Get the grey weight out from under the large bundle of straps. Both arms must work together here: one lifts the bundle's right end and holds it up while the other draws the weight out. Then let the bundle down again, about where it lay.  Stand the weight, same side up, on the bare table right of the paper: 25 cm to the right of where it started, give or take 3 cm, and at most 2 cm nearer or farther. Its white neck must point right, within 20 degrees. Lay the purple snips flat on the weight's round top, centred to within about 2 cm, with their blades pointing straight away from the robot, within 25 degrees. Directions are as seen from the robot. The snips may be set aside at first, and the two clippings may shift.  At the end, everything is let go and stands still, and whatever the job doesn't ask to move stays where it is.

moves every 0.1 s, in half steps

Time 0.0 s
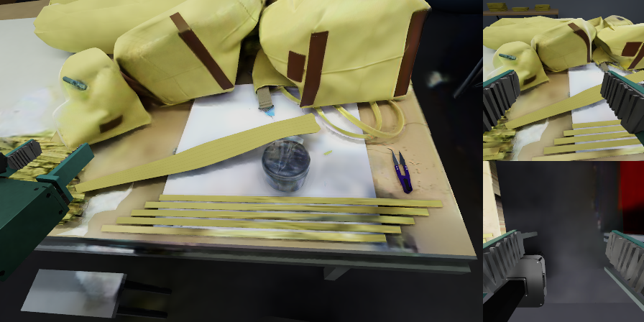C557 R656570292503597526599502483080e667549229 L430565305515534593599502483080e406547167

R480510505500500500467 L511508507492504503500
R455520514500500500467 L517518510484508504500
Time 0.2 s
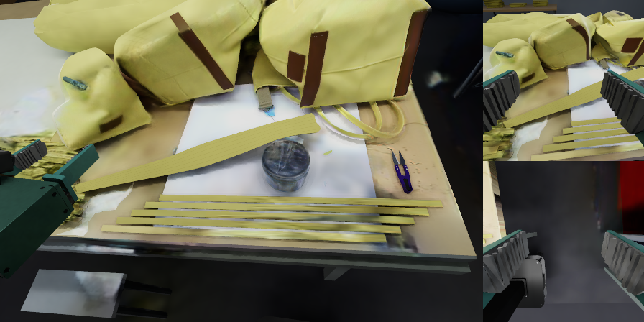C557 R654572293503597526599501483066e666549229 L431566306516539591598503481080e404548170

R422536523500498500476 L535526522475514507500
R399548530502498500488 L548536530465518511500
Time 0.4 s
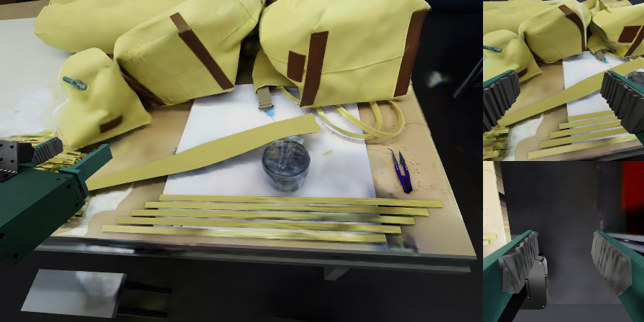C557 R646576295503597526599501484051e660551230 L436570309520549585597503476080e397552182

R383554532502496500500 L560540538461524511500
R379556532 L564544544457528514500e446524711
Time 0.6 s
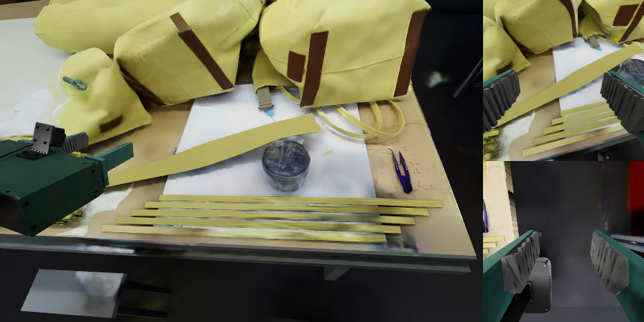C557 R634582299503596526599501485049e652553230 L442574313525562575594503466080e391555201

R377556533 L569544547463534513500e462502699
R378556535502496500500e424502506 L571544549471540510500
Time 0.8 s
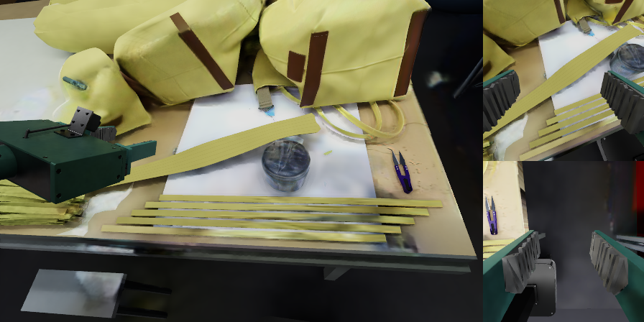C557 R622589302503596526599501485049e643554230 L450579318531572562589502453080e387555221

R378556535e424496508 L573546549480544503500
R378554535 L573544549490548499500
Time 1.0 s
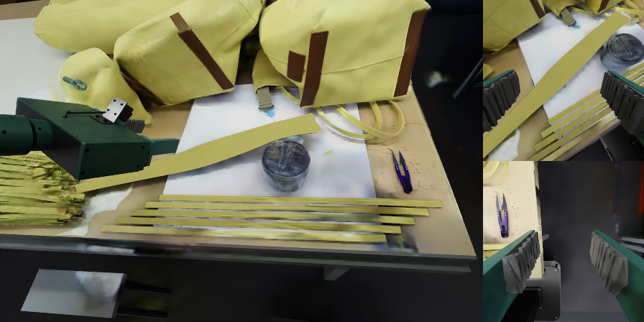C557 R610596305503596526599500486048e636553231 L457584323540576551579500439080e386553234

R378554535502496500500 L573544545497552494500
R378554535 L570542543503552490500
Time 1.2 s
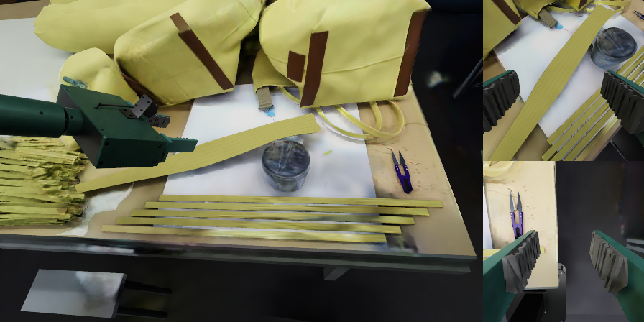C557 R598602309504596526599500487048e627552232 L465589328551575542565499424080e386550242

R381550532 L568540543507552489500
R387546531502496500500 L570540543507552489500
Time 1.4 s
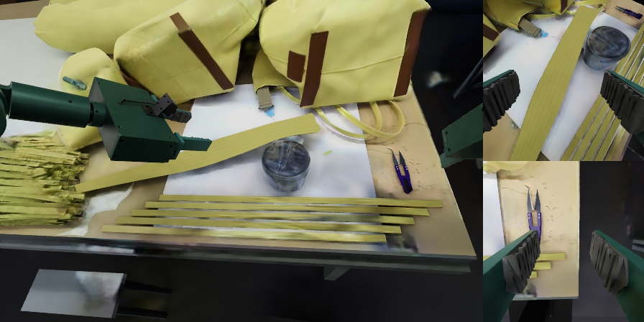C557 R586608312504596526599500488048e619549234 L472594332561572533548500412080e387547250

R414532524 L564534538505546489500
R440518518 L559530534503540490500
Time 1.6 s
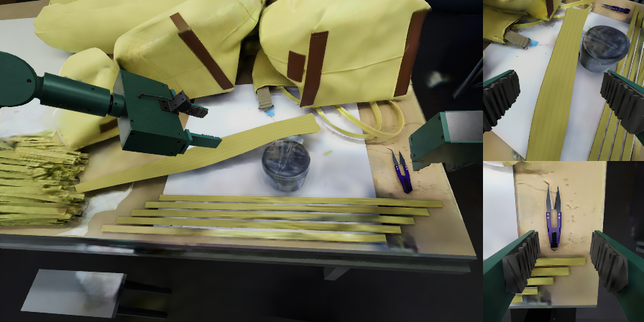C557 R578612314503596526599499489048e613546235 L477597337567570524532501405080e391545258

R469506510 L546522524501530492500
R489498506 L534512514501520492500
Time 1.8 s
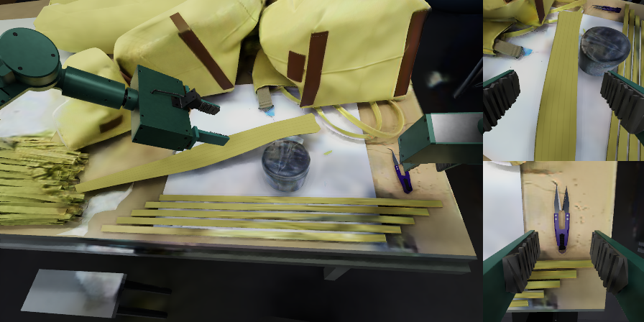C557 R576613314503596526599500489048e612545236 L481599339571568517523501403080e396544264

R494496503e512496511 L519508504499510496500
R494494503e512496511 L508502499
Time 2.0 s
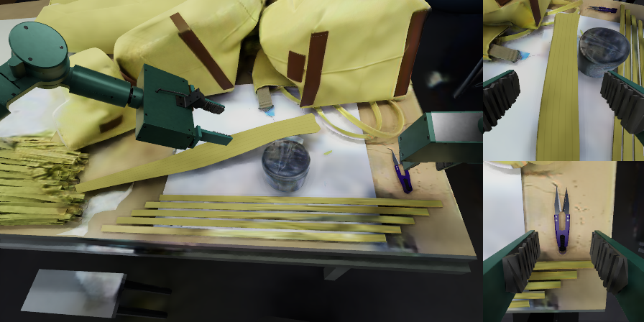C557 R576612314503596527599500489048e613545237 L482600340572568515520501402080e398543265

R497494504 L503502496
R497496504 L503504496
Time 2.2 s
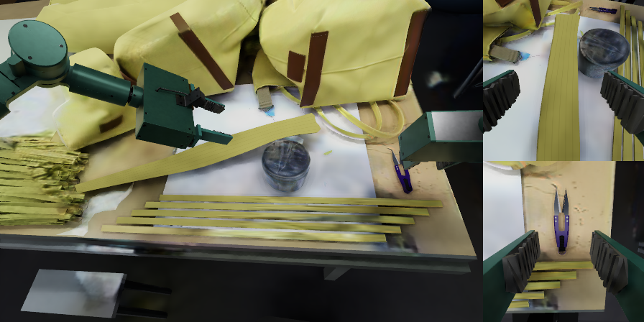C557 R576612315503596527599500489048e613544237 L482600340572567515520501402080e398543266

R496498503 L503504496
L503504496
L502502498
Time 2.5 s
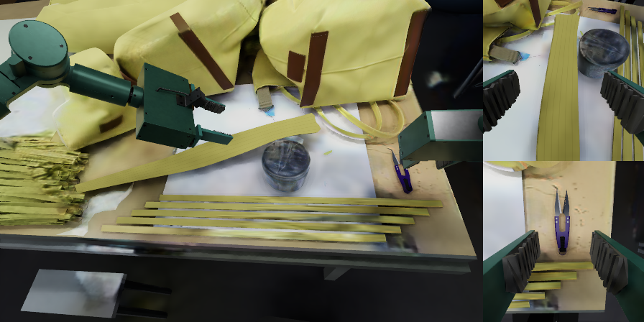C557 R576612315503596527599500489048e613544237 L483600340572567515520500402080e398543266

hold
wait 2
R499522506 L508514501500500502500
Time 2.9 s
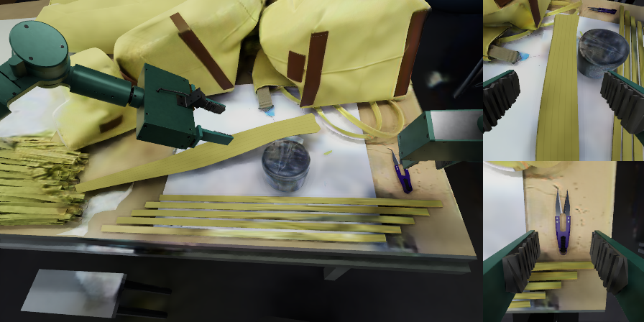C557 R575613315503596527599500489048e613544238 L483600340572567515520500402080e399544266

R500546512500498500500 L514528502499500506500
R500564518 L527548504497500510500
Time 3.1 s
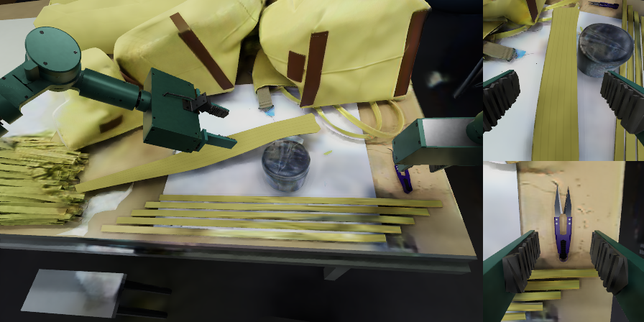C557 R576619317503596527599500490048e613543239 L485604340570570514520500402080e402544266

R501574520500498500500 L533562508498502512500
R498554518 L539560507499502510500
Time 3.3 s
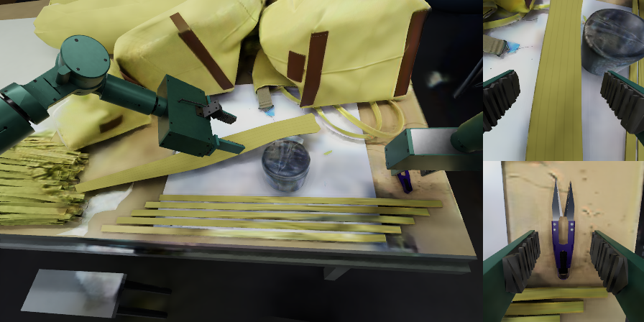C557 R576626318503596527600500490048e612541241 L488611341567573513520500402080e408544268

R500534512 L537552507499500508500
R499516508 L531536506
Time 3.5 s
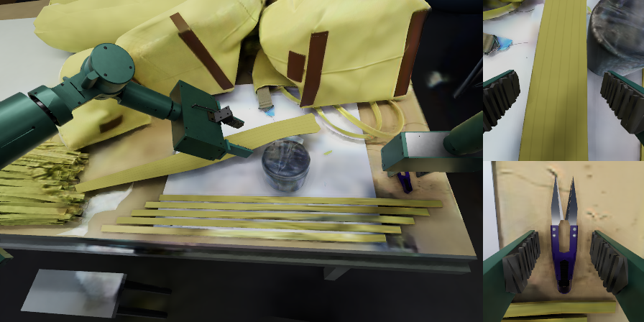C557 R575629320503596527600500490048e611540242 L492616341565575513520500402080e413544270

R500504502e508492511 L525524505
R500500500500498500461e509496509 L512512502500500498466
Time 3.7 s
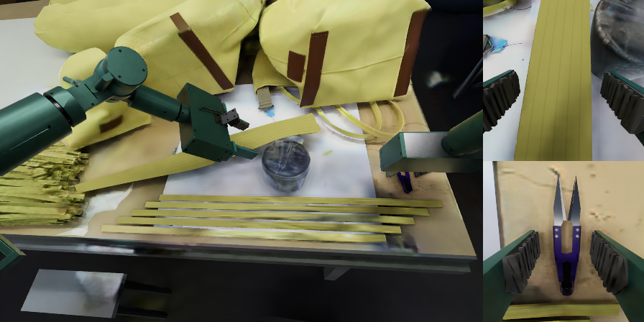C557 R575629320502596527600500490044e611539243 L494618342565575513520500402076e416544270

R500500500500498500461 L504504499500500498466
R500500500500500500470 L500500500500500500474
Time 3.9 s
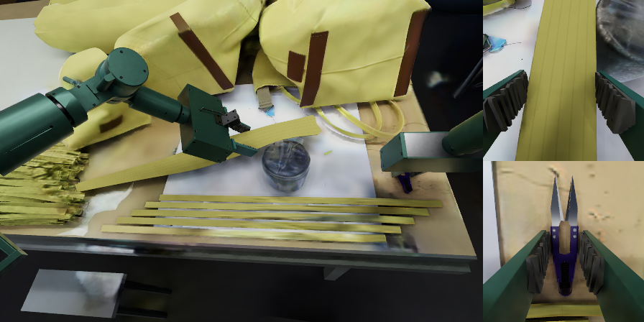C557 R575629320502596527600500491024e612539243 L494619342565575513520500402060e416544270

R502500500500500500482 L500500500500500500485
R500500500500500500491 L500500500500500500487
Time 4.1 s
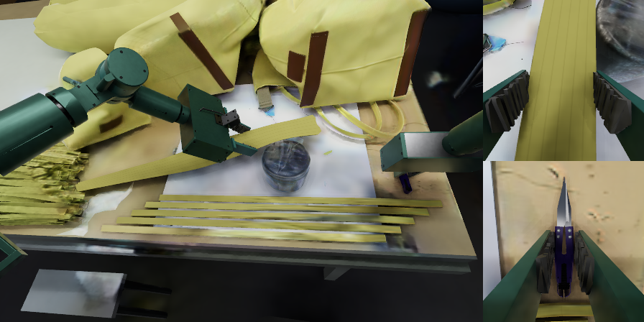C557 R575629320502596527600500491019e612539243 L494619342565575513520500402058e416544270

R500500500500500500491 L500500500500500500488
R500500500500500500491 L500500500500500500489
L500500500500500500489
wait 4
R500476500 L500482500501500496490
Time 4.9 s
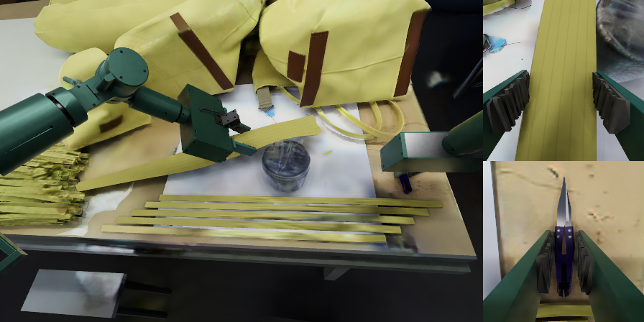C557 R575628320503596527600500491019e612540243 L494618342566574513520500402057e416544270

R500452500 L498464500503500492490
R504456471500522500490 L492446499502500486490
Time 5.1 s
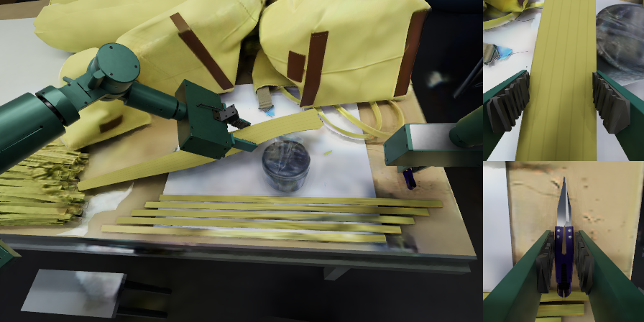C557 R576623319503596528599500487019e613541241 L494613342569571514519500402057e413545269

R511470444500544500490 L486436498502500484490
R514490423498554498490 L482432498502500482490
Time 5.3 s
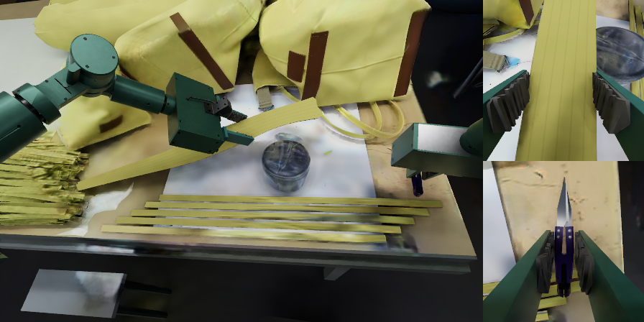C557 R577620312509596526595500469019e612545237 L493606341573567514519500402057e409545268

R513498419498558498490 L479434497502500482490
R511500416500560500490e490526453 L477434497504500483490
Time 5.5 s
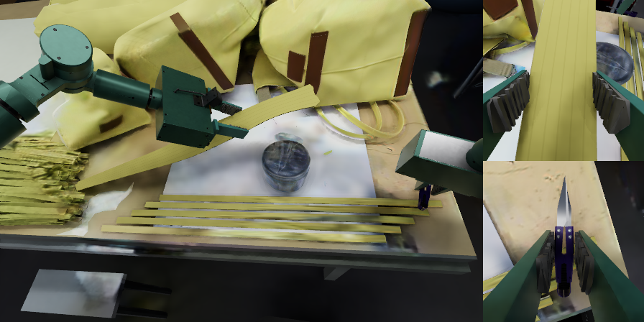C557 R578620304514596523586500448019e610547231 L491599341578561515519499402057e405545266

R513502416500560500490e494522456 L479434497504500483490
R513502419500556500490 L479432497502500482490
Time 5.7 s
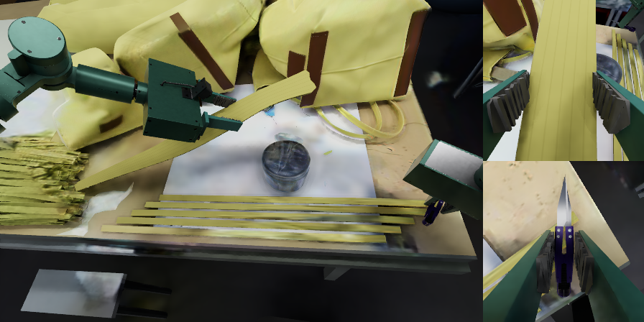C557 R580620295519596520572500431019e609550226 L489592341581556515519499402057e401545265

R512502424500556500490 L480432499502500482490
R507522447498538500490 L484446498502498486490
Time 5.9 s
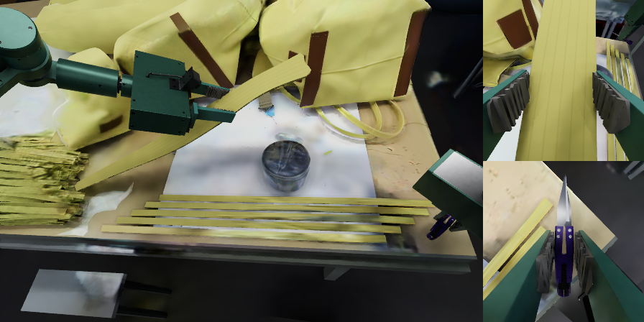C557 R581621288522596516558500419019e607551222 L487585340585551516519499402057e398545263

R502540471498518500490e510504497 L488460498503498490490
R503542490500508500490e520502511 L492480499
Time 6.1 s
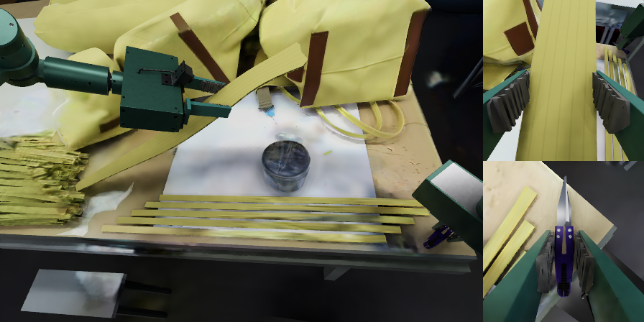C557 R581625286523596514553499415019e608552222 L486582340586548516519499402057e397545262

R504536499 L498494500
R502518502
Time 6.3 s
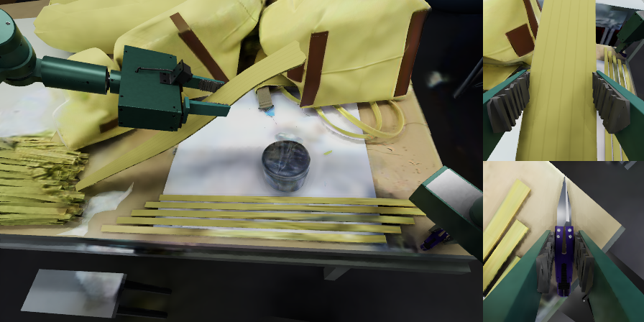C557 R581629285523596514553499415019e609552222 L485582340586548516519499402057e397545262

R500504500
hold
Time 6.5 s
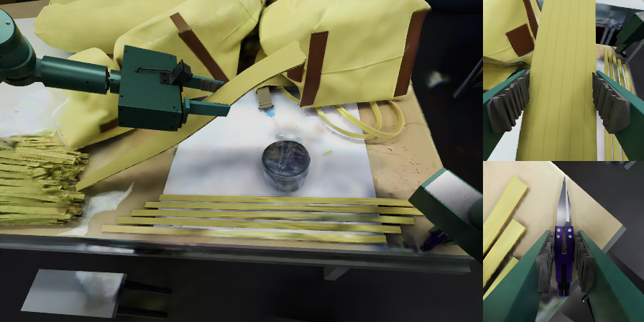C557 R581629285524596514553499415019e609552222 L485582340586548516519500402057e397545262

hold
R498500500500500500519
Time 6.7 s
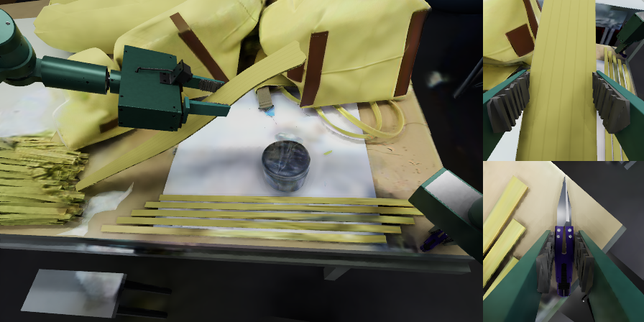C557 R581629285524596514553499415022e609552222 L485582340586548516519500402057e397545262

R500500500500500500519
R500500500500500500513
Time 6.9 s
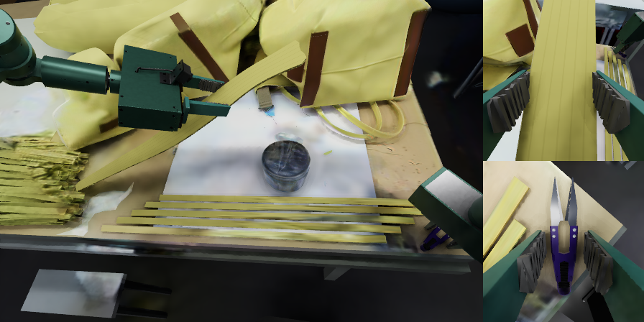C557 R581629286524596514553499415037e609552222 L485582340586548516519500402057e397545262

hold
hold
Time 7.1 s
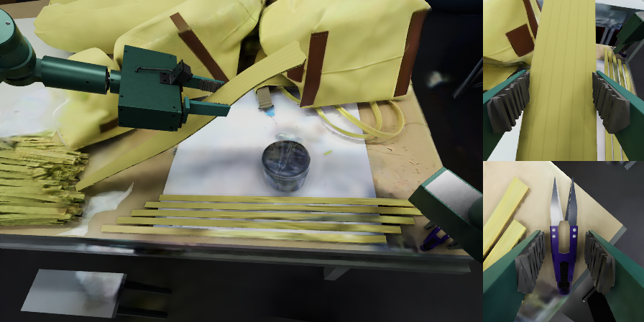C557 R581629286524596514553499415037e609552222 L485582340586548516519500402057e397545262

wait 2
R498478498
R494456497
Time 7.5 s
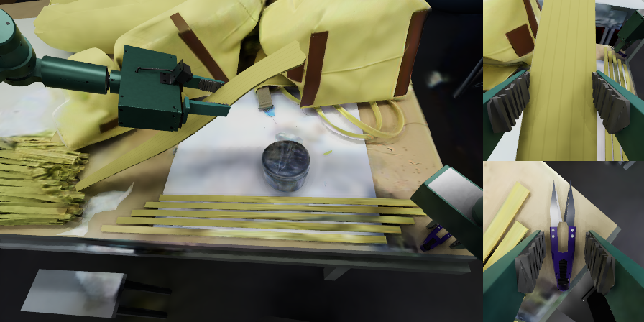C557 R581626285524596514552499415037e609552222 L485582340586548516519500402057e397545262

R482426504506496503500
R471404512513492508500
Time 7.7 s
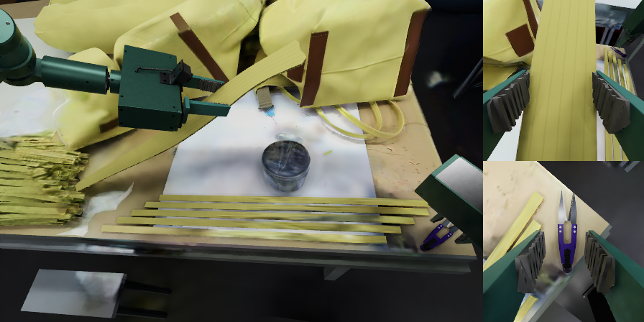C557 R579617287522596518554503416037e609552222 L485582340586548516519500402057e397545262

R457400528526488517500e531508506
R449404541535484523500e543510506
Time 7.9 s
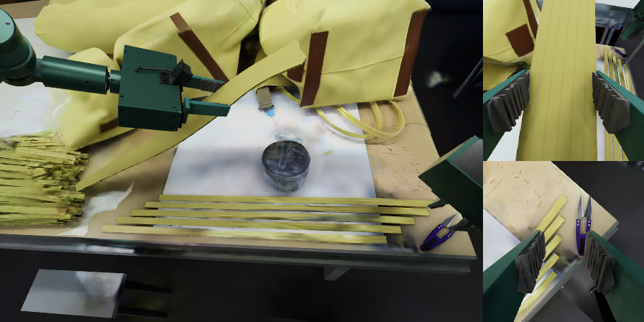C557 R573606290513595529557516420037e612553222 L485582340586548516519500402057e397545262

R450404547537482523500
R446402548537482523500
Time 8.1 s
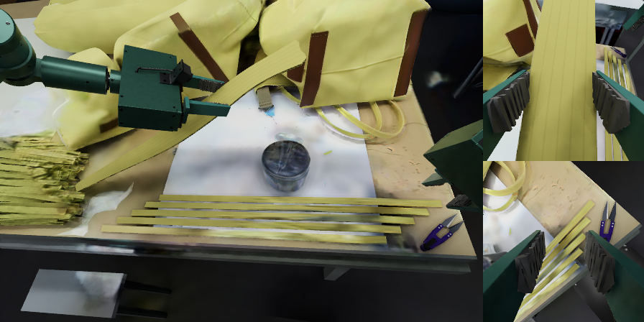C557 R568596295503590543560533427037e615554222 L485582340586548516519500402057e397545262

R446402548537480523500
R448402547537480523500
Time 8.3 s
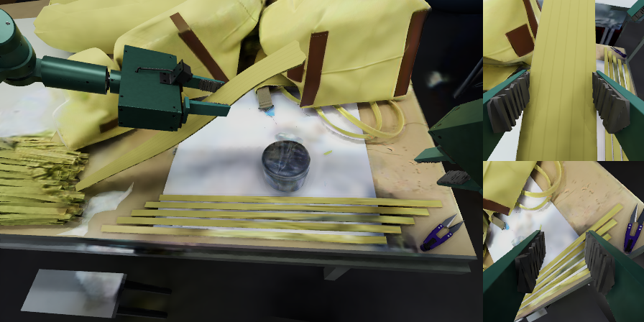C557 R562585301491583555562548437037e618554222 L485582340586548516519500402057e397545262

R442410550538482525500
R436416553540482525500
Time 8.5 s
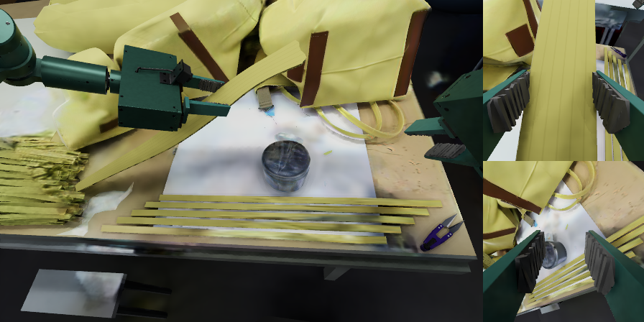C557 R555576306480573565561562450037e620555223 L485582340586548516519500402057e397545262

R425442559540480525500
R416462566540480527500e527504502
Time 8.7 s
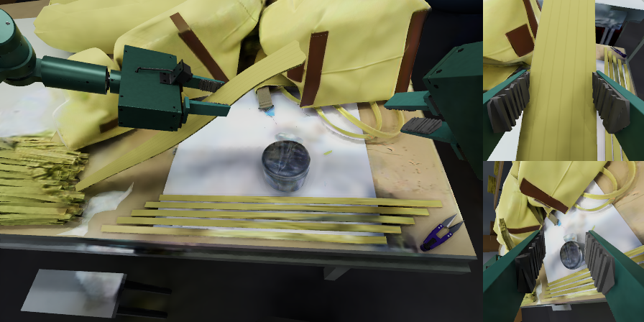C557 R547569313468560574557574465037e623555223 L485582340586548516519500402057e397545262

R412474568540480527500
R410476569540480525500
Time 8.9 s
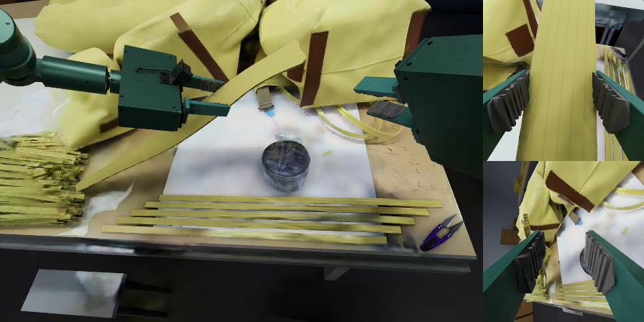C557 R537567320457545579551584480037e625555223 L485582340586548516519500402057e397545262

R417478562537484523500
R427478554533484522500
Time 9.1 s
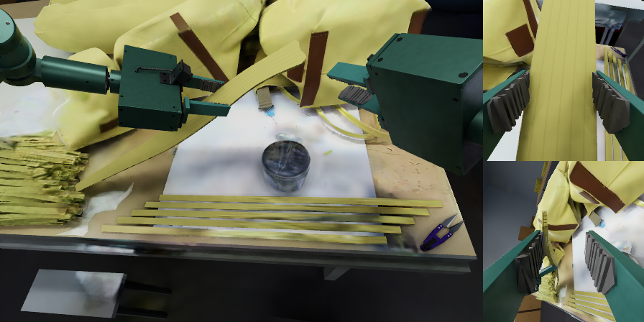C557 R529565327449530581545589495037e624554225 L485582340586548516519500402057e397545262

R447484537524488515500
R466488529515492510500
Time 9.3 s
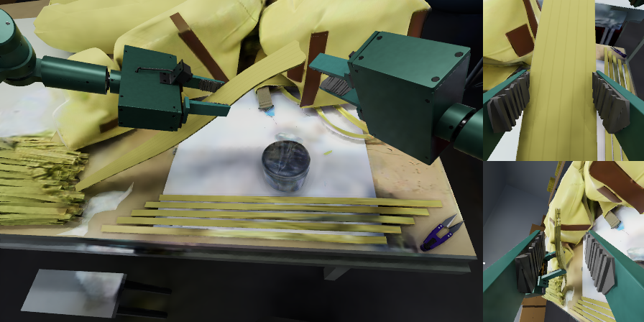C557 R524564330445521581541591503037e622553227 L485582340586548516519500402057e397545262

R482494513507496505500
R495496505
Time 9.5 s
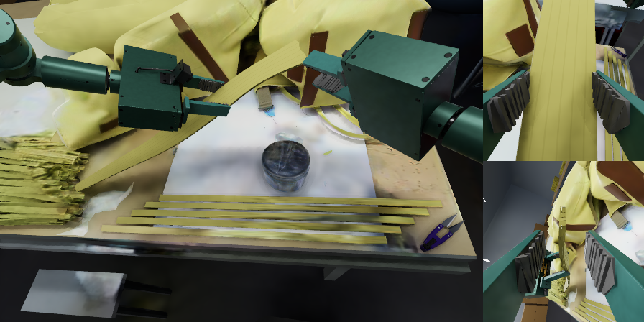C557 R523564331444519580539592505037e621552228 L485582340586548516519500402057e397545262

hold
hold
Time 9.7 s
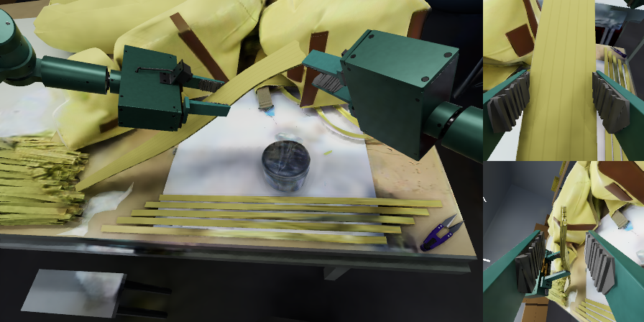C557 R522564331444519580539592506037e621552228 L485582340586548516519500402057e397545262

hold
R486504518
R473506538
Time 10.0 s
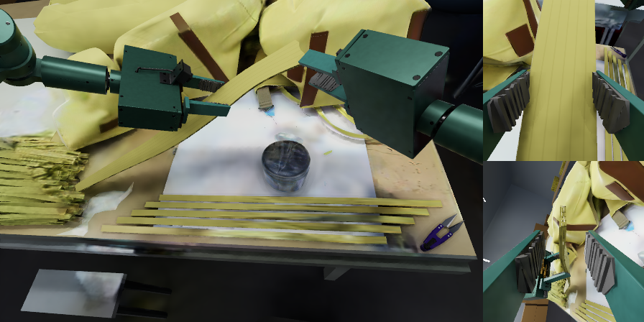C557 R521564334444519580539592505037e619551229 L485582340586548516519500402057e397545262

R464504549
R461504552
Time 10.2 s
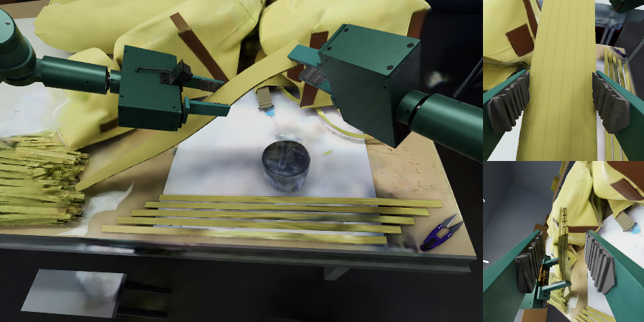C557 R517565339444520580539592505037e614547233 L485582340586548516519500402057e397545262

R466504545
R471502538
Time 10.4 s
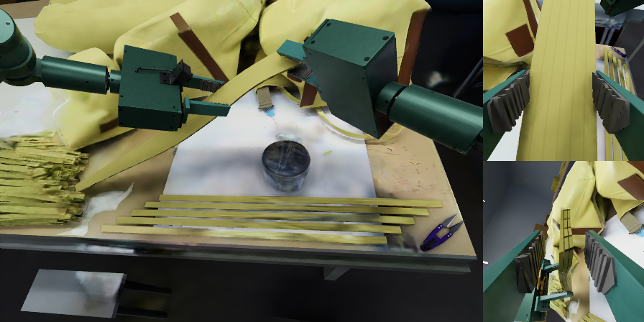C557 R514566344444519580539592505037e609543236 L485582340586548516519500402057e397545262

R485500520500500500462
R495496505500500500462
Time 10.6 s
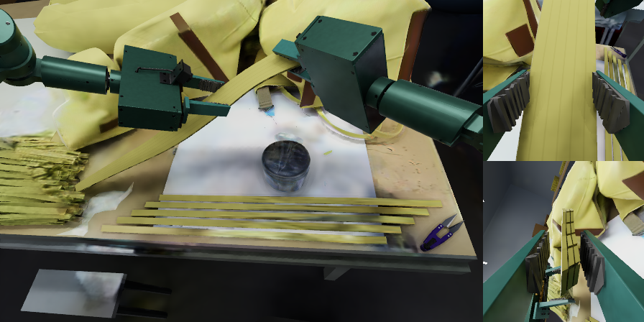C557 R512566346444519580539592505023e607541238 L485582340586548516519500402057e397545262

R500500500500500500471
R500500500500500500482
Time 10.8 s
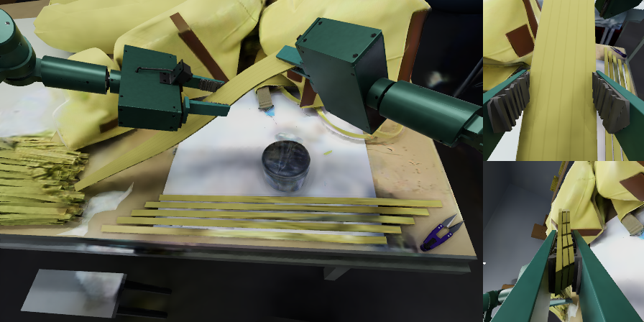C557 R513567346444520580540591505009e607541237 L485582340586548516519500402057e397545262

R500498500500500502491
R500500500500500502492
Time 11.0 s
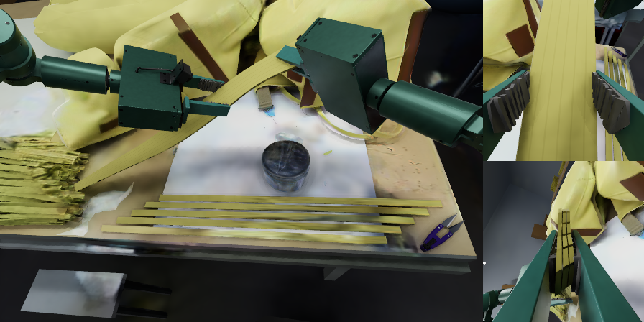C557 R513567346444520580540591506008e607541237 L485582340586548517519500402057e397545262

R500500500500500500492
hold
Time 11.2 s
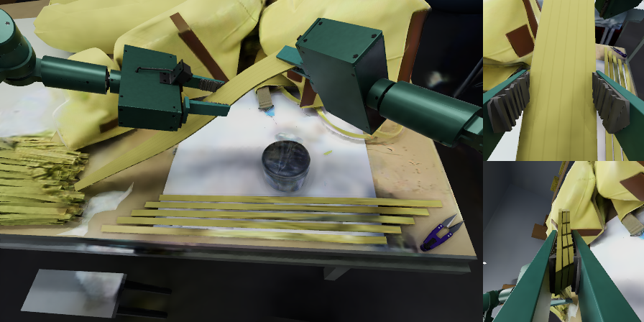C557 R513567346444520580540591506008e607542237 L485582340586548517519500402057e397545262

hold
hold
hold
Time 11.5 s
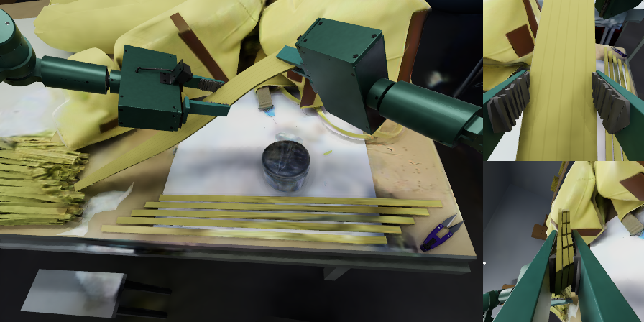C557 R513567345444520580540591505008e607542237 L485582340586548516519500402057e397545262

L500500500500500500524
L500500500500500500524
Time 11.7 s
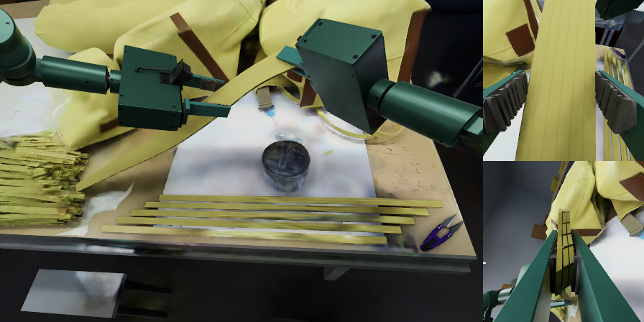C557 R513567345444520580541591506008e607542237 L485582340586548516520498402069e397545262

L500500500502502500517
L500500500500502500505
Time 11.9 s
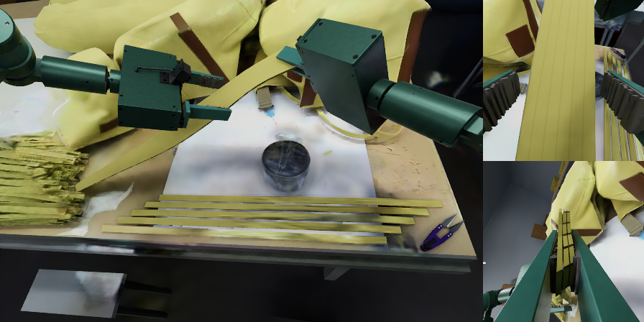C557 R513567345444520580541591506008e607542237 L485581340587547516519499402080e397545262

hold
hold
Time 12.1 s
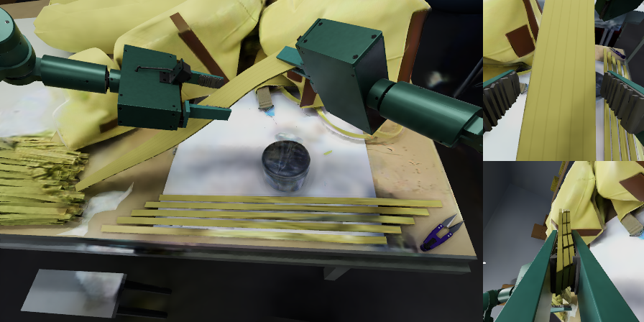C557 R513567345444520580541591506007e607542237 L485581340587547516519499402080e397545262

hold
L492480499
L484458498
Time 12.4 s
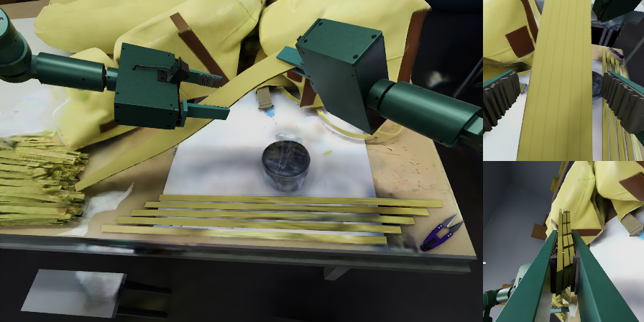C557 R513567345444520580541591506007e607542237 L485579340587548516519499402080e395545262

L485452466497496508500
L489456433494494517500
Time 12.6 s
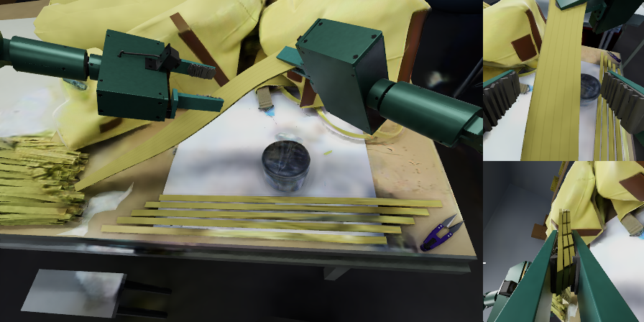C557 R513567345444520580540591506007e607542237 L483572336585550517521498402080e390544260

L501484403491494525500
L510506392490492530500
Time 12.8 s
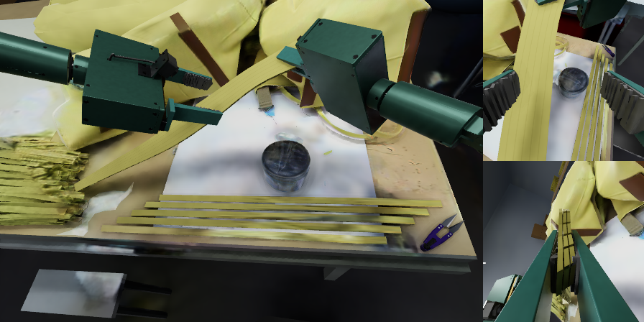C557 R513567345444520580540591506007e607542237 L484571325579559517525496403080e386543256

L517536403493488525500
L519562419497484521500
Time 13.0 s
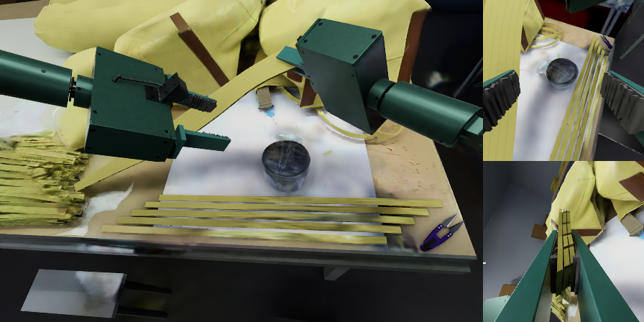C557 R513567345444520580540591506007e607542237 L486576315572566520530496405080e385546251

L522596457501484508500
L525616491506482497500
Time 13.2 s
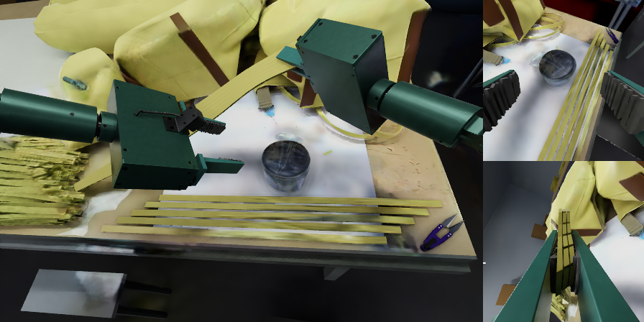C557 R513567345444520580540591506008e607542237 L489586313570567526537498407080e388550244

L522628501503480496500
L526624499505482493500
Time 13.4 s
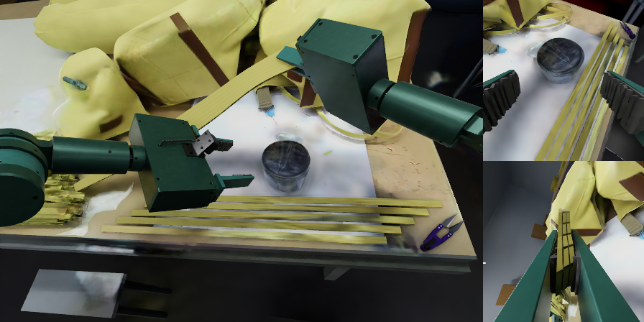C557 R513567345444520580540591506008e607542237 L491599313569564532543499410080e392555236

L524618499505482493500
L522612499505482493500
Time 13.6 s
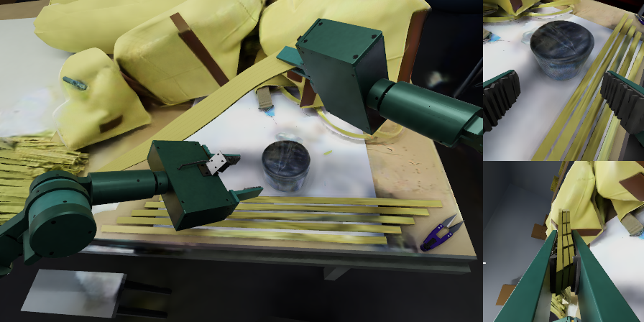C557 R513567345444520580540591506008e607542237 L493611313569562538549499413080e397558230

L516582500503488496500
L512556498502492498500
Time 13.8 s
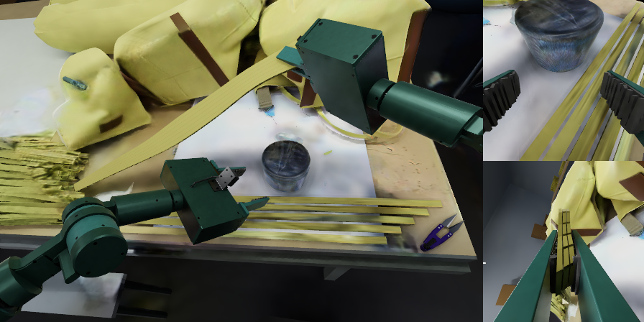C557 R513567345444520580540591506008e607542237 L495620313568561541552499415080e401560227

L506524501
L502508500
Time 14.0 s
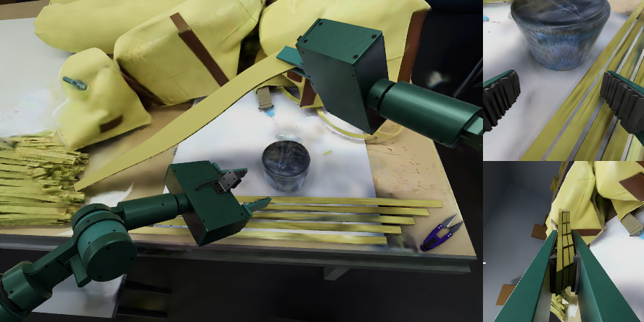C557 R513567345444520580540591506008e607542237 L496622313568560542553499415080e403560226

hold
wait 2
L513502508
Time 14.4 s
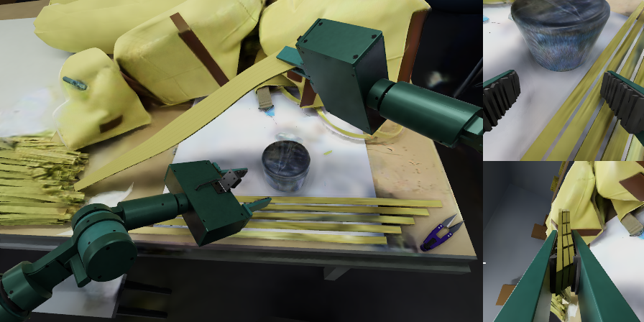C557 R513567345444520580540591506008e607542237 L496622313568560543554500416080e403561227

L526500517
L543498522
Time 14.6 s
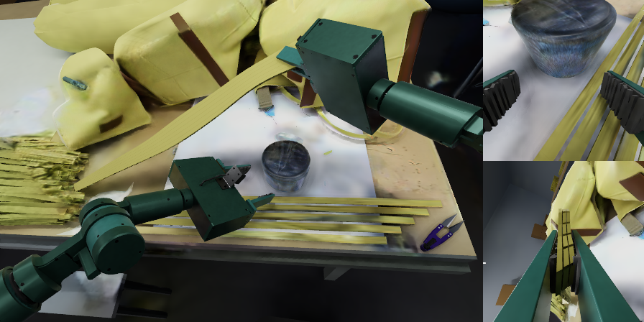C557 R513567345444520580540591506008e607542237 L499621316567560543553500415080e406561228

L554498523
L572498512498506502500
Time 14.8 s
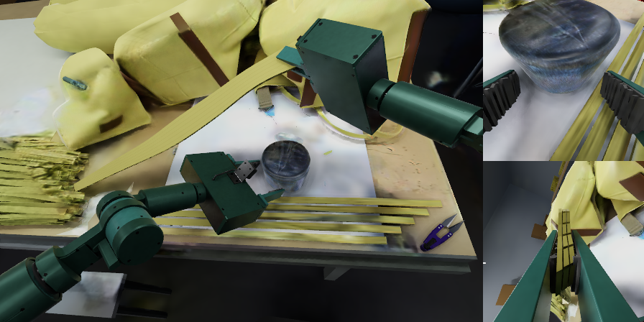C557 R513567345444520580540591506008e607542237 L504622318567561542553500415080e412562231

L587498502498510502500
L596498495498512502500
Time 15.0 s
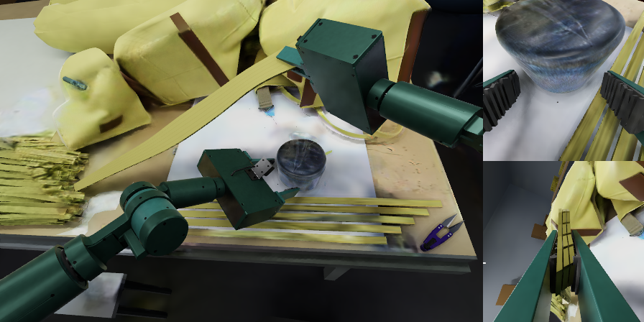C557 R513567345444520580540591506008e607542237 L513622318568562539550500413080e418562235

L596498493498510502500
L596496493498510502500
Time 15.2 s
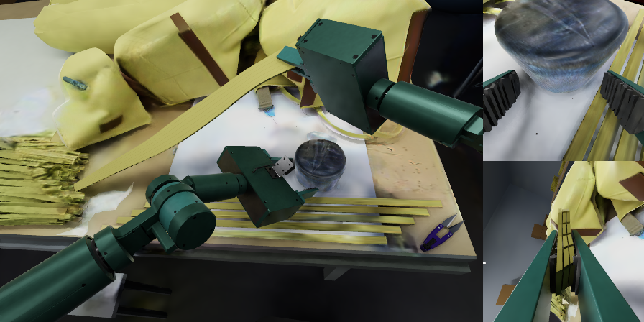C557 R513567345444520580540591506008e607542237 L523622317568563536547500412080e426561238

L594498493499510504500
L594496493499512504500
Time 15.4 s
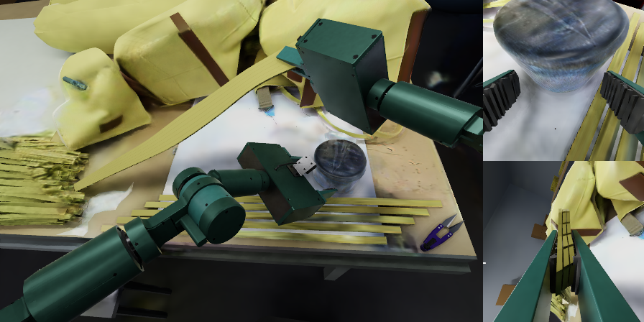C557 R513567345444520580540591506008e607542237 L532623317569565533544500410080e433560241

L596496493499512504500
L596496493499510504500
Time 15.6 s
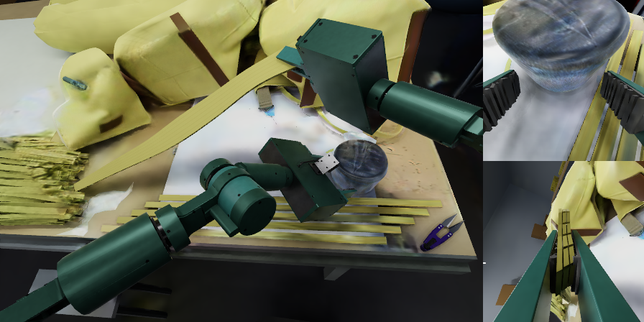C557 R513567345444520580540591506008e607542237 L542623316569566530540500408080e441557245

L598494491499512506500
L590494492499512506500
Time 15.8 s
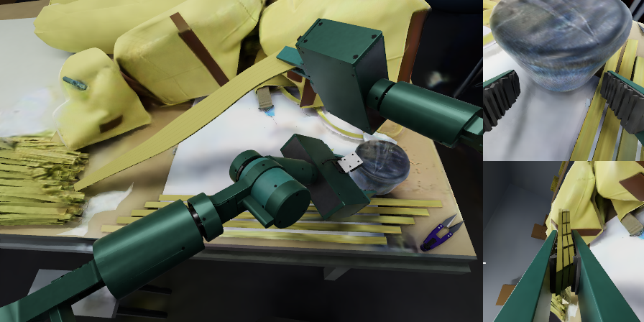C557 R513567345444520580540591506008e607542237 L552623315568568527536500407080e450554248

L582492493499510504500
L562494494498506502500
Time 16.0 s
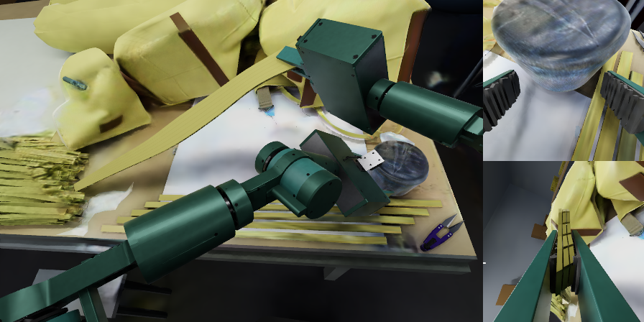C557 R513567345444520580540591506008e607542237 L559623314568570524534500406080e457550251

L544496496500504502500
L522498499e517482518
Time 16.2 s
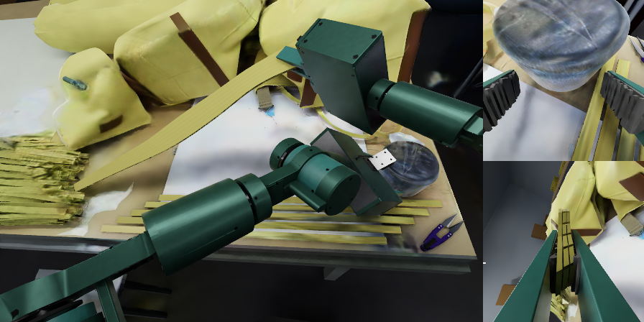C557 R513567345444520580540591506008e607542237 L563623314567570523533500406080e461548252

L510496501e500492514
hold
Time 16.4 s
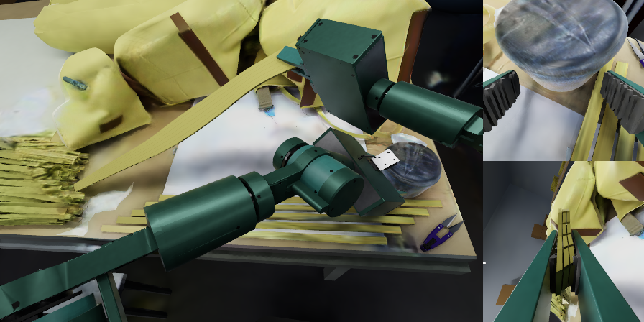C557 R513567345444520580540591506008e607542237 L563623314567570523532500405080e461547254

hold
hold
L478498501500498498500
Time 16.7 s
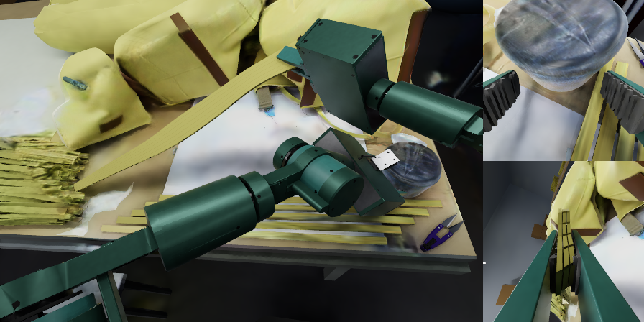C557 R513567345444520580540591506008e607542237 L563622314568570523532500405080e460548253

L458498502
L421500500502494498500
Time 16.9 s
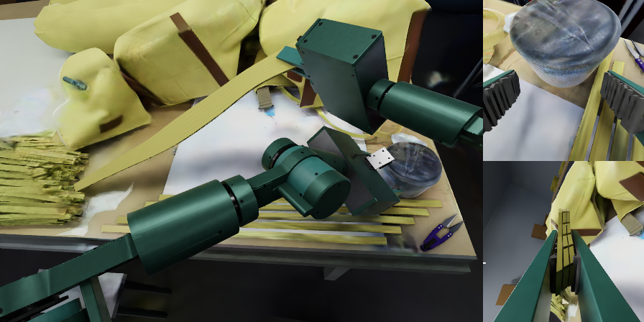C557 R513567345444520580540591506008e607542237 L559620314569568524533501406080e453551252

L391502503502488498500
L365504502502486498500
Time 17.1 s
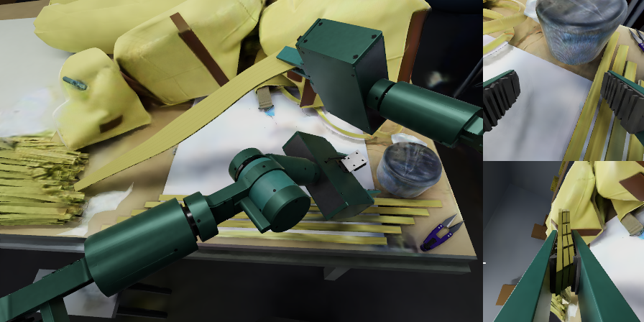C557 R513567345444520580540591506008e607542237 L547620314569567528537501407080e442556248

L355502501501486496500
L351502502500486498500
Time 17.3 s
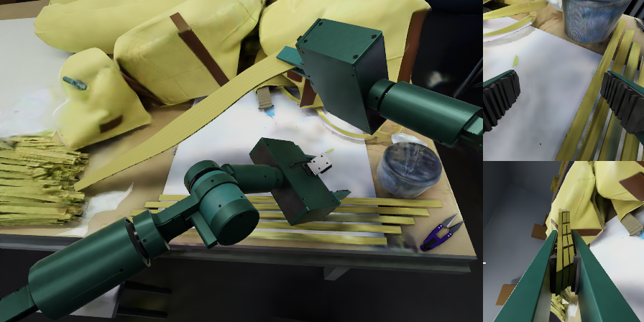C557 R513567345444520580540591506008e607542237 L532619314568566532542500409080e429559243

L351500500500486498500
L359480499497488506500
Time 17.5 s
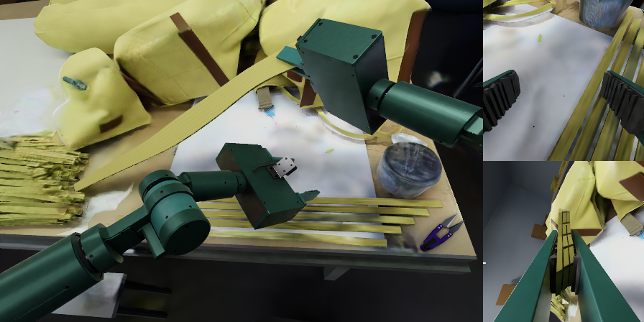C557 R513567345444520580540591506008e607542237 L516619314566566535546500411080e417560239

L362468494492490515500
L388432493492502517500e410476522
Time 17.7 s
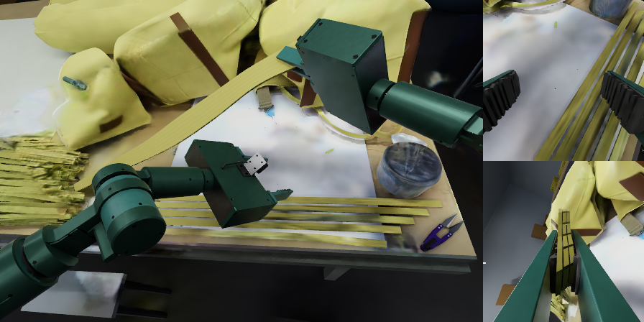C557 R513567345444520580540591506008e607542237 L503613313562571534548500412080e408559238

L408408492490512517500e416464554
L439384496494522513500
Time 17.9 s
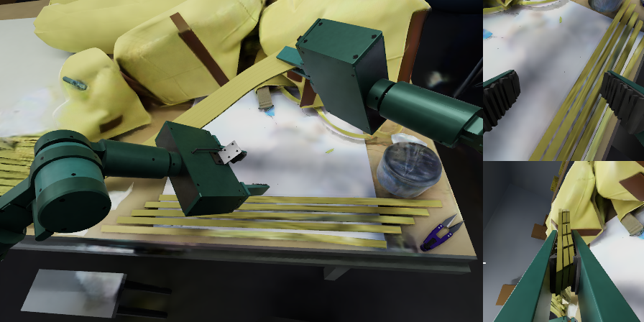C557 R513567345444520580540591506008e607542237 L495603312559576528543500410080e399555244

L461376495497528508500
L470370500499530504500
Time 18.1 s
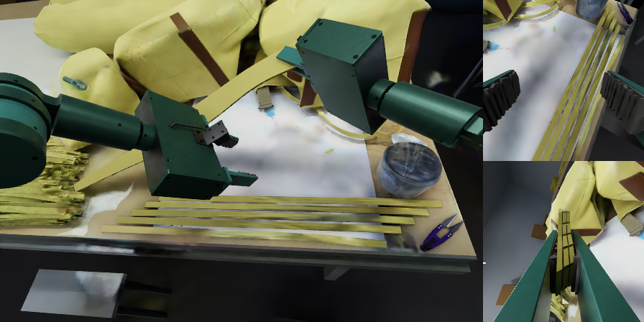C557 R513567345444520580540591506008e607542237 L491589311560577520533499406080e395550252

L466370505499530504500
L469402555501522494500
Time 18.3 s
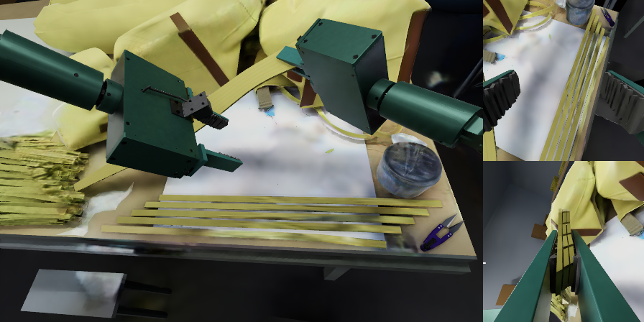C557 R513567345444520580540591506008e607542237 L488577314562577514523499403080e392544261

L473436600504512481500
L476468610503504477500
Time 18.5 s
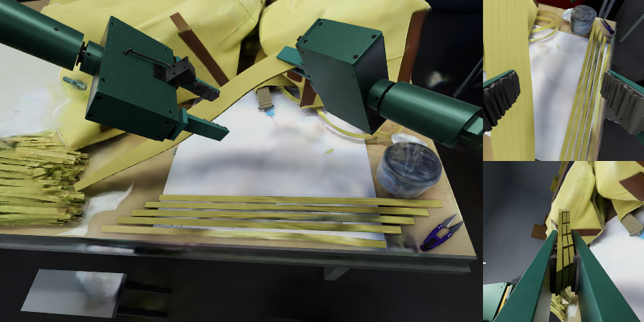C557 R513567345444520580540591506008e607542237 L485572325568573512519499402080e391540266

L484484605503500479500
L488492576502498484500
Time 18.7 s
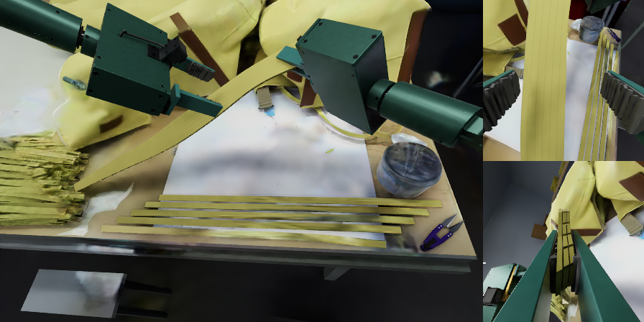C557 R513567345444520580540591506008e607542237 L483571335572568514519499402080e392538268

L493494551500498488500
L497498525
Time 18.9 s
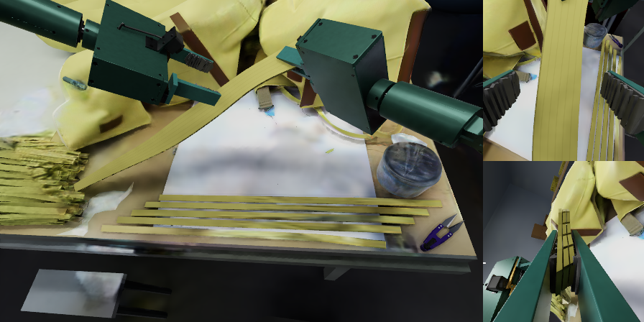C557 R513567345444520580540591506008e607542237 L482570339575565514520498402080e393538270

L501498506
hold
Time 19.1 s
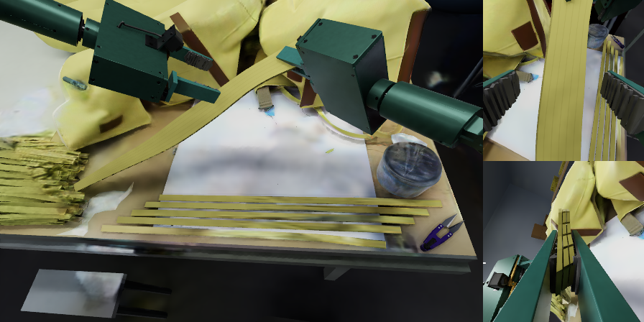C557 R513567345444520580540591506008e607542237 L482570340575565514520498402080e394538270

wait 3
L508522499502502500500
L516544500
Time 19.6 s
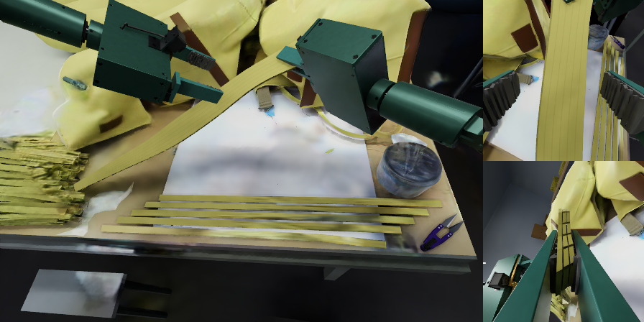C557 R513567345444520580540591506008e607542237 L484572340576564514519499402080e395539269

L520550497
L518548498500502502500
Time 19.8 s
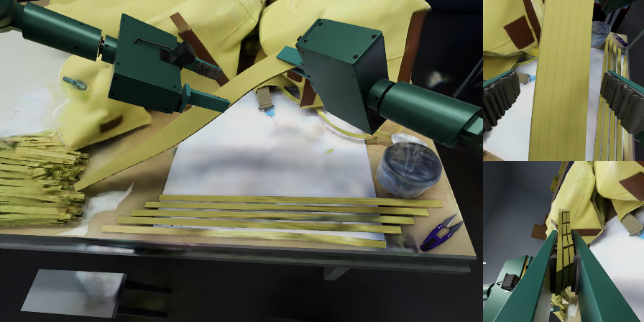C557 R513567345444520580540591506008e607542237 L486577340576564514519499402080e396540269

L510528499500502502466
L504508499500500500466
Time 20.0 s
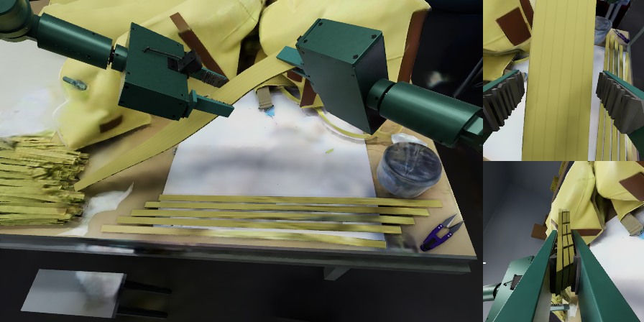C557 R513567345444520580540591506008e607542237 L487580340575565513518499402066e398541269

L500500500500500500475
L500500498500500500486
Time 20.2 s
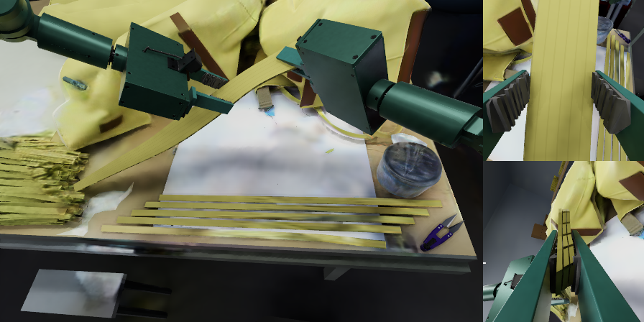C557 R513567345444520580540591505008e607542237 L487580340575565514519499402057e398541268

L500500500500500500489
L500500500500502500490
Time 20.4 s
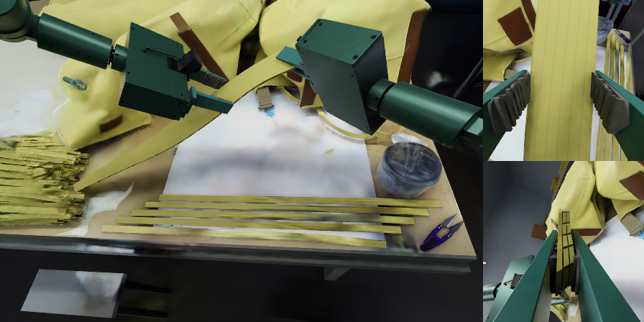C557 R513567345444520580540591505008e607542237 L487580340575565514519499402056e398541268

L500500500500502500490
hold
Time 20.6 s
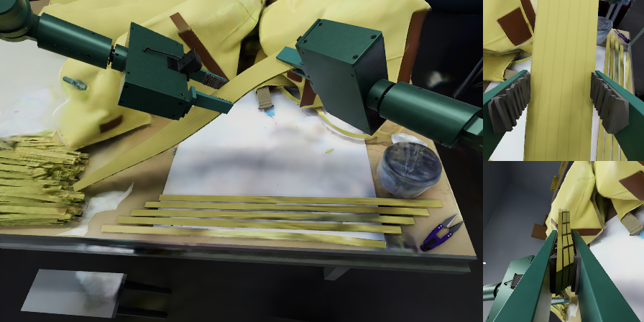C557 R513567345444520580540591505008e607542237 L487580340575565513518499402056e398541269

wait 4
R500498500500500500522
R498500500500500500522
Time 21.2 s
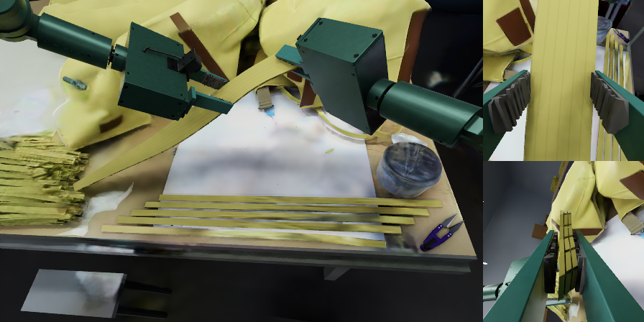C557 R513566345444519580539592505018e607542237 L486580340575565513517500402056e398541269

R500500500502500500517
R500498500502500500505
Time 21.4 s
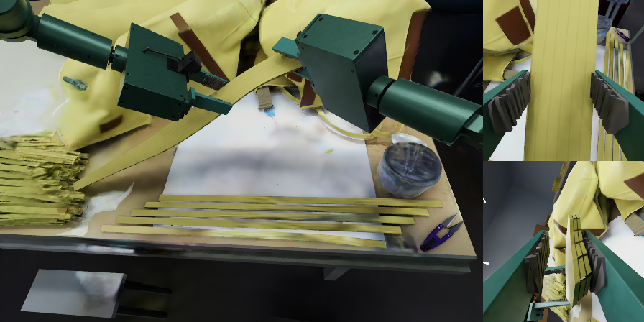C557 R512565346444518581539592506029e607541237 L486581340575565513517500401056e398541269

hold
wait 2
R512496482
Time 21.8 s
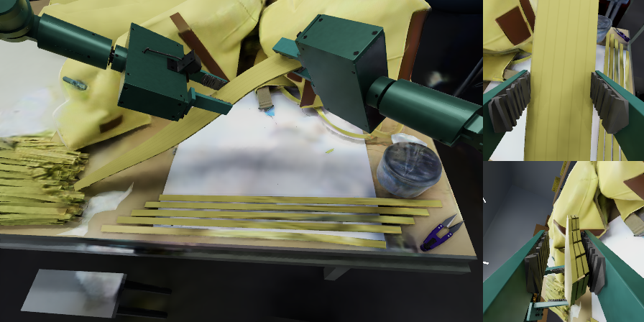C557 R513565345444518581539592506029e607542237 L486581340575565513517500401056e398541269

R524492467
R551496443496500497500
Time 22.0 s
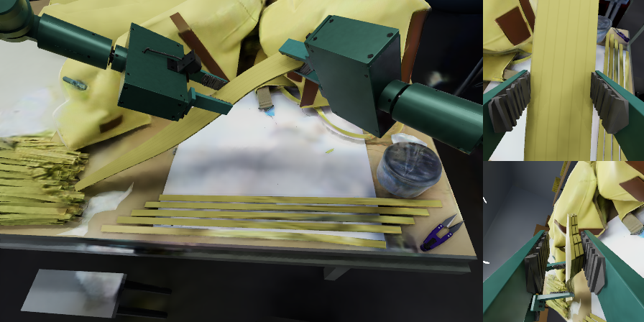C557 R516564341444519581539592506029e613546234 L486581340575565513517500401056e398541269

R571494428491502493500
R594510447477502479500
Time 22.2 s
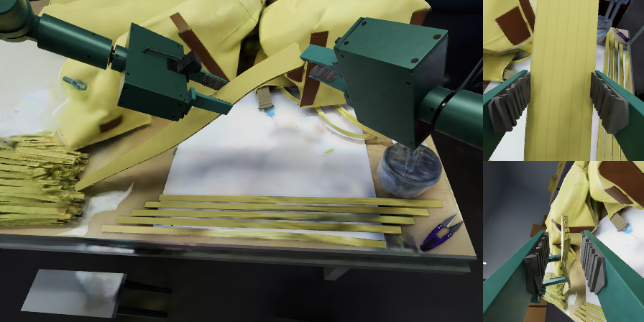C557 R524564333445526580543590500029e622550233 L486581340575565513517500401056e398541269

R605524470463502469500
R613524487461504465540
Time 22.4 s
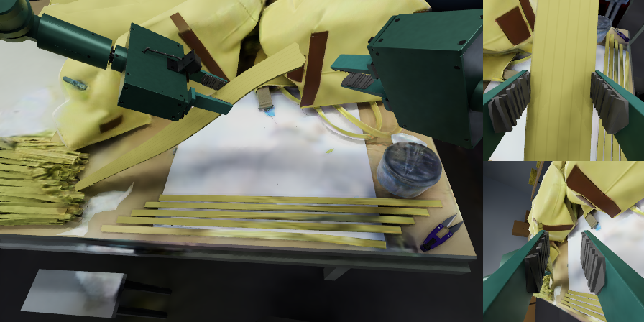C557 R536567331451544575554583487034e632547238 L486581340575565513517500401056e398541269

R610522489461504465540e547464552
R606532492461504465535e530464544
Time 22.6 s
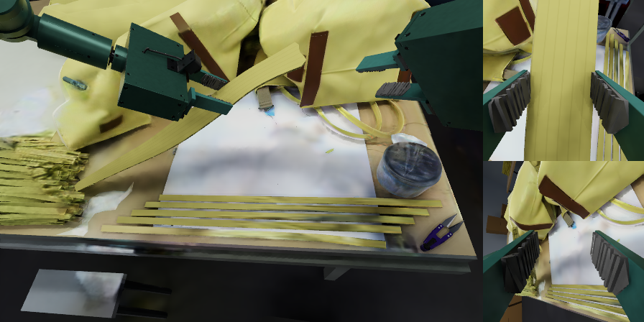C557 R547570329458560568564573475055e637544243 L486581340575565513517500401056e398541269

R602540492463504469524
R594566497466504470513
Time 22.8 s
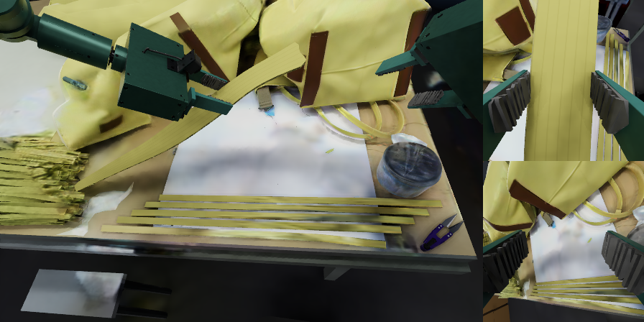C557 R557575328467573560571561465073e639540247 L486581340575565513517500401056e398541269

R587588504468504472500
R581596503470504474500
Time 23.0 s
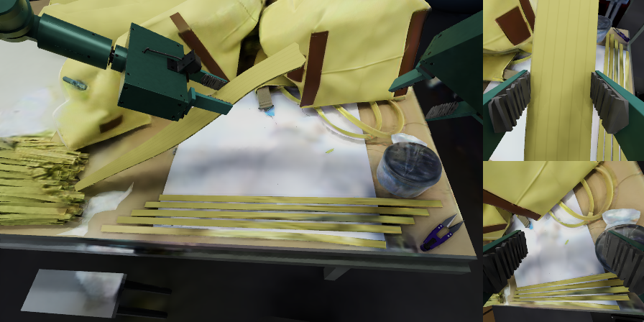C557 R566585328476583551577548458073e640538250 L486581340575565513517500401056e398541269

R581598503470504476500
R571588505475502479500
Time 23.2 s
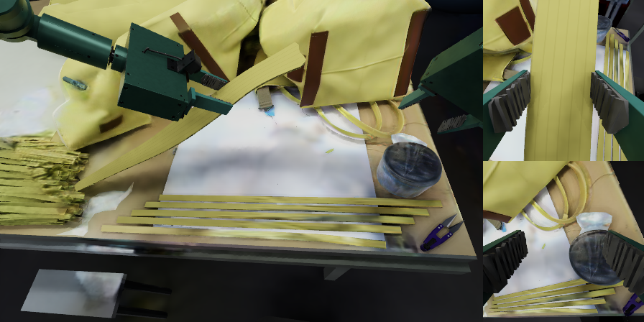C557 R575596329484589542580537453073e639536252 L486581340575565513517500401056e398541269

R563578504477502481500e475490509
R545556502484502486500e473494506
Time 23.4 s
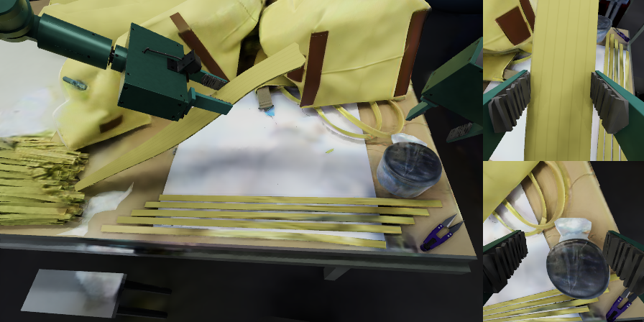C557 R581603329490593535582527450073e637535253 L486581340575565513517500401056e398541269

R528536500488502489500
R512516502495502495500
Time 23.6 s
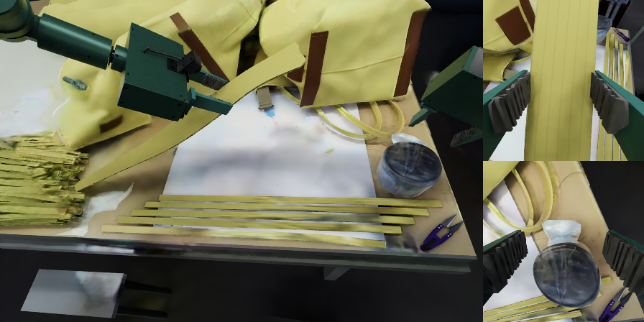C557 R584606329493595532583523448073e636534253 L486581340575565513517500401056e398541269

hold
hold
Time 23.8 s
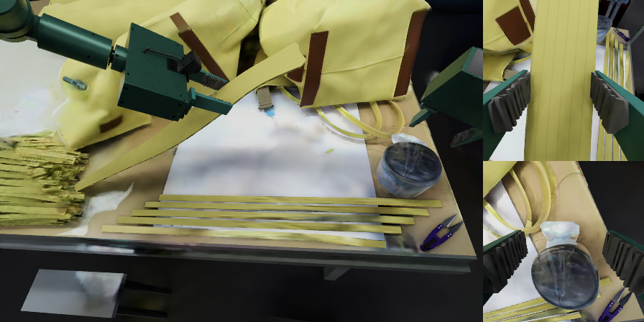C557 R584607329494595531582523448073e635534253 L486581340575565513517500401056e398541269

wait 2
R495522509500498502500
R490542517503498506500
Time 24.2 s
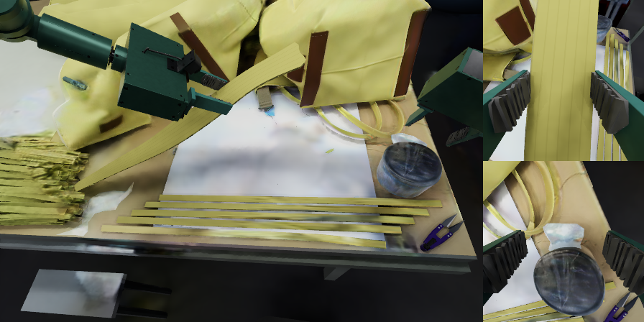C557 R583609331492594533582524449073e634534253 L486581340575565513517500401056e398541269

R487558522503498506500
R485568526503498504500
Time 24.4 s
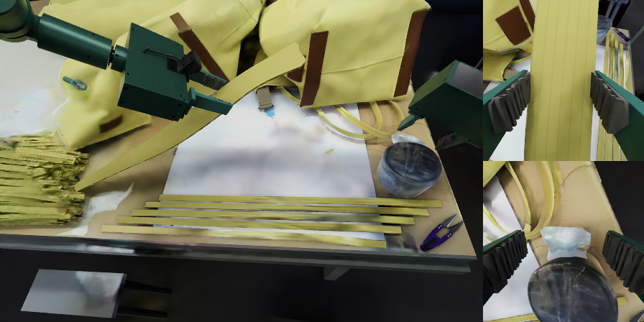C557 R582616333490594533582526450073e631534253 L486581340575565513517500401056e398541269

R487554520
R490538515
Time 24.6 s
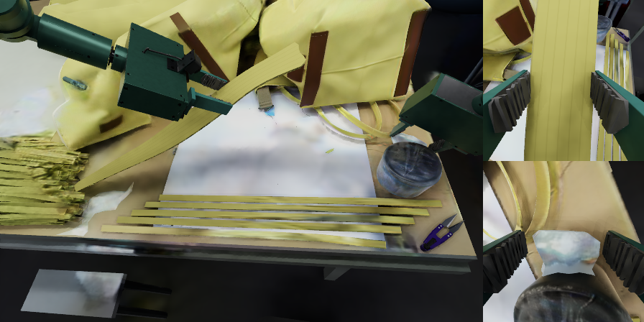C557 R581622335490594533582527450073e627533254 L486581340575565513517500401056e398541269

R495520509502500502472
R496504503500500502472
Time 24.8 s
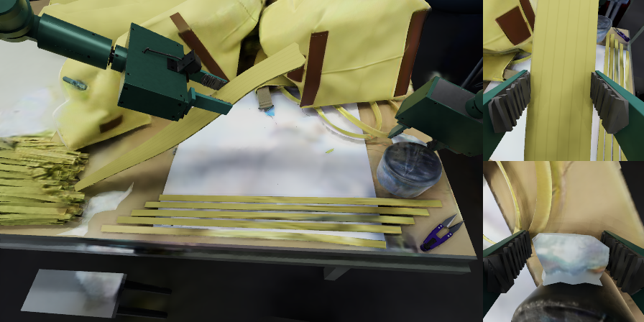C557 R580623336489594534582527450062e626532254 L486581340575565513517500401056e398541269

R500500500500500500480
R500500500500500500487
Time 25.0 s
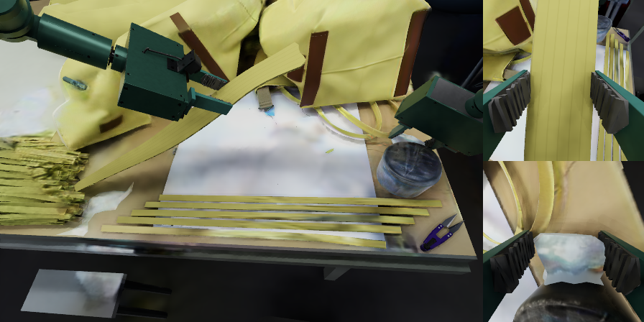C557 R580623336489593534582527450059e626532254 L486581340575565513517500401056e398541269

R500502500500502500487
R500500500500502500487
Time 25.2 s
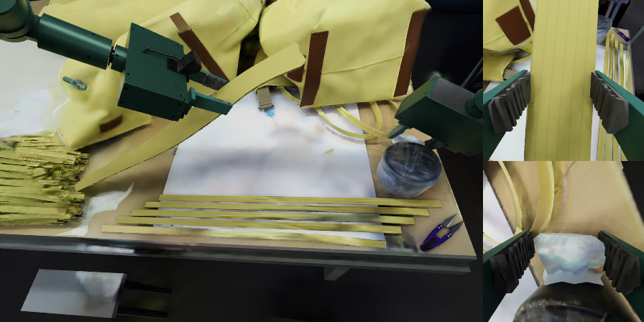C557 R580623336489593534582527450059e626532254 L486581340575565513517500401056e398541269

hold
hold
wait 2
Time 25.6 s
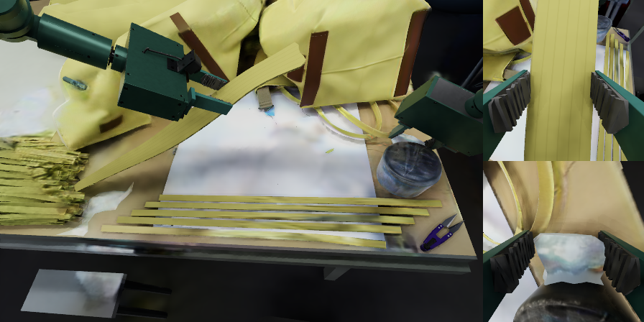C557 R580623336489594534582527450059e626532254 L486581340575565513517500401056e398541269

R508500497500510500490
R513500494500520500490
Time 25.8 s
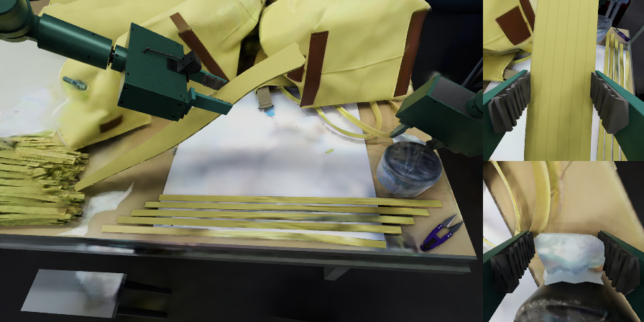C557 R581623336491593535579528445058e626532254 L486581340575565513517500401056e398541269

R523500489500532500490
R528500484500542498490
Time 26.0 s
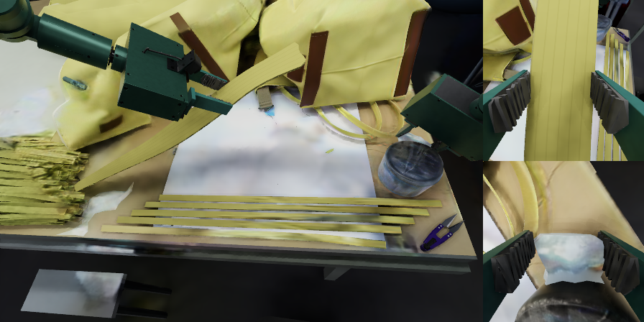C557 R585623335497593535571527435058e626534253 L486581340575565513517500401056e398541269

R531502478500550498490
R531502474500556500490
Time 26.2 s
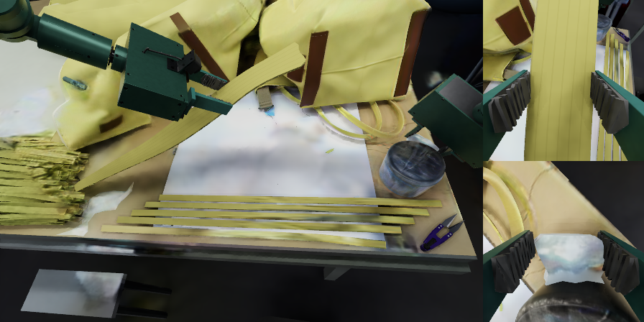C557 R588623332504593536557527422058e626535251 L486581340575565513517500401056e398541269

R526502468500558500490
R522502465500558500490
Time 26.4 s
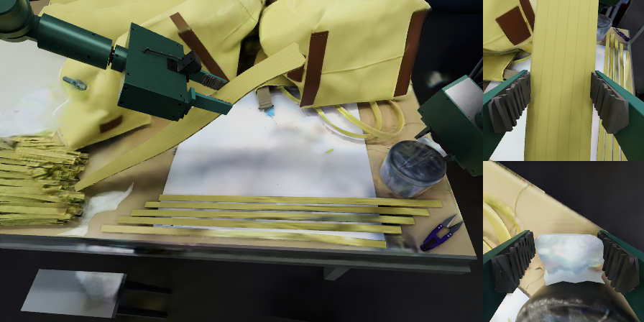C557 R591623329512593534538527412058e624537250 L486581340575565513517500401056e398541269

R517500463500558500490
R515500464500558500490
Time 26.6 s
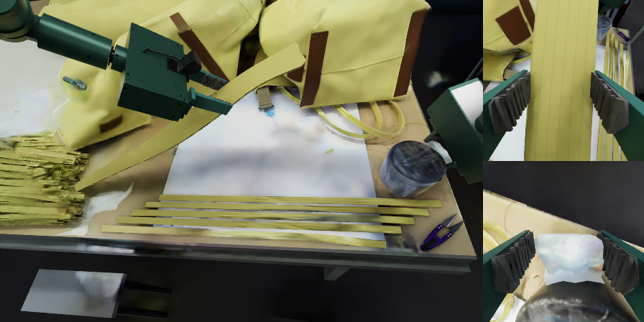C557 R593623325519593531518527406058e621537248 L486581340575565513517500401056e398541269

R509500464500552500490
R504500467500546500490e462498489
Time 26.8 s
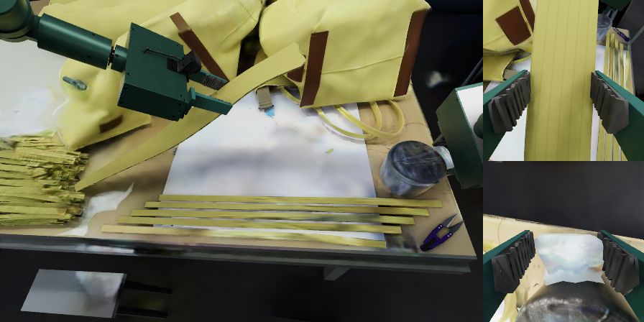C557 R595623322525593527500527404058e618537248 L486581340575565513517500401056e398541269

R501500476500534502490
R500500482500524502490
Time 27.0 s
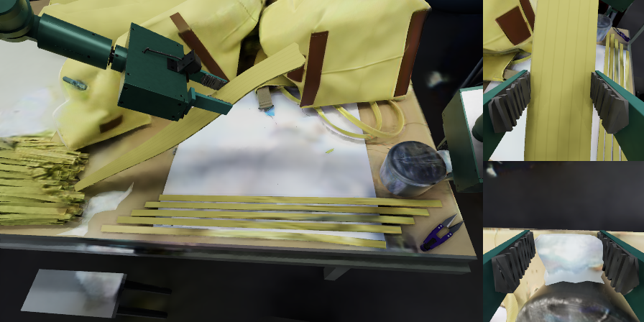C557 R595623319528593524489528404058e615537247 L486581340575565513517500401056e398541269

R499500492500512500490
hold
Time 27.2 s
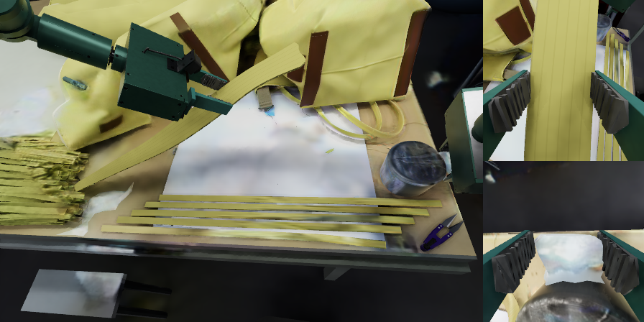C557 R595623319529593523486528405058e614536247 L486581340575565513517500401056e398541269

hold
hold
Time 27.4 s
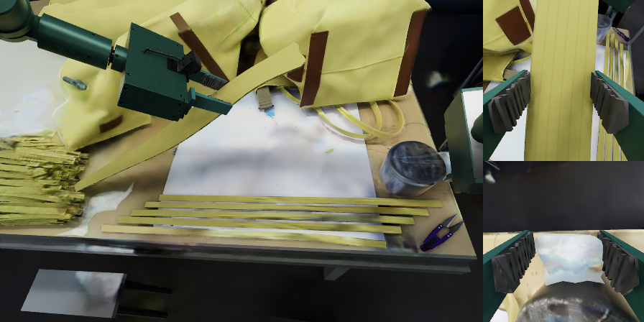C557 R595623319529593523486528405058e614536247 L486581340575565513517500401056e398541269

hold
R500502498500500500516 L504518499499498504490
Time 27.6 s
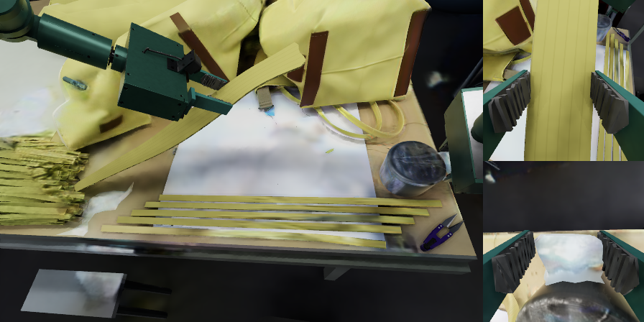C557 R595623319528593523486528405060e614536247 L486581340575565513517500402056e398541269

R500502498500500500516 L508536501497498510490
R500500500500500500510 L512558502498500516490
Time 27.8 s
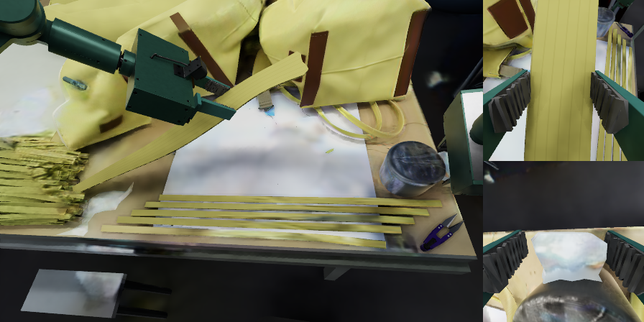C557 R594623318528593523485528405073e614537247 L487586340572569513518499402056e400541269

L517572506497500521490
R495478495 L519578504497500523490
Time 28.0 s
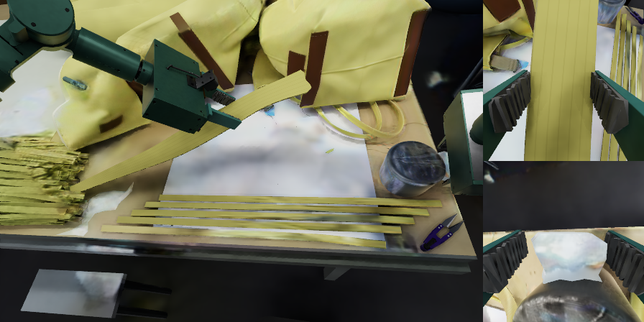C557 R594622318528593522485527405073e614537247 L489594340566575512519499402055e405541271

R488456489 L519576504497500523490
R478438469496488499500 L519576504497500523490
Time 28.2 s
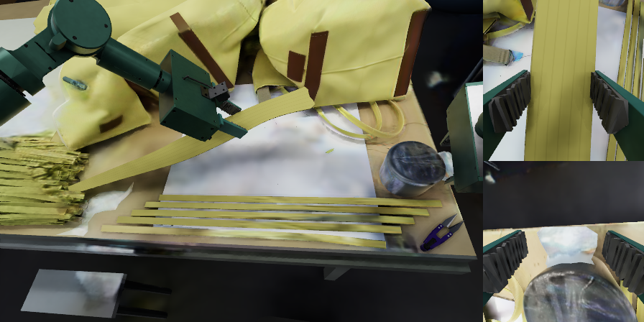C557 R592616316528593523487527405073e615538246 L491602341559580511519499402055e410541273

R470426454492478499500 L519574506497500523490
R471448435484464498500 L517570504497500523490
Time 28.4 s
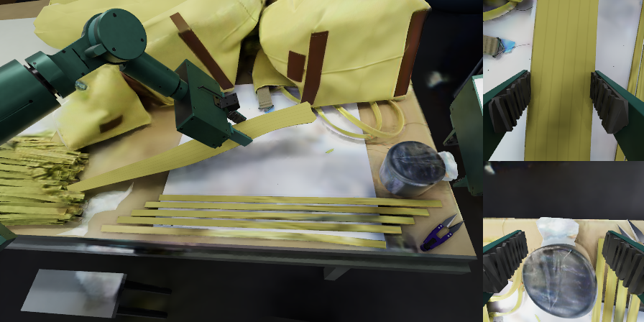C557 R588609311526594522497523403073e617540244 L492610341552585510519500402055e416541274

R474472425479452495500 L516566502497500521490
R473494419479450495465 L514552502498502516490
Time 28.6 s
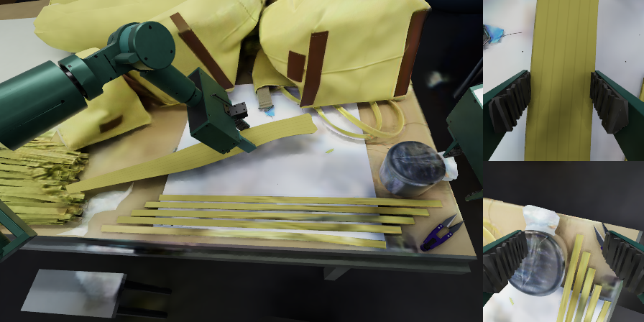C557 R586607303524595519516515402068e619542242 L494617341546588509520499402055e422540276

R471504419481450496465 L510540503500502512490
R471520421481454496474 L508530503499500508490
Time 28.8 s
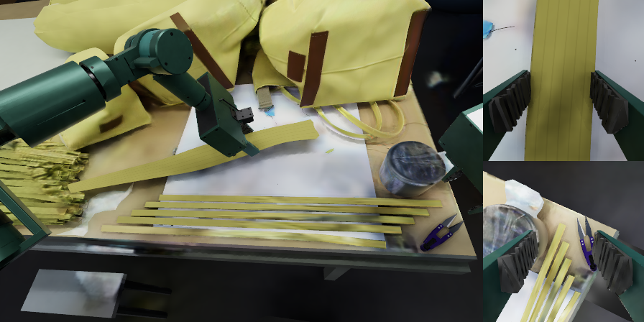C557 R582608294522596516534508406048e620544240 L495621342543590508520500402055e427539277

R470534425483458496485 L508528503499500508490
R476530445487468496495 L504516501
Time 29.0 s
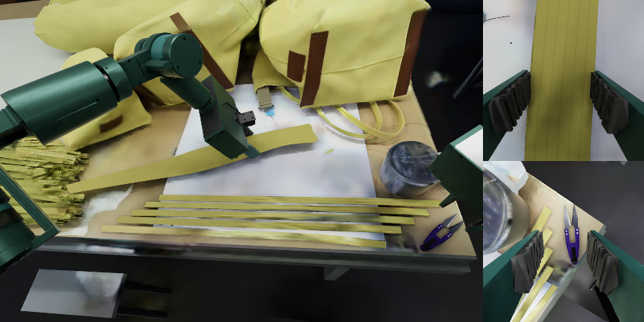C557 R580612287521597514547502412040e621546238 L495624342540591508521500402055e430539277

R483520462492480497500 L504502499
R492508483496490501500 L500500500500500500523
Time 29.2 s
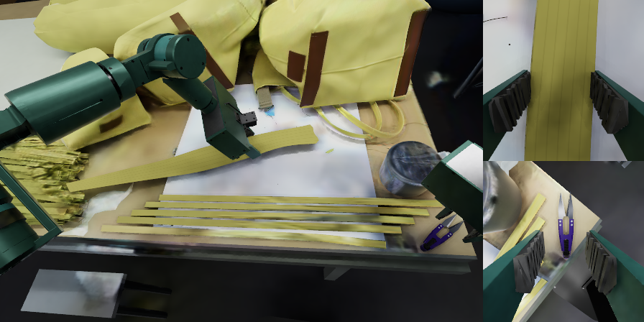C557 R578613284521597513552500415039e620546237 L495624342539592508520500402059e431539277

R497502496 L500500500500500500523
L500500500500502500516
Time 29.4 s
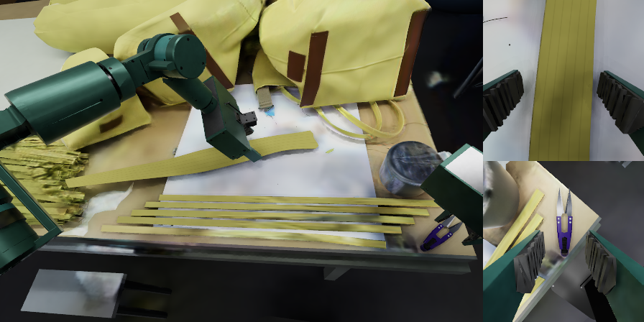C557 R578613284520597512553499415039e620546237 L495624342540591508520500402075e431538277

hold
hold
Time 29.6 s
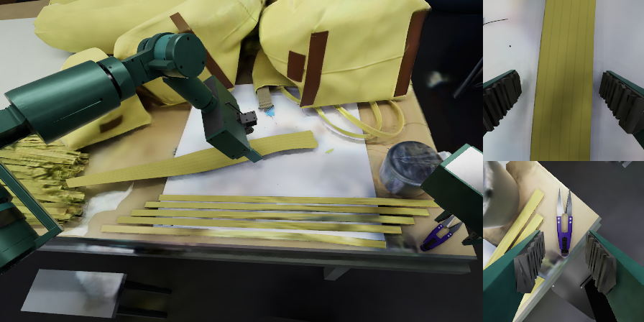C557 R578613284520597512553499415038e620546237 L495623342540591508519500402078e431538277

hold
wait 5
R504522501 L494482499
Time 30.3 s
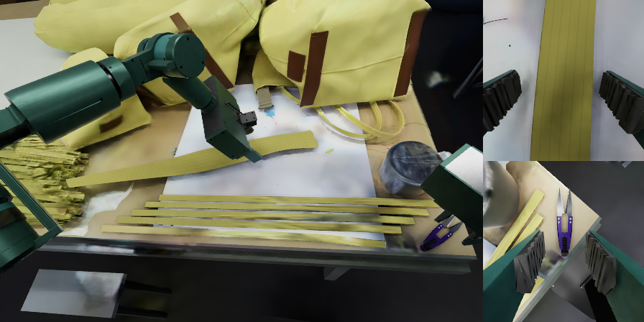C557 R578614284520597513553500415038e620546237 L495623342540591508519500402078e430538277

R509544505 L488462498
R515560504 L475436497
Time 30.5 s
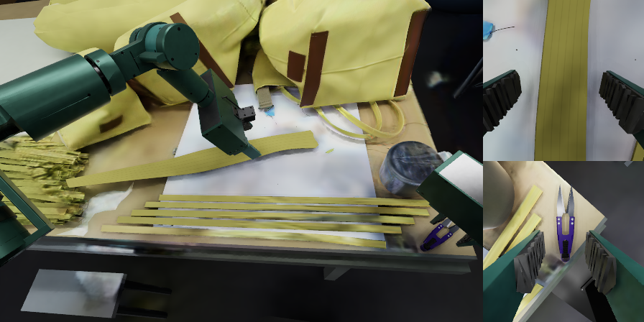C557 R579619284520597513553500415038e621547236 L494618341540591508519500402078e426538278

R517566506500498498500 L467418494
R513552504 L463412495
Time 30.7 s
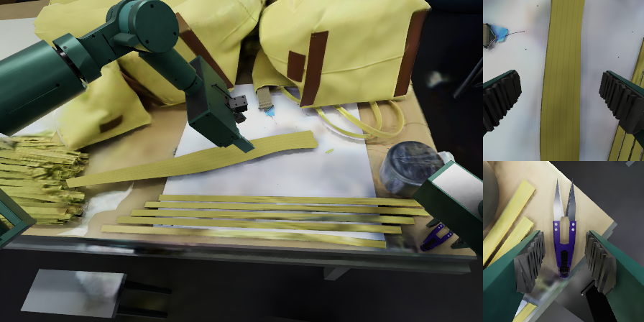C557 R581626285521597512554499416038e621548235 L491608341540591508519500402078e420538278

R507534505 L463414495
R504516503 L471434496
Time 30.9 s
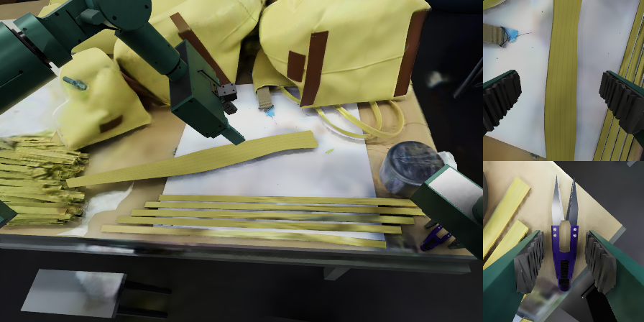C557 R581629286521597513554499416038e621548235 L487600340539592508519501402078e416536279

R502504500 L482454498
R500500500500500500471 L492478499
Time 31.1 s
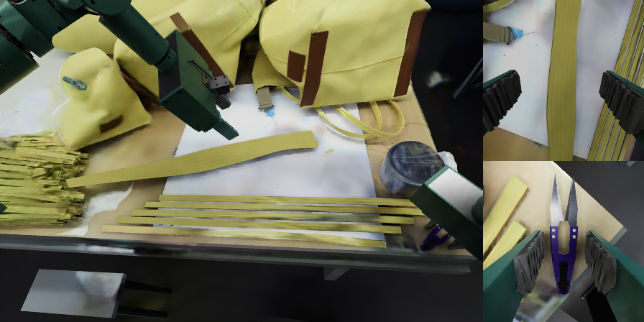C557 R581629285521597512554499416034e621548235 L485597340539592508519501402078e414536279

R500502500500500500471 L498494500
R500500500500500500480
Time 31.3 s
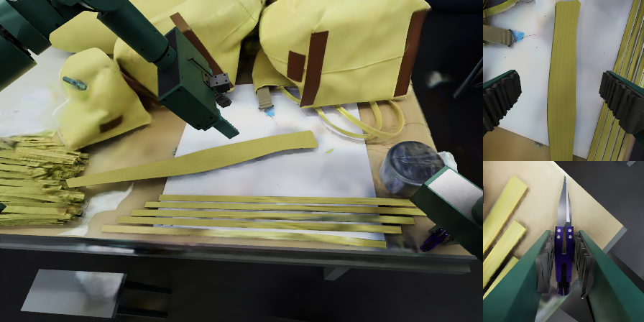C557 R581629285521597512554499416020e621548235 L486596340540591508518501402078e413536279

R500500500500500500490
R500500500500500500491
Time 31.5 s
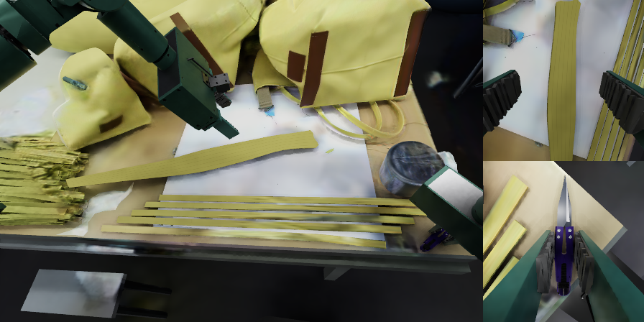C557 R581629285521597512554499416019e621548235 L486596340540591508518501402078e413536279

R500500500500500500491
hold
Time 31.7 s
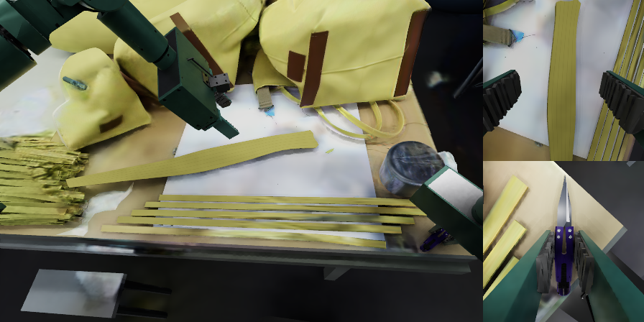C557 R581629285521597512554499416019e621548235 L486596340540591508518501402078e413536279

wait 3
R498480502500494500490
R499460506500486500490
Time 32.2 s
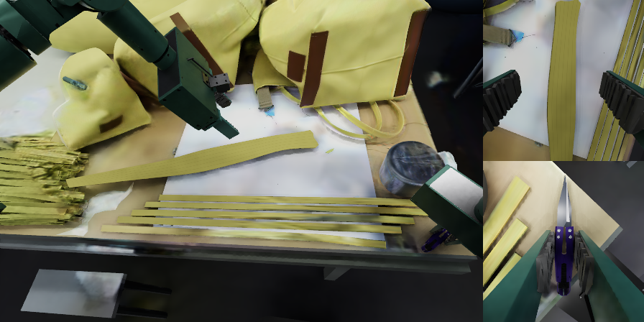C557 R581626285521597513557499418019e622548235 L486596340540591508518501402078e413536279

R499430510500476500490
R500406514500470500490
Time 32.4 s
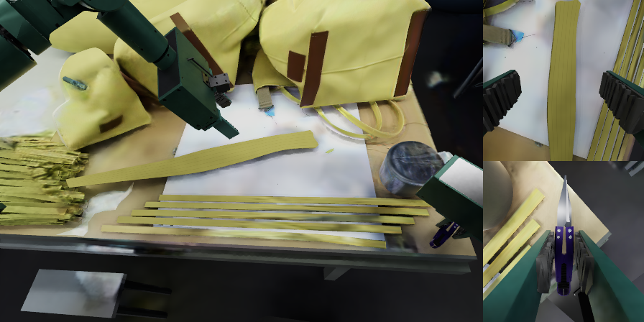C557 R581618287519597515565499424019e625547238 L486596340540591508518501402078e413536279

R493414535502460502490
R491430552502452500490
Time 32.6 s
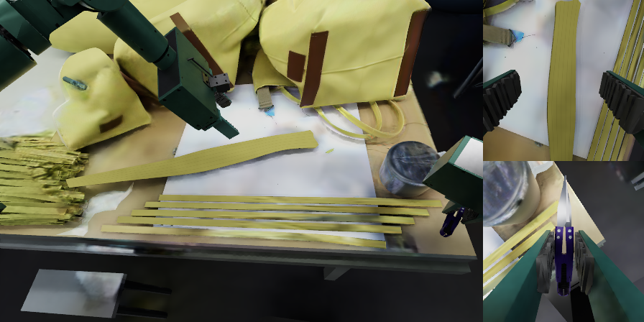C557 R580610291516597518577500436019e627544242 L486596340540591508518501402078e413536279

R487462570500450500490
R483488585500448500490
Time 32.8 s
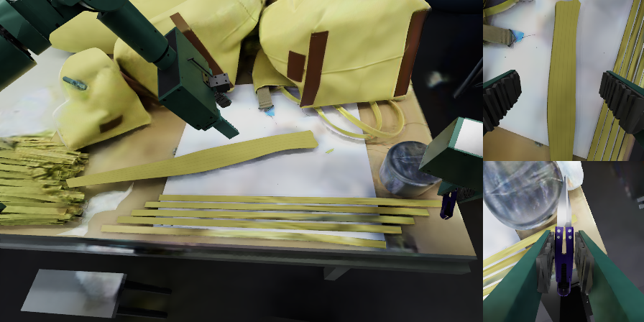C557 R578607299512597521588500452019e628540247 L486596340540591508518501402078e413536279

R484498589500448500490
R481498587500448502490e490466532
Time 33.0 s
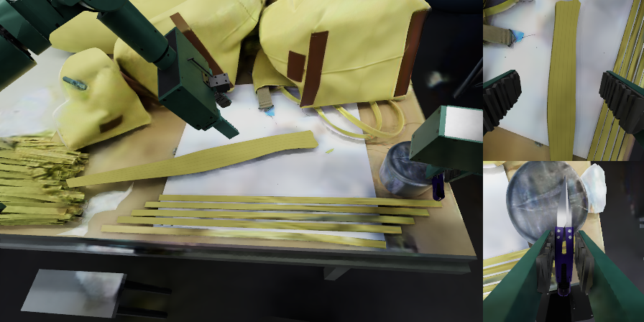C557 R577607308508597523596499471019e628536251 L486596340540591508518501402078e413536279

R486510564500462502490e486478518
R491522542502476500490
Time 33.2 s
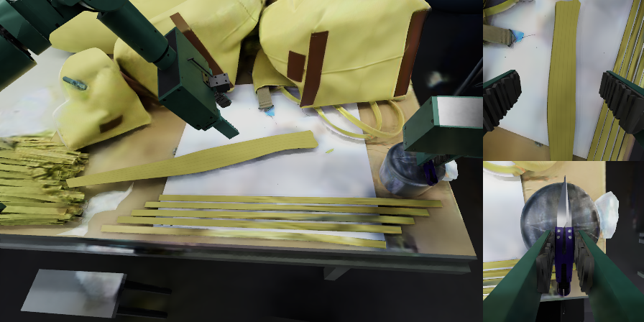C557 R576608314504597524599500483019e626534252 L486596340540591508518501402078e413536279

R494528519500488500490
R497530504
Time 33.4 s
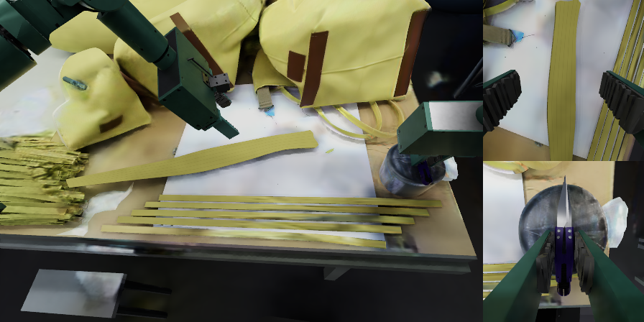C557 R575611316504597524599500486019e625533253 L486596340540591508518501402078e413536279

R498518500
R500504500
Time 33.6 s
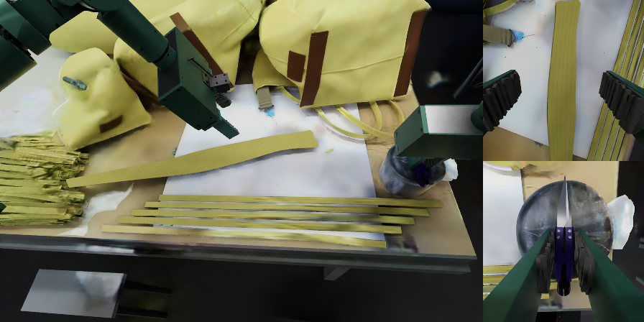C557 R575613316503597523599500486019e625533253 L486596340540591508518501402078e413536279

hold
hold
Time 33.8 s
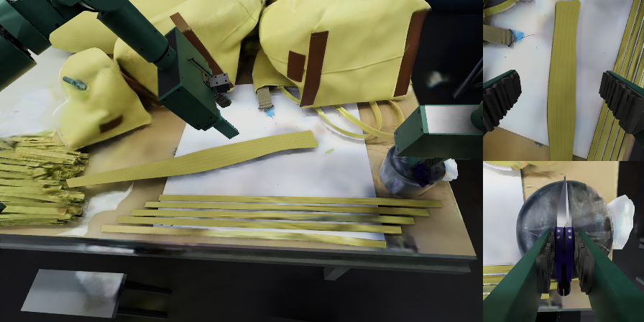C557 R575613316503597523599500486019e625533253 L486596340540591508518501402078e413536279

R500500500500500500525
R500500500500500500525
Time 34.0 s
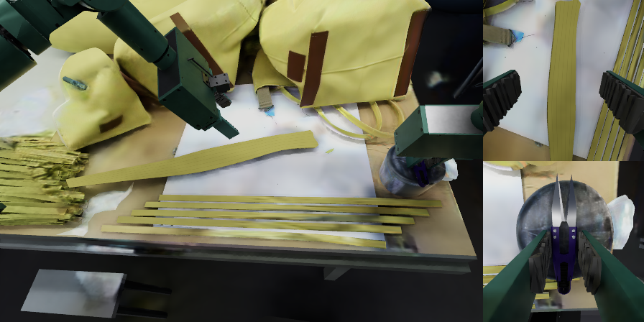C557 R575613316503597523599500486031e625533253 L486596340540591508518501402078e413536279

R500500500500500500518
R500500500500500500506
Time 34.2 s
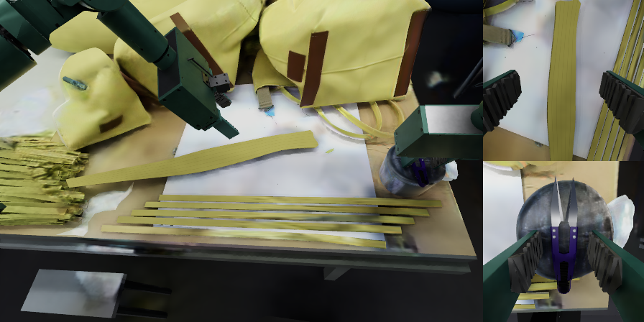C557 R575613316503597523599500486044e625533253 L486596340540591508518501402078e413536279

hold
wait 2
R500480498
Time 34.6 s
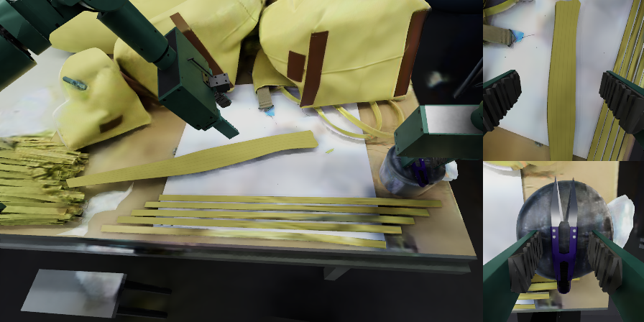C557 R575612315503597523599500487044e625533253 L486596340540591508518501402078e413536279

R499460494
R506430481
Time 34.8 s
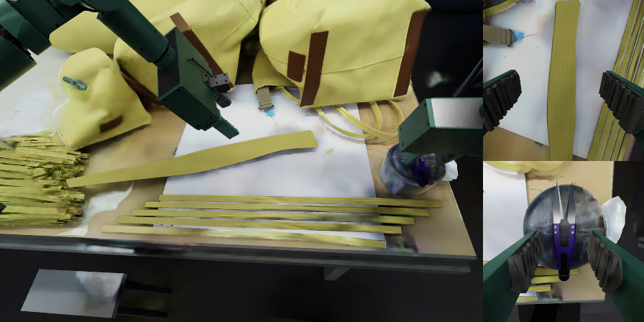C557 R575607314503597523599500486044e627533253 L486596340540591508518501402078e413536279

R512410470
R522412457
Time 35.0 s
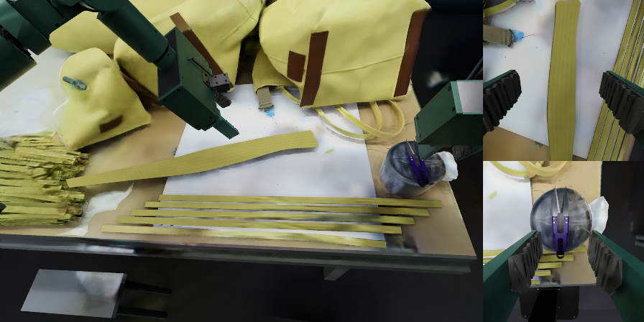C557 R576597311503597523599500486044e631533254 L486596340540591508518501402078e413536279

R529418446
R524440456
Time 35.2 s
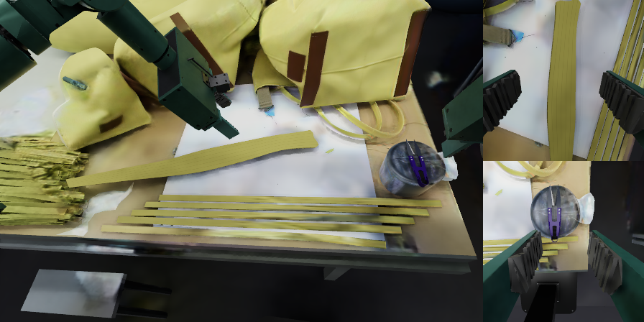C557 R579588305503597524599500486044e635533254 L486596340540591508518501402078e413536279

R516462470e513506494
R508482485e503508494
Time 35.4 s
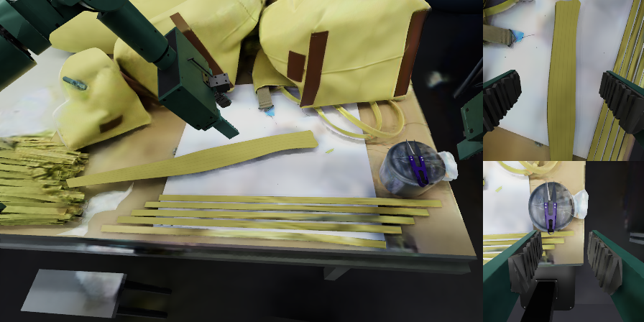C557 R580585303503597523599500487044e636533254 L486596340540591508518501402078e413536279

R503496496
hold
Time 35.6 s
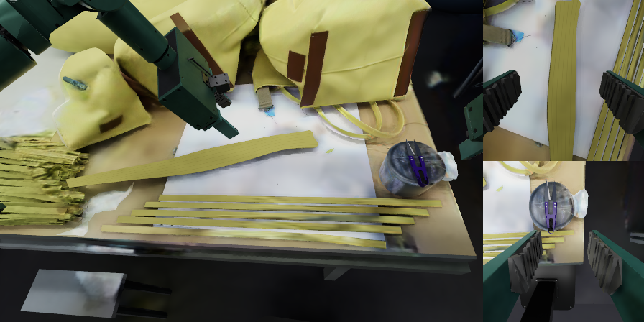C557 R580585302503597523599500487044e636533254 L486596340540591508518501402078e413536279

hold
hold
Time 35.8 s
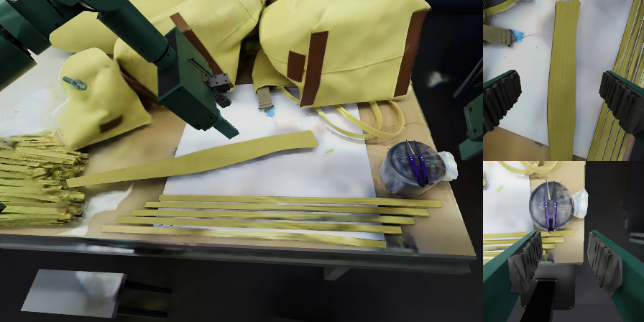C557 R580585302503597523599500487044e636533254 L486596340540591508518501402078e413536279

hold
hold
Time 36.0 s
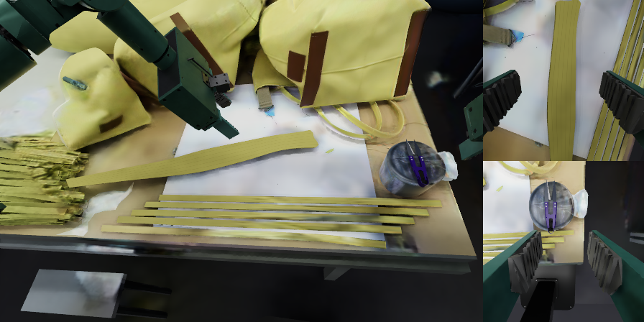C557 R580585302503597523599500487044e636533254 L486596340540591508518501402078e413536279

hold
hold
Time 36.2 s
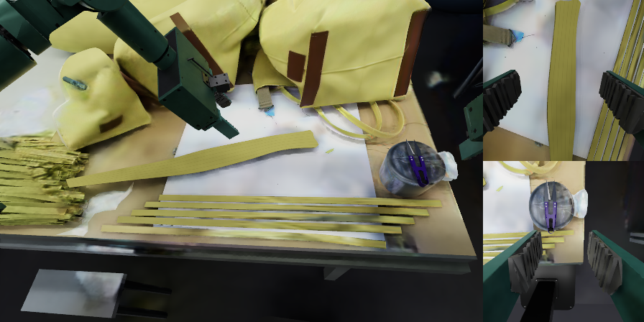C557 R580585302503597523599500487044e636533254 L486596340540591508518501402078e413536279

hold
hold
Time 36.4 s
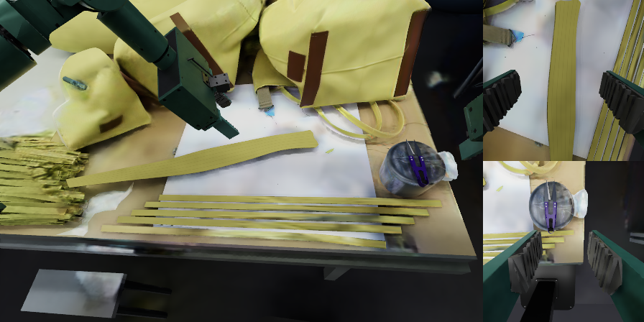C557 R580585302503597523599500487044e636533254 L486596340540591508518501402078e413536279

hold
hold
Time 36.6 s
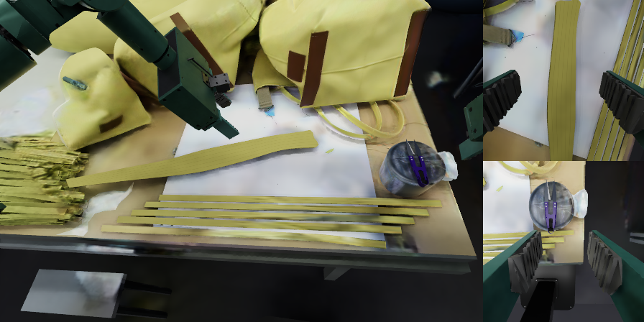C557 R580585302503597523599500487044e636533254 L486596340540591508518501402078e413536279

done
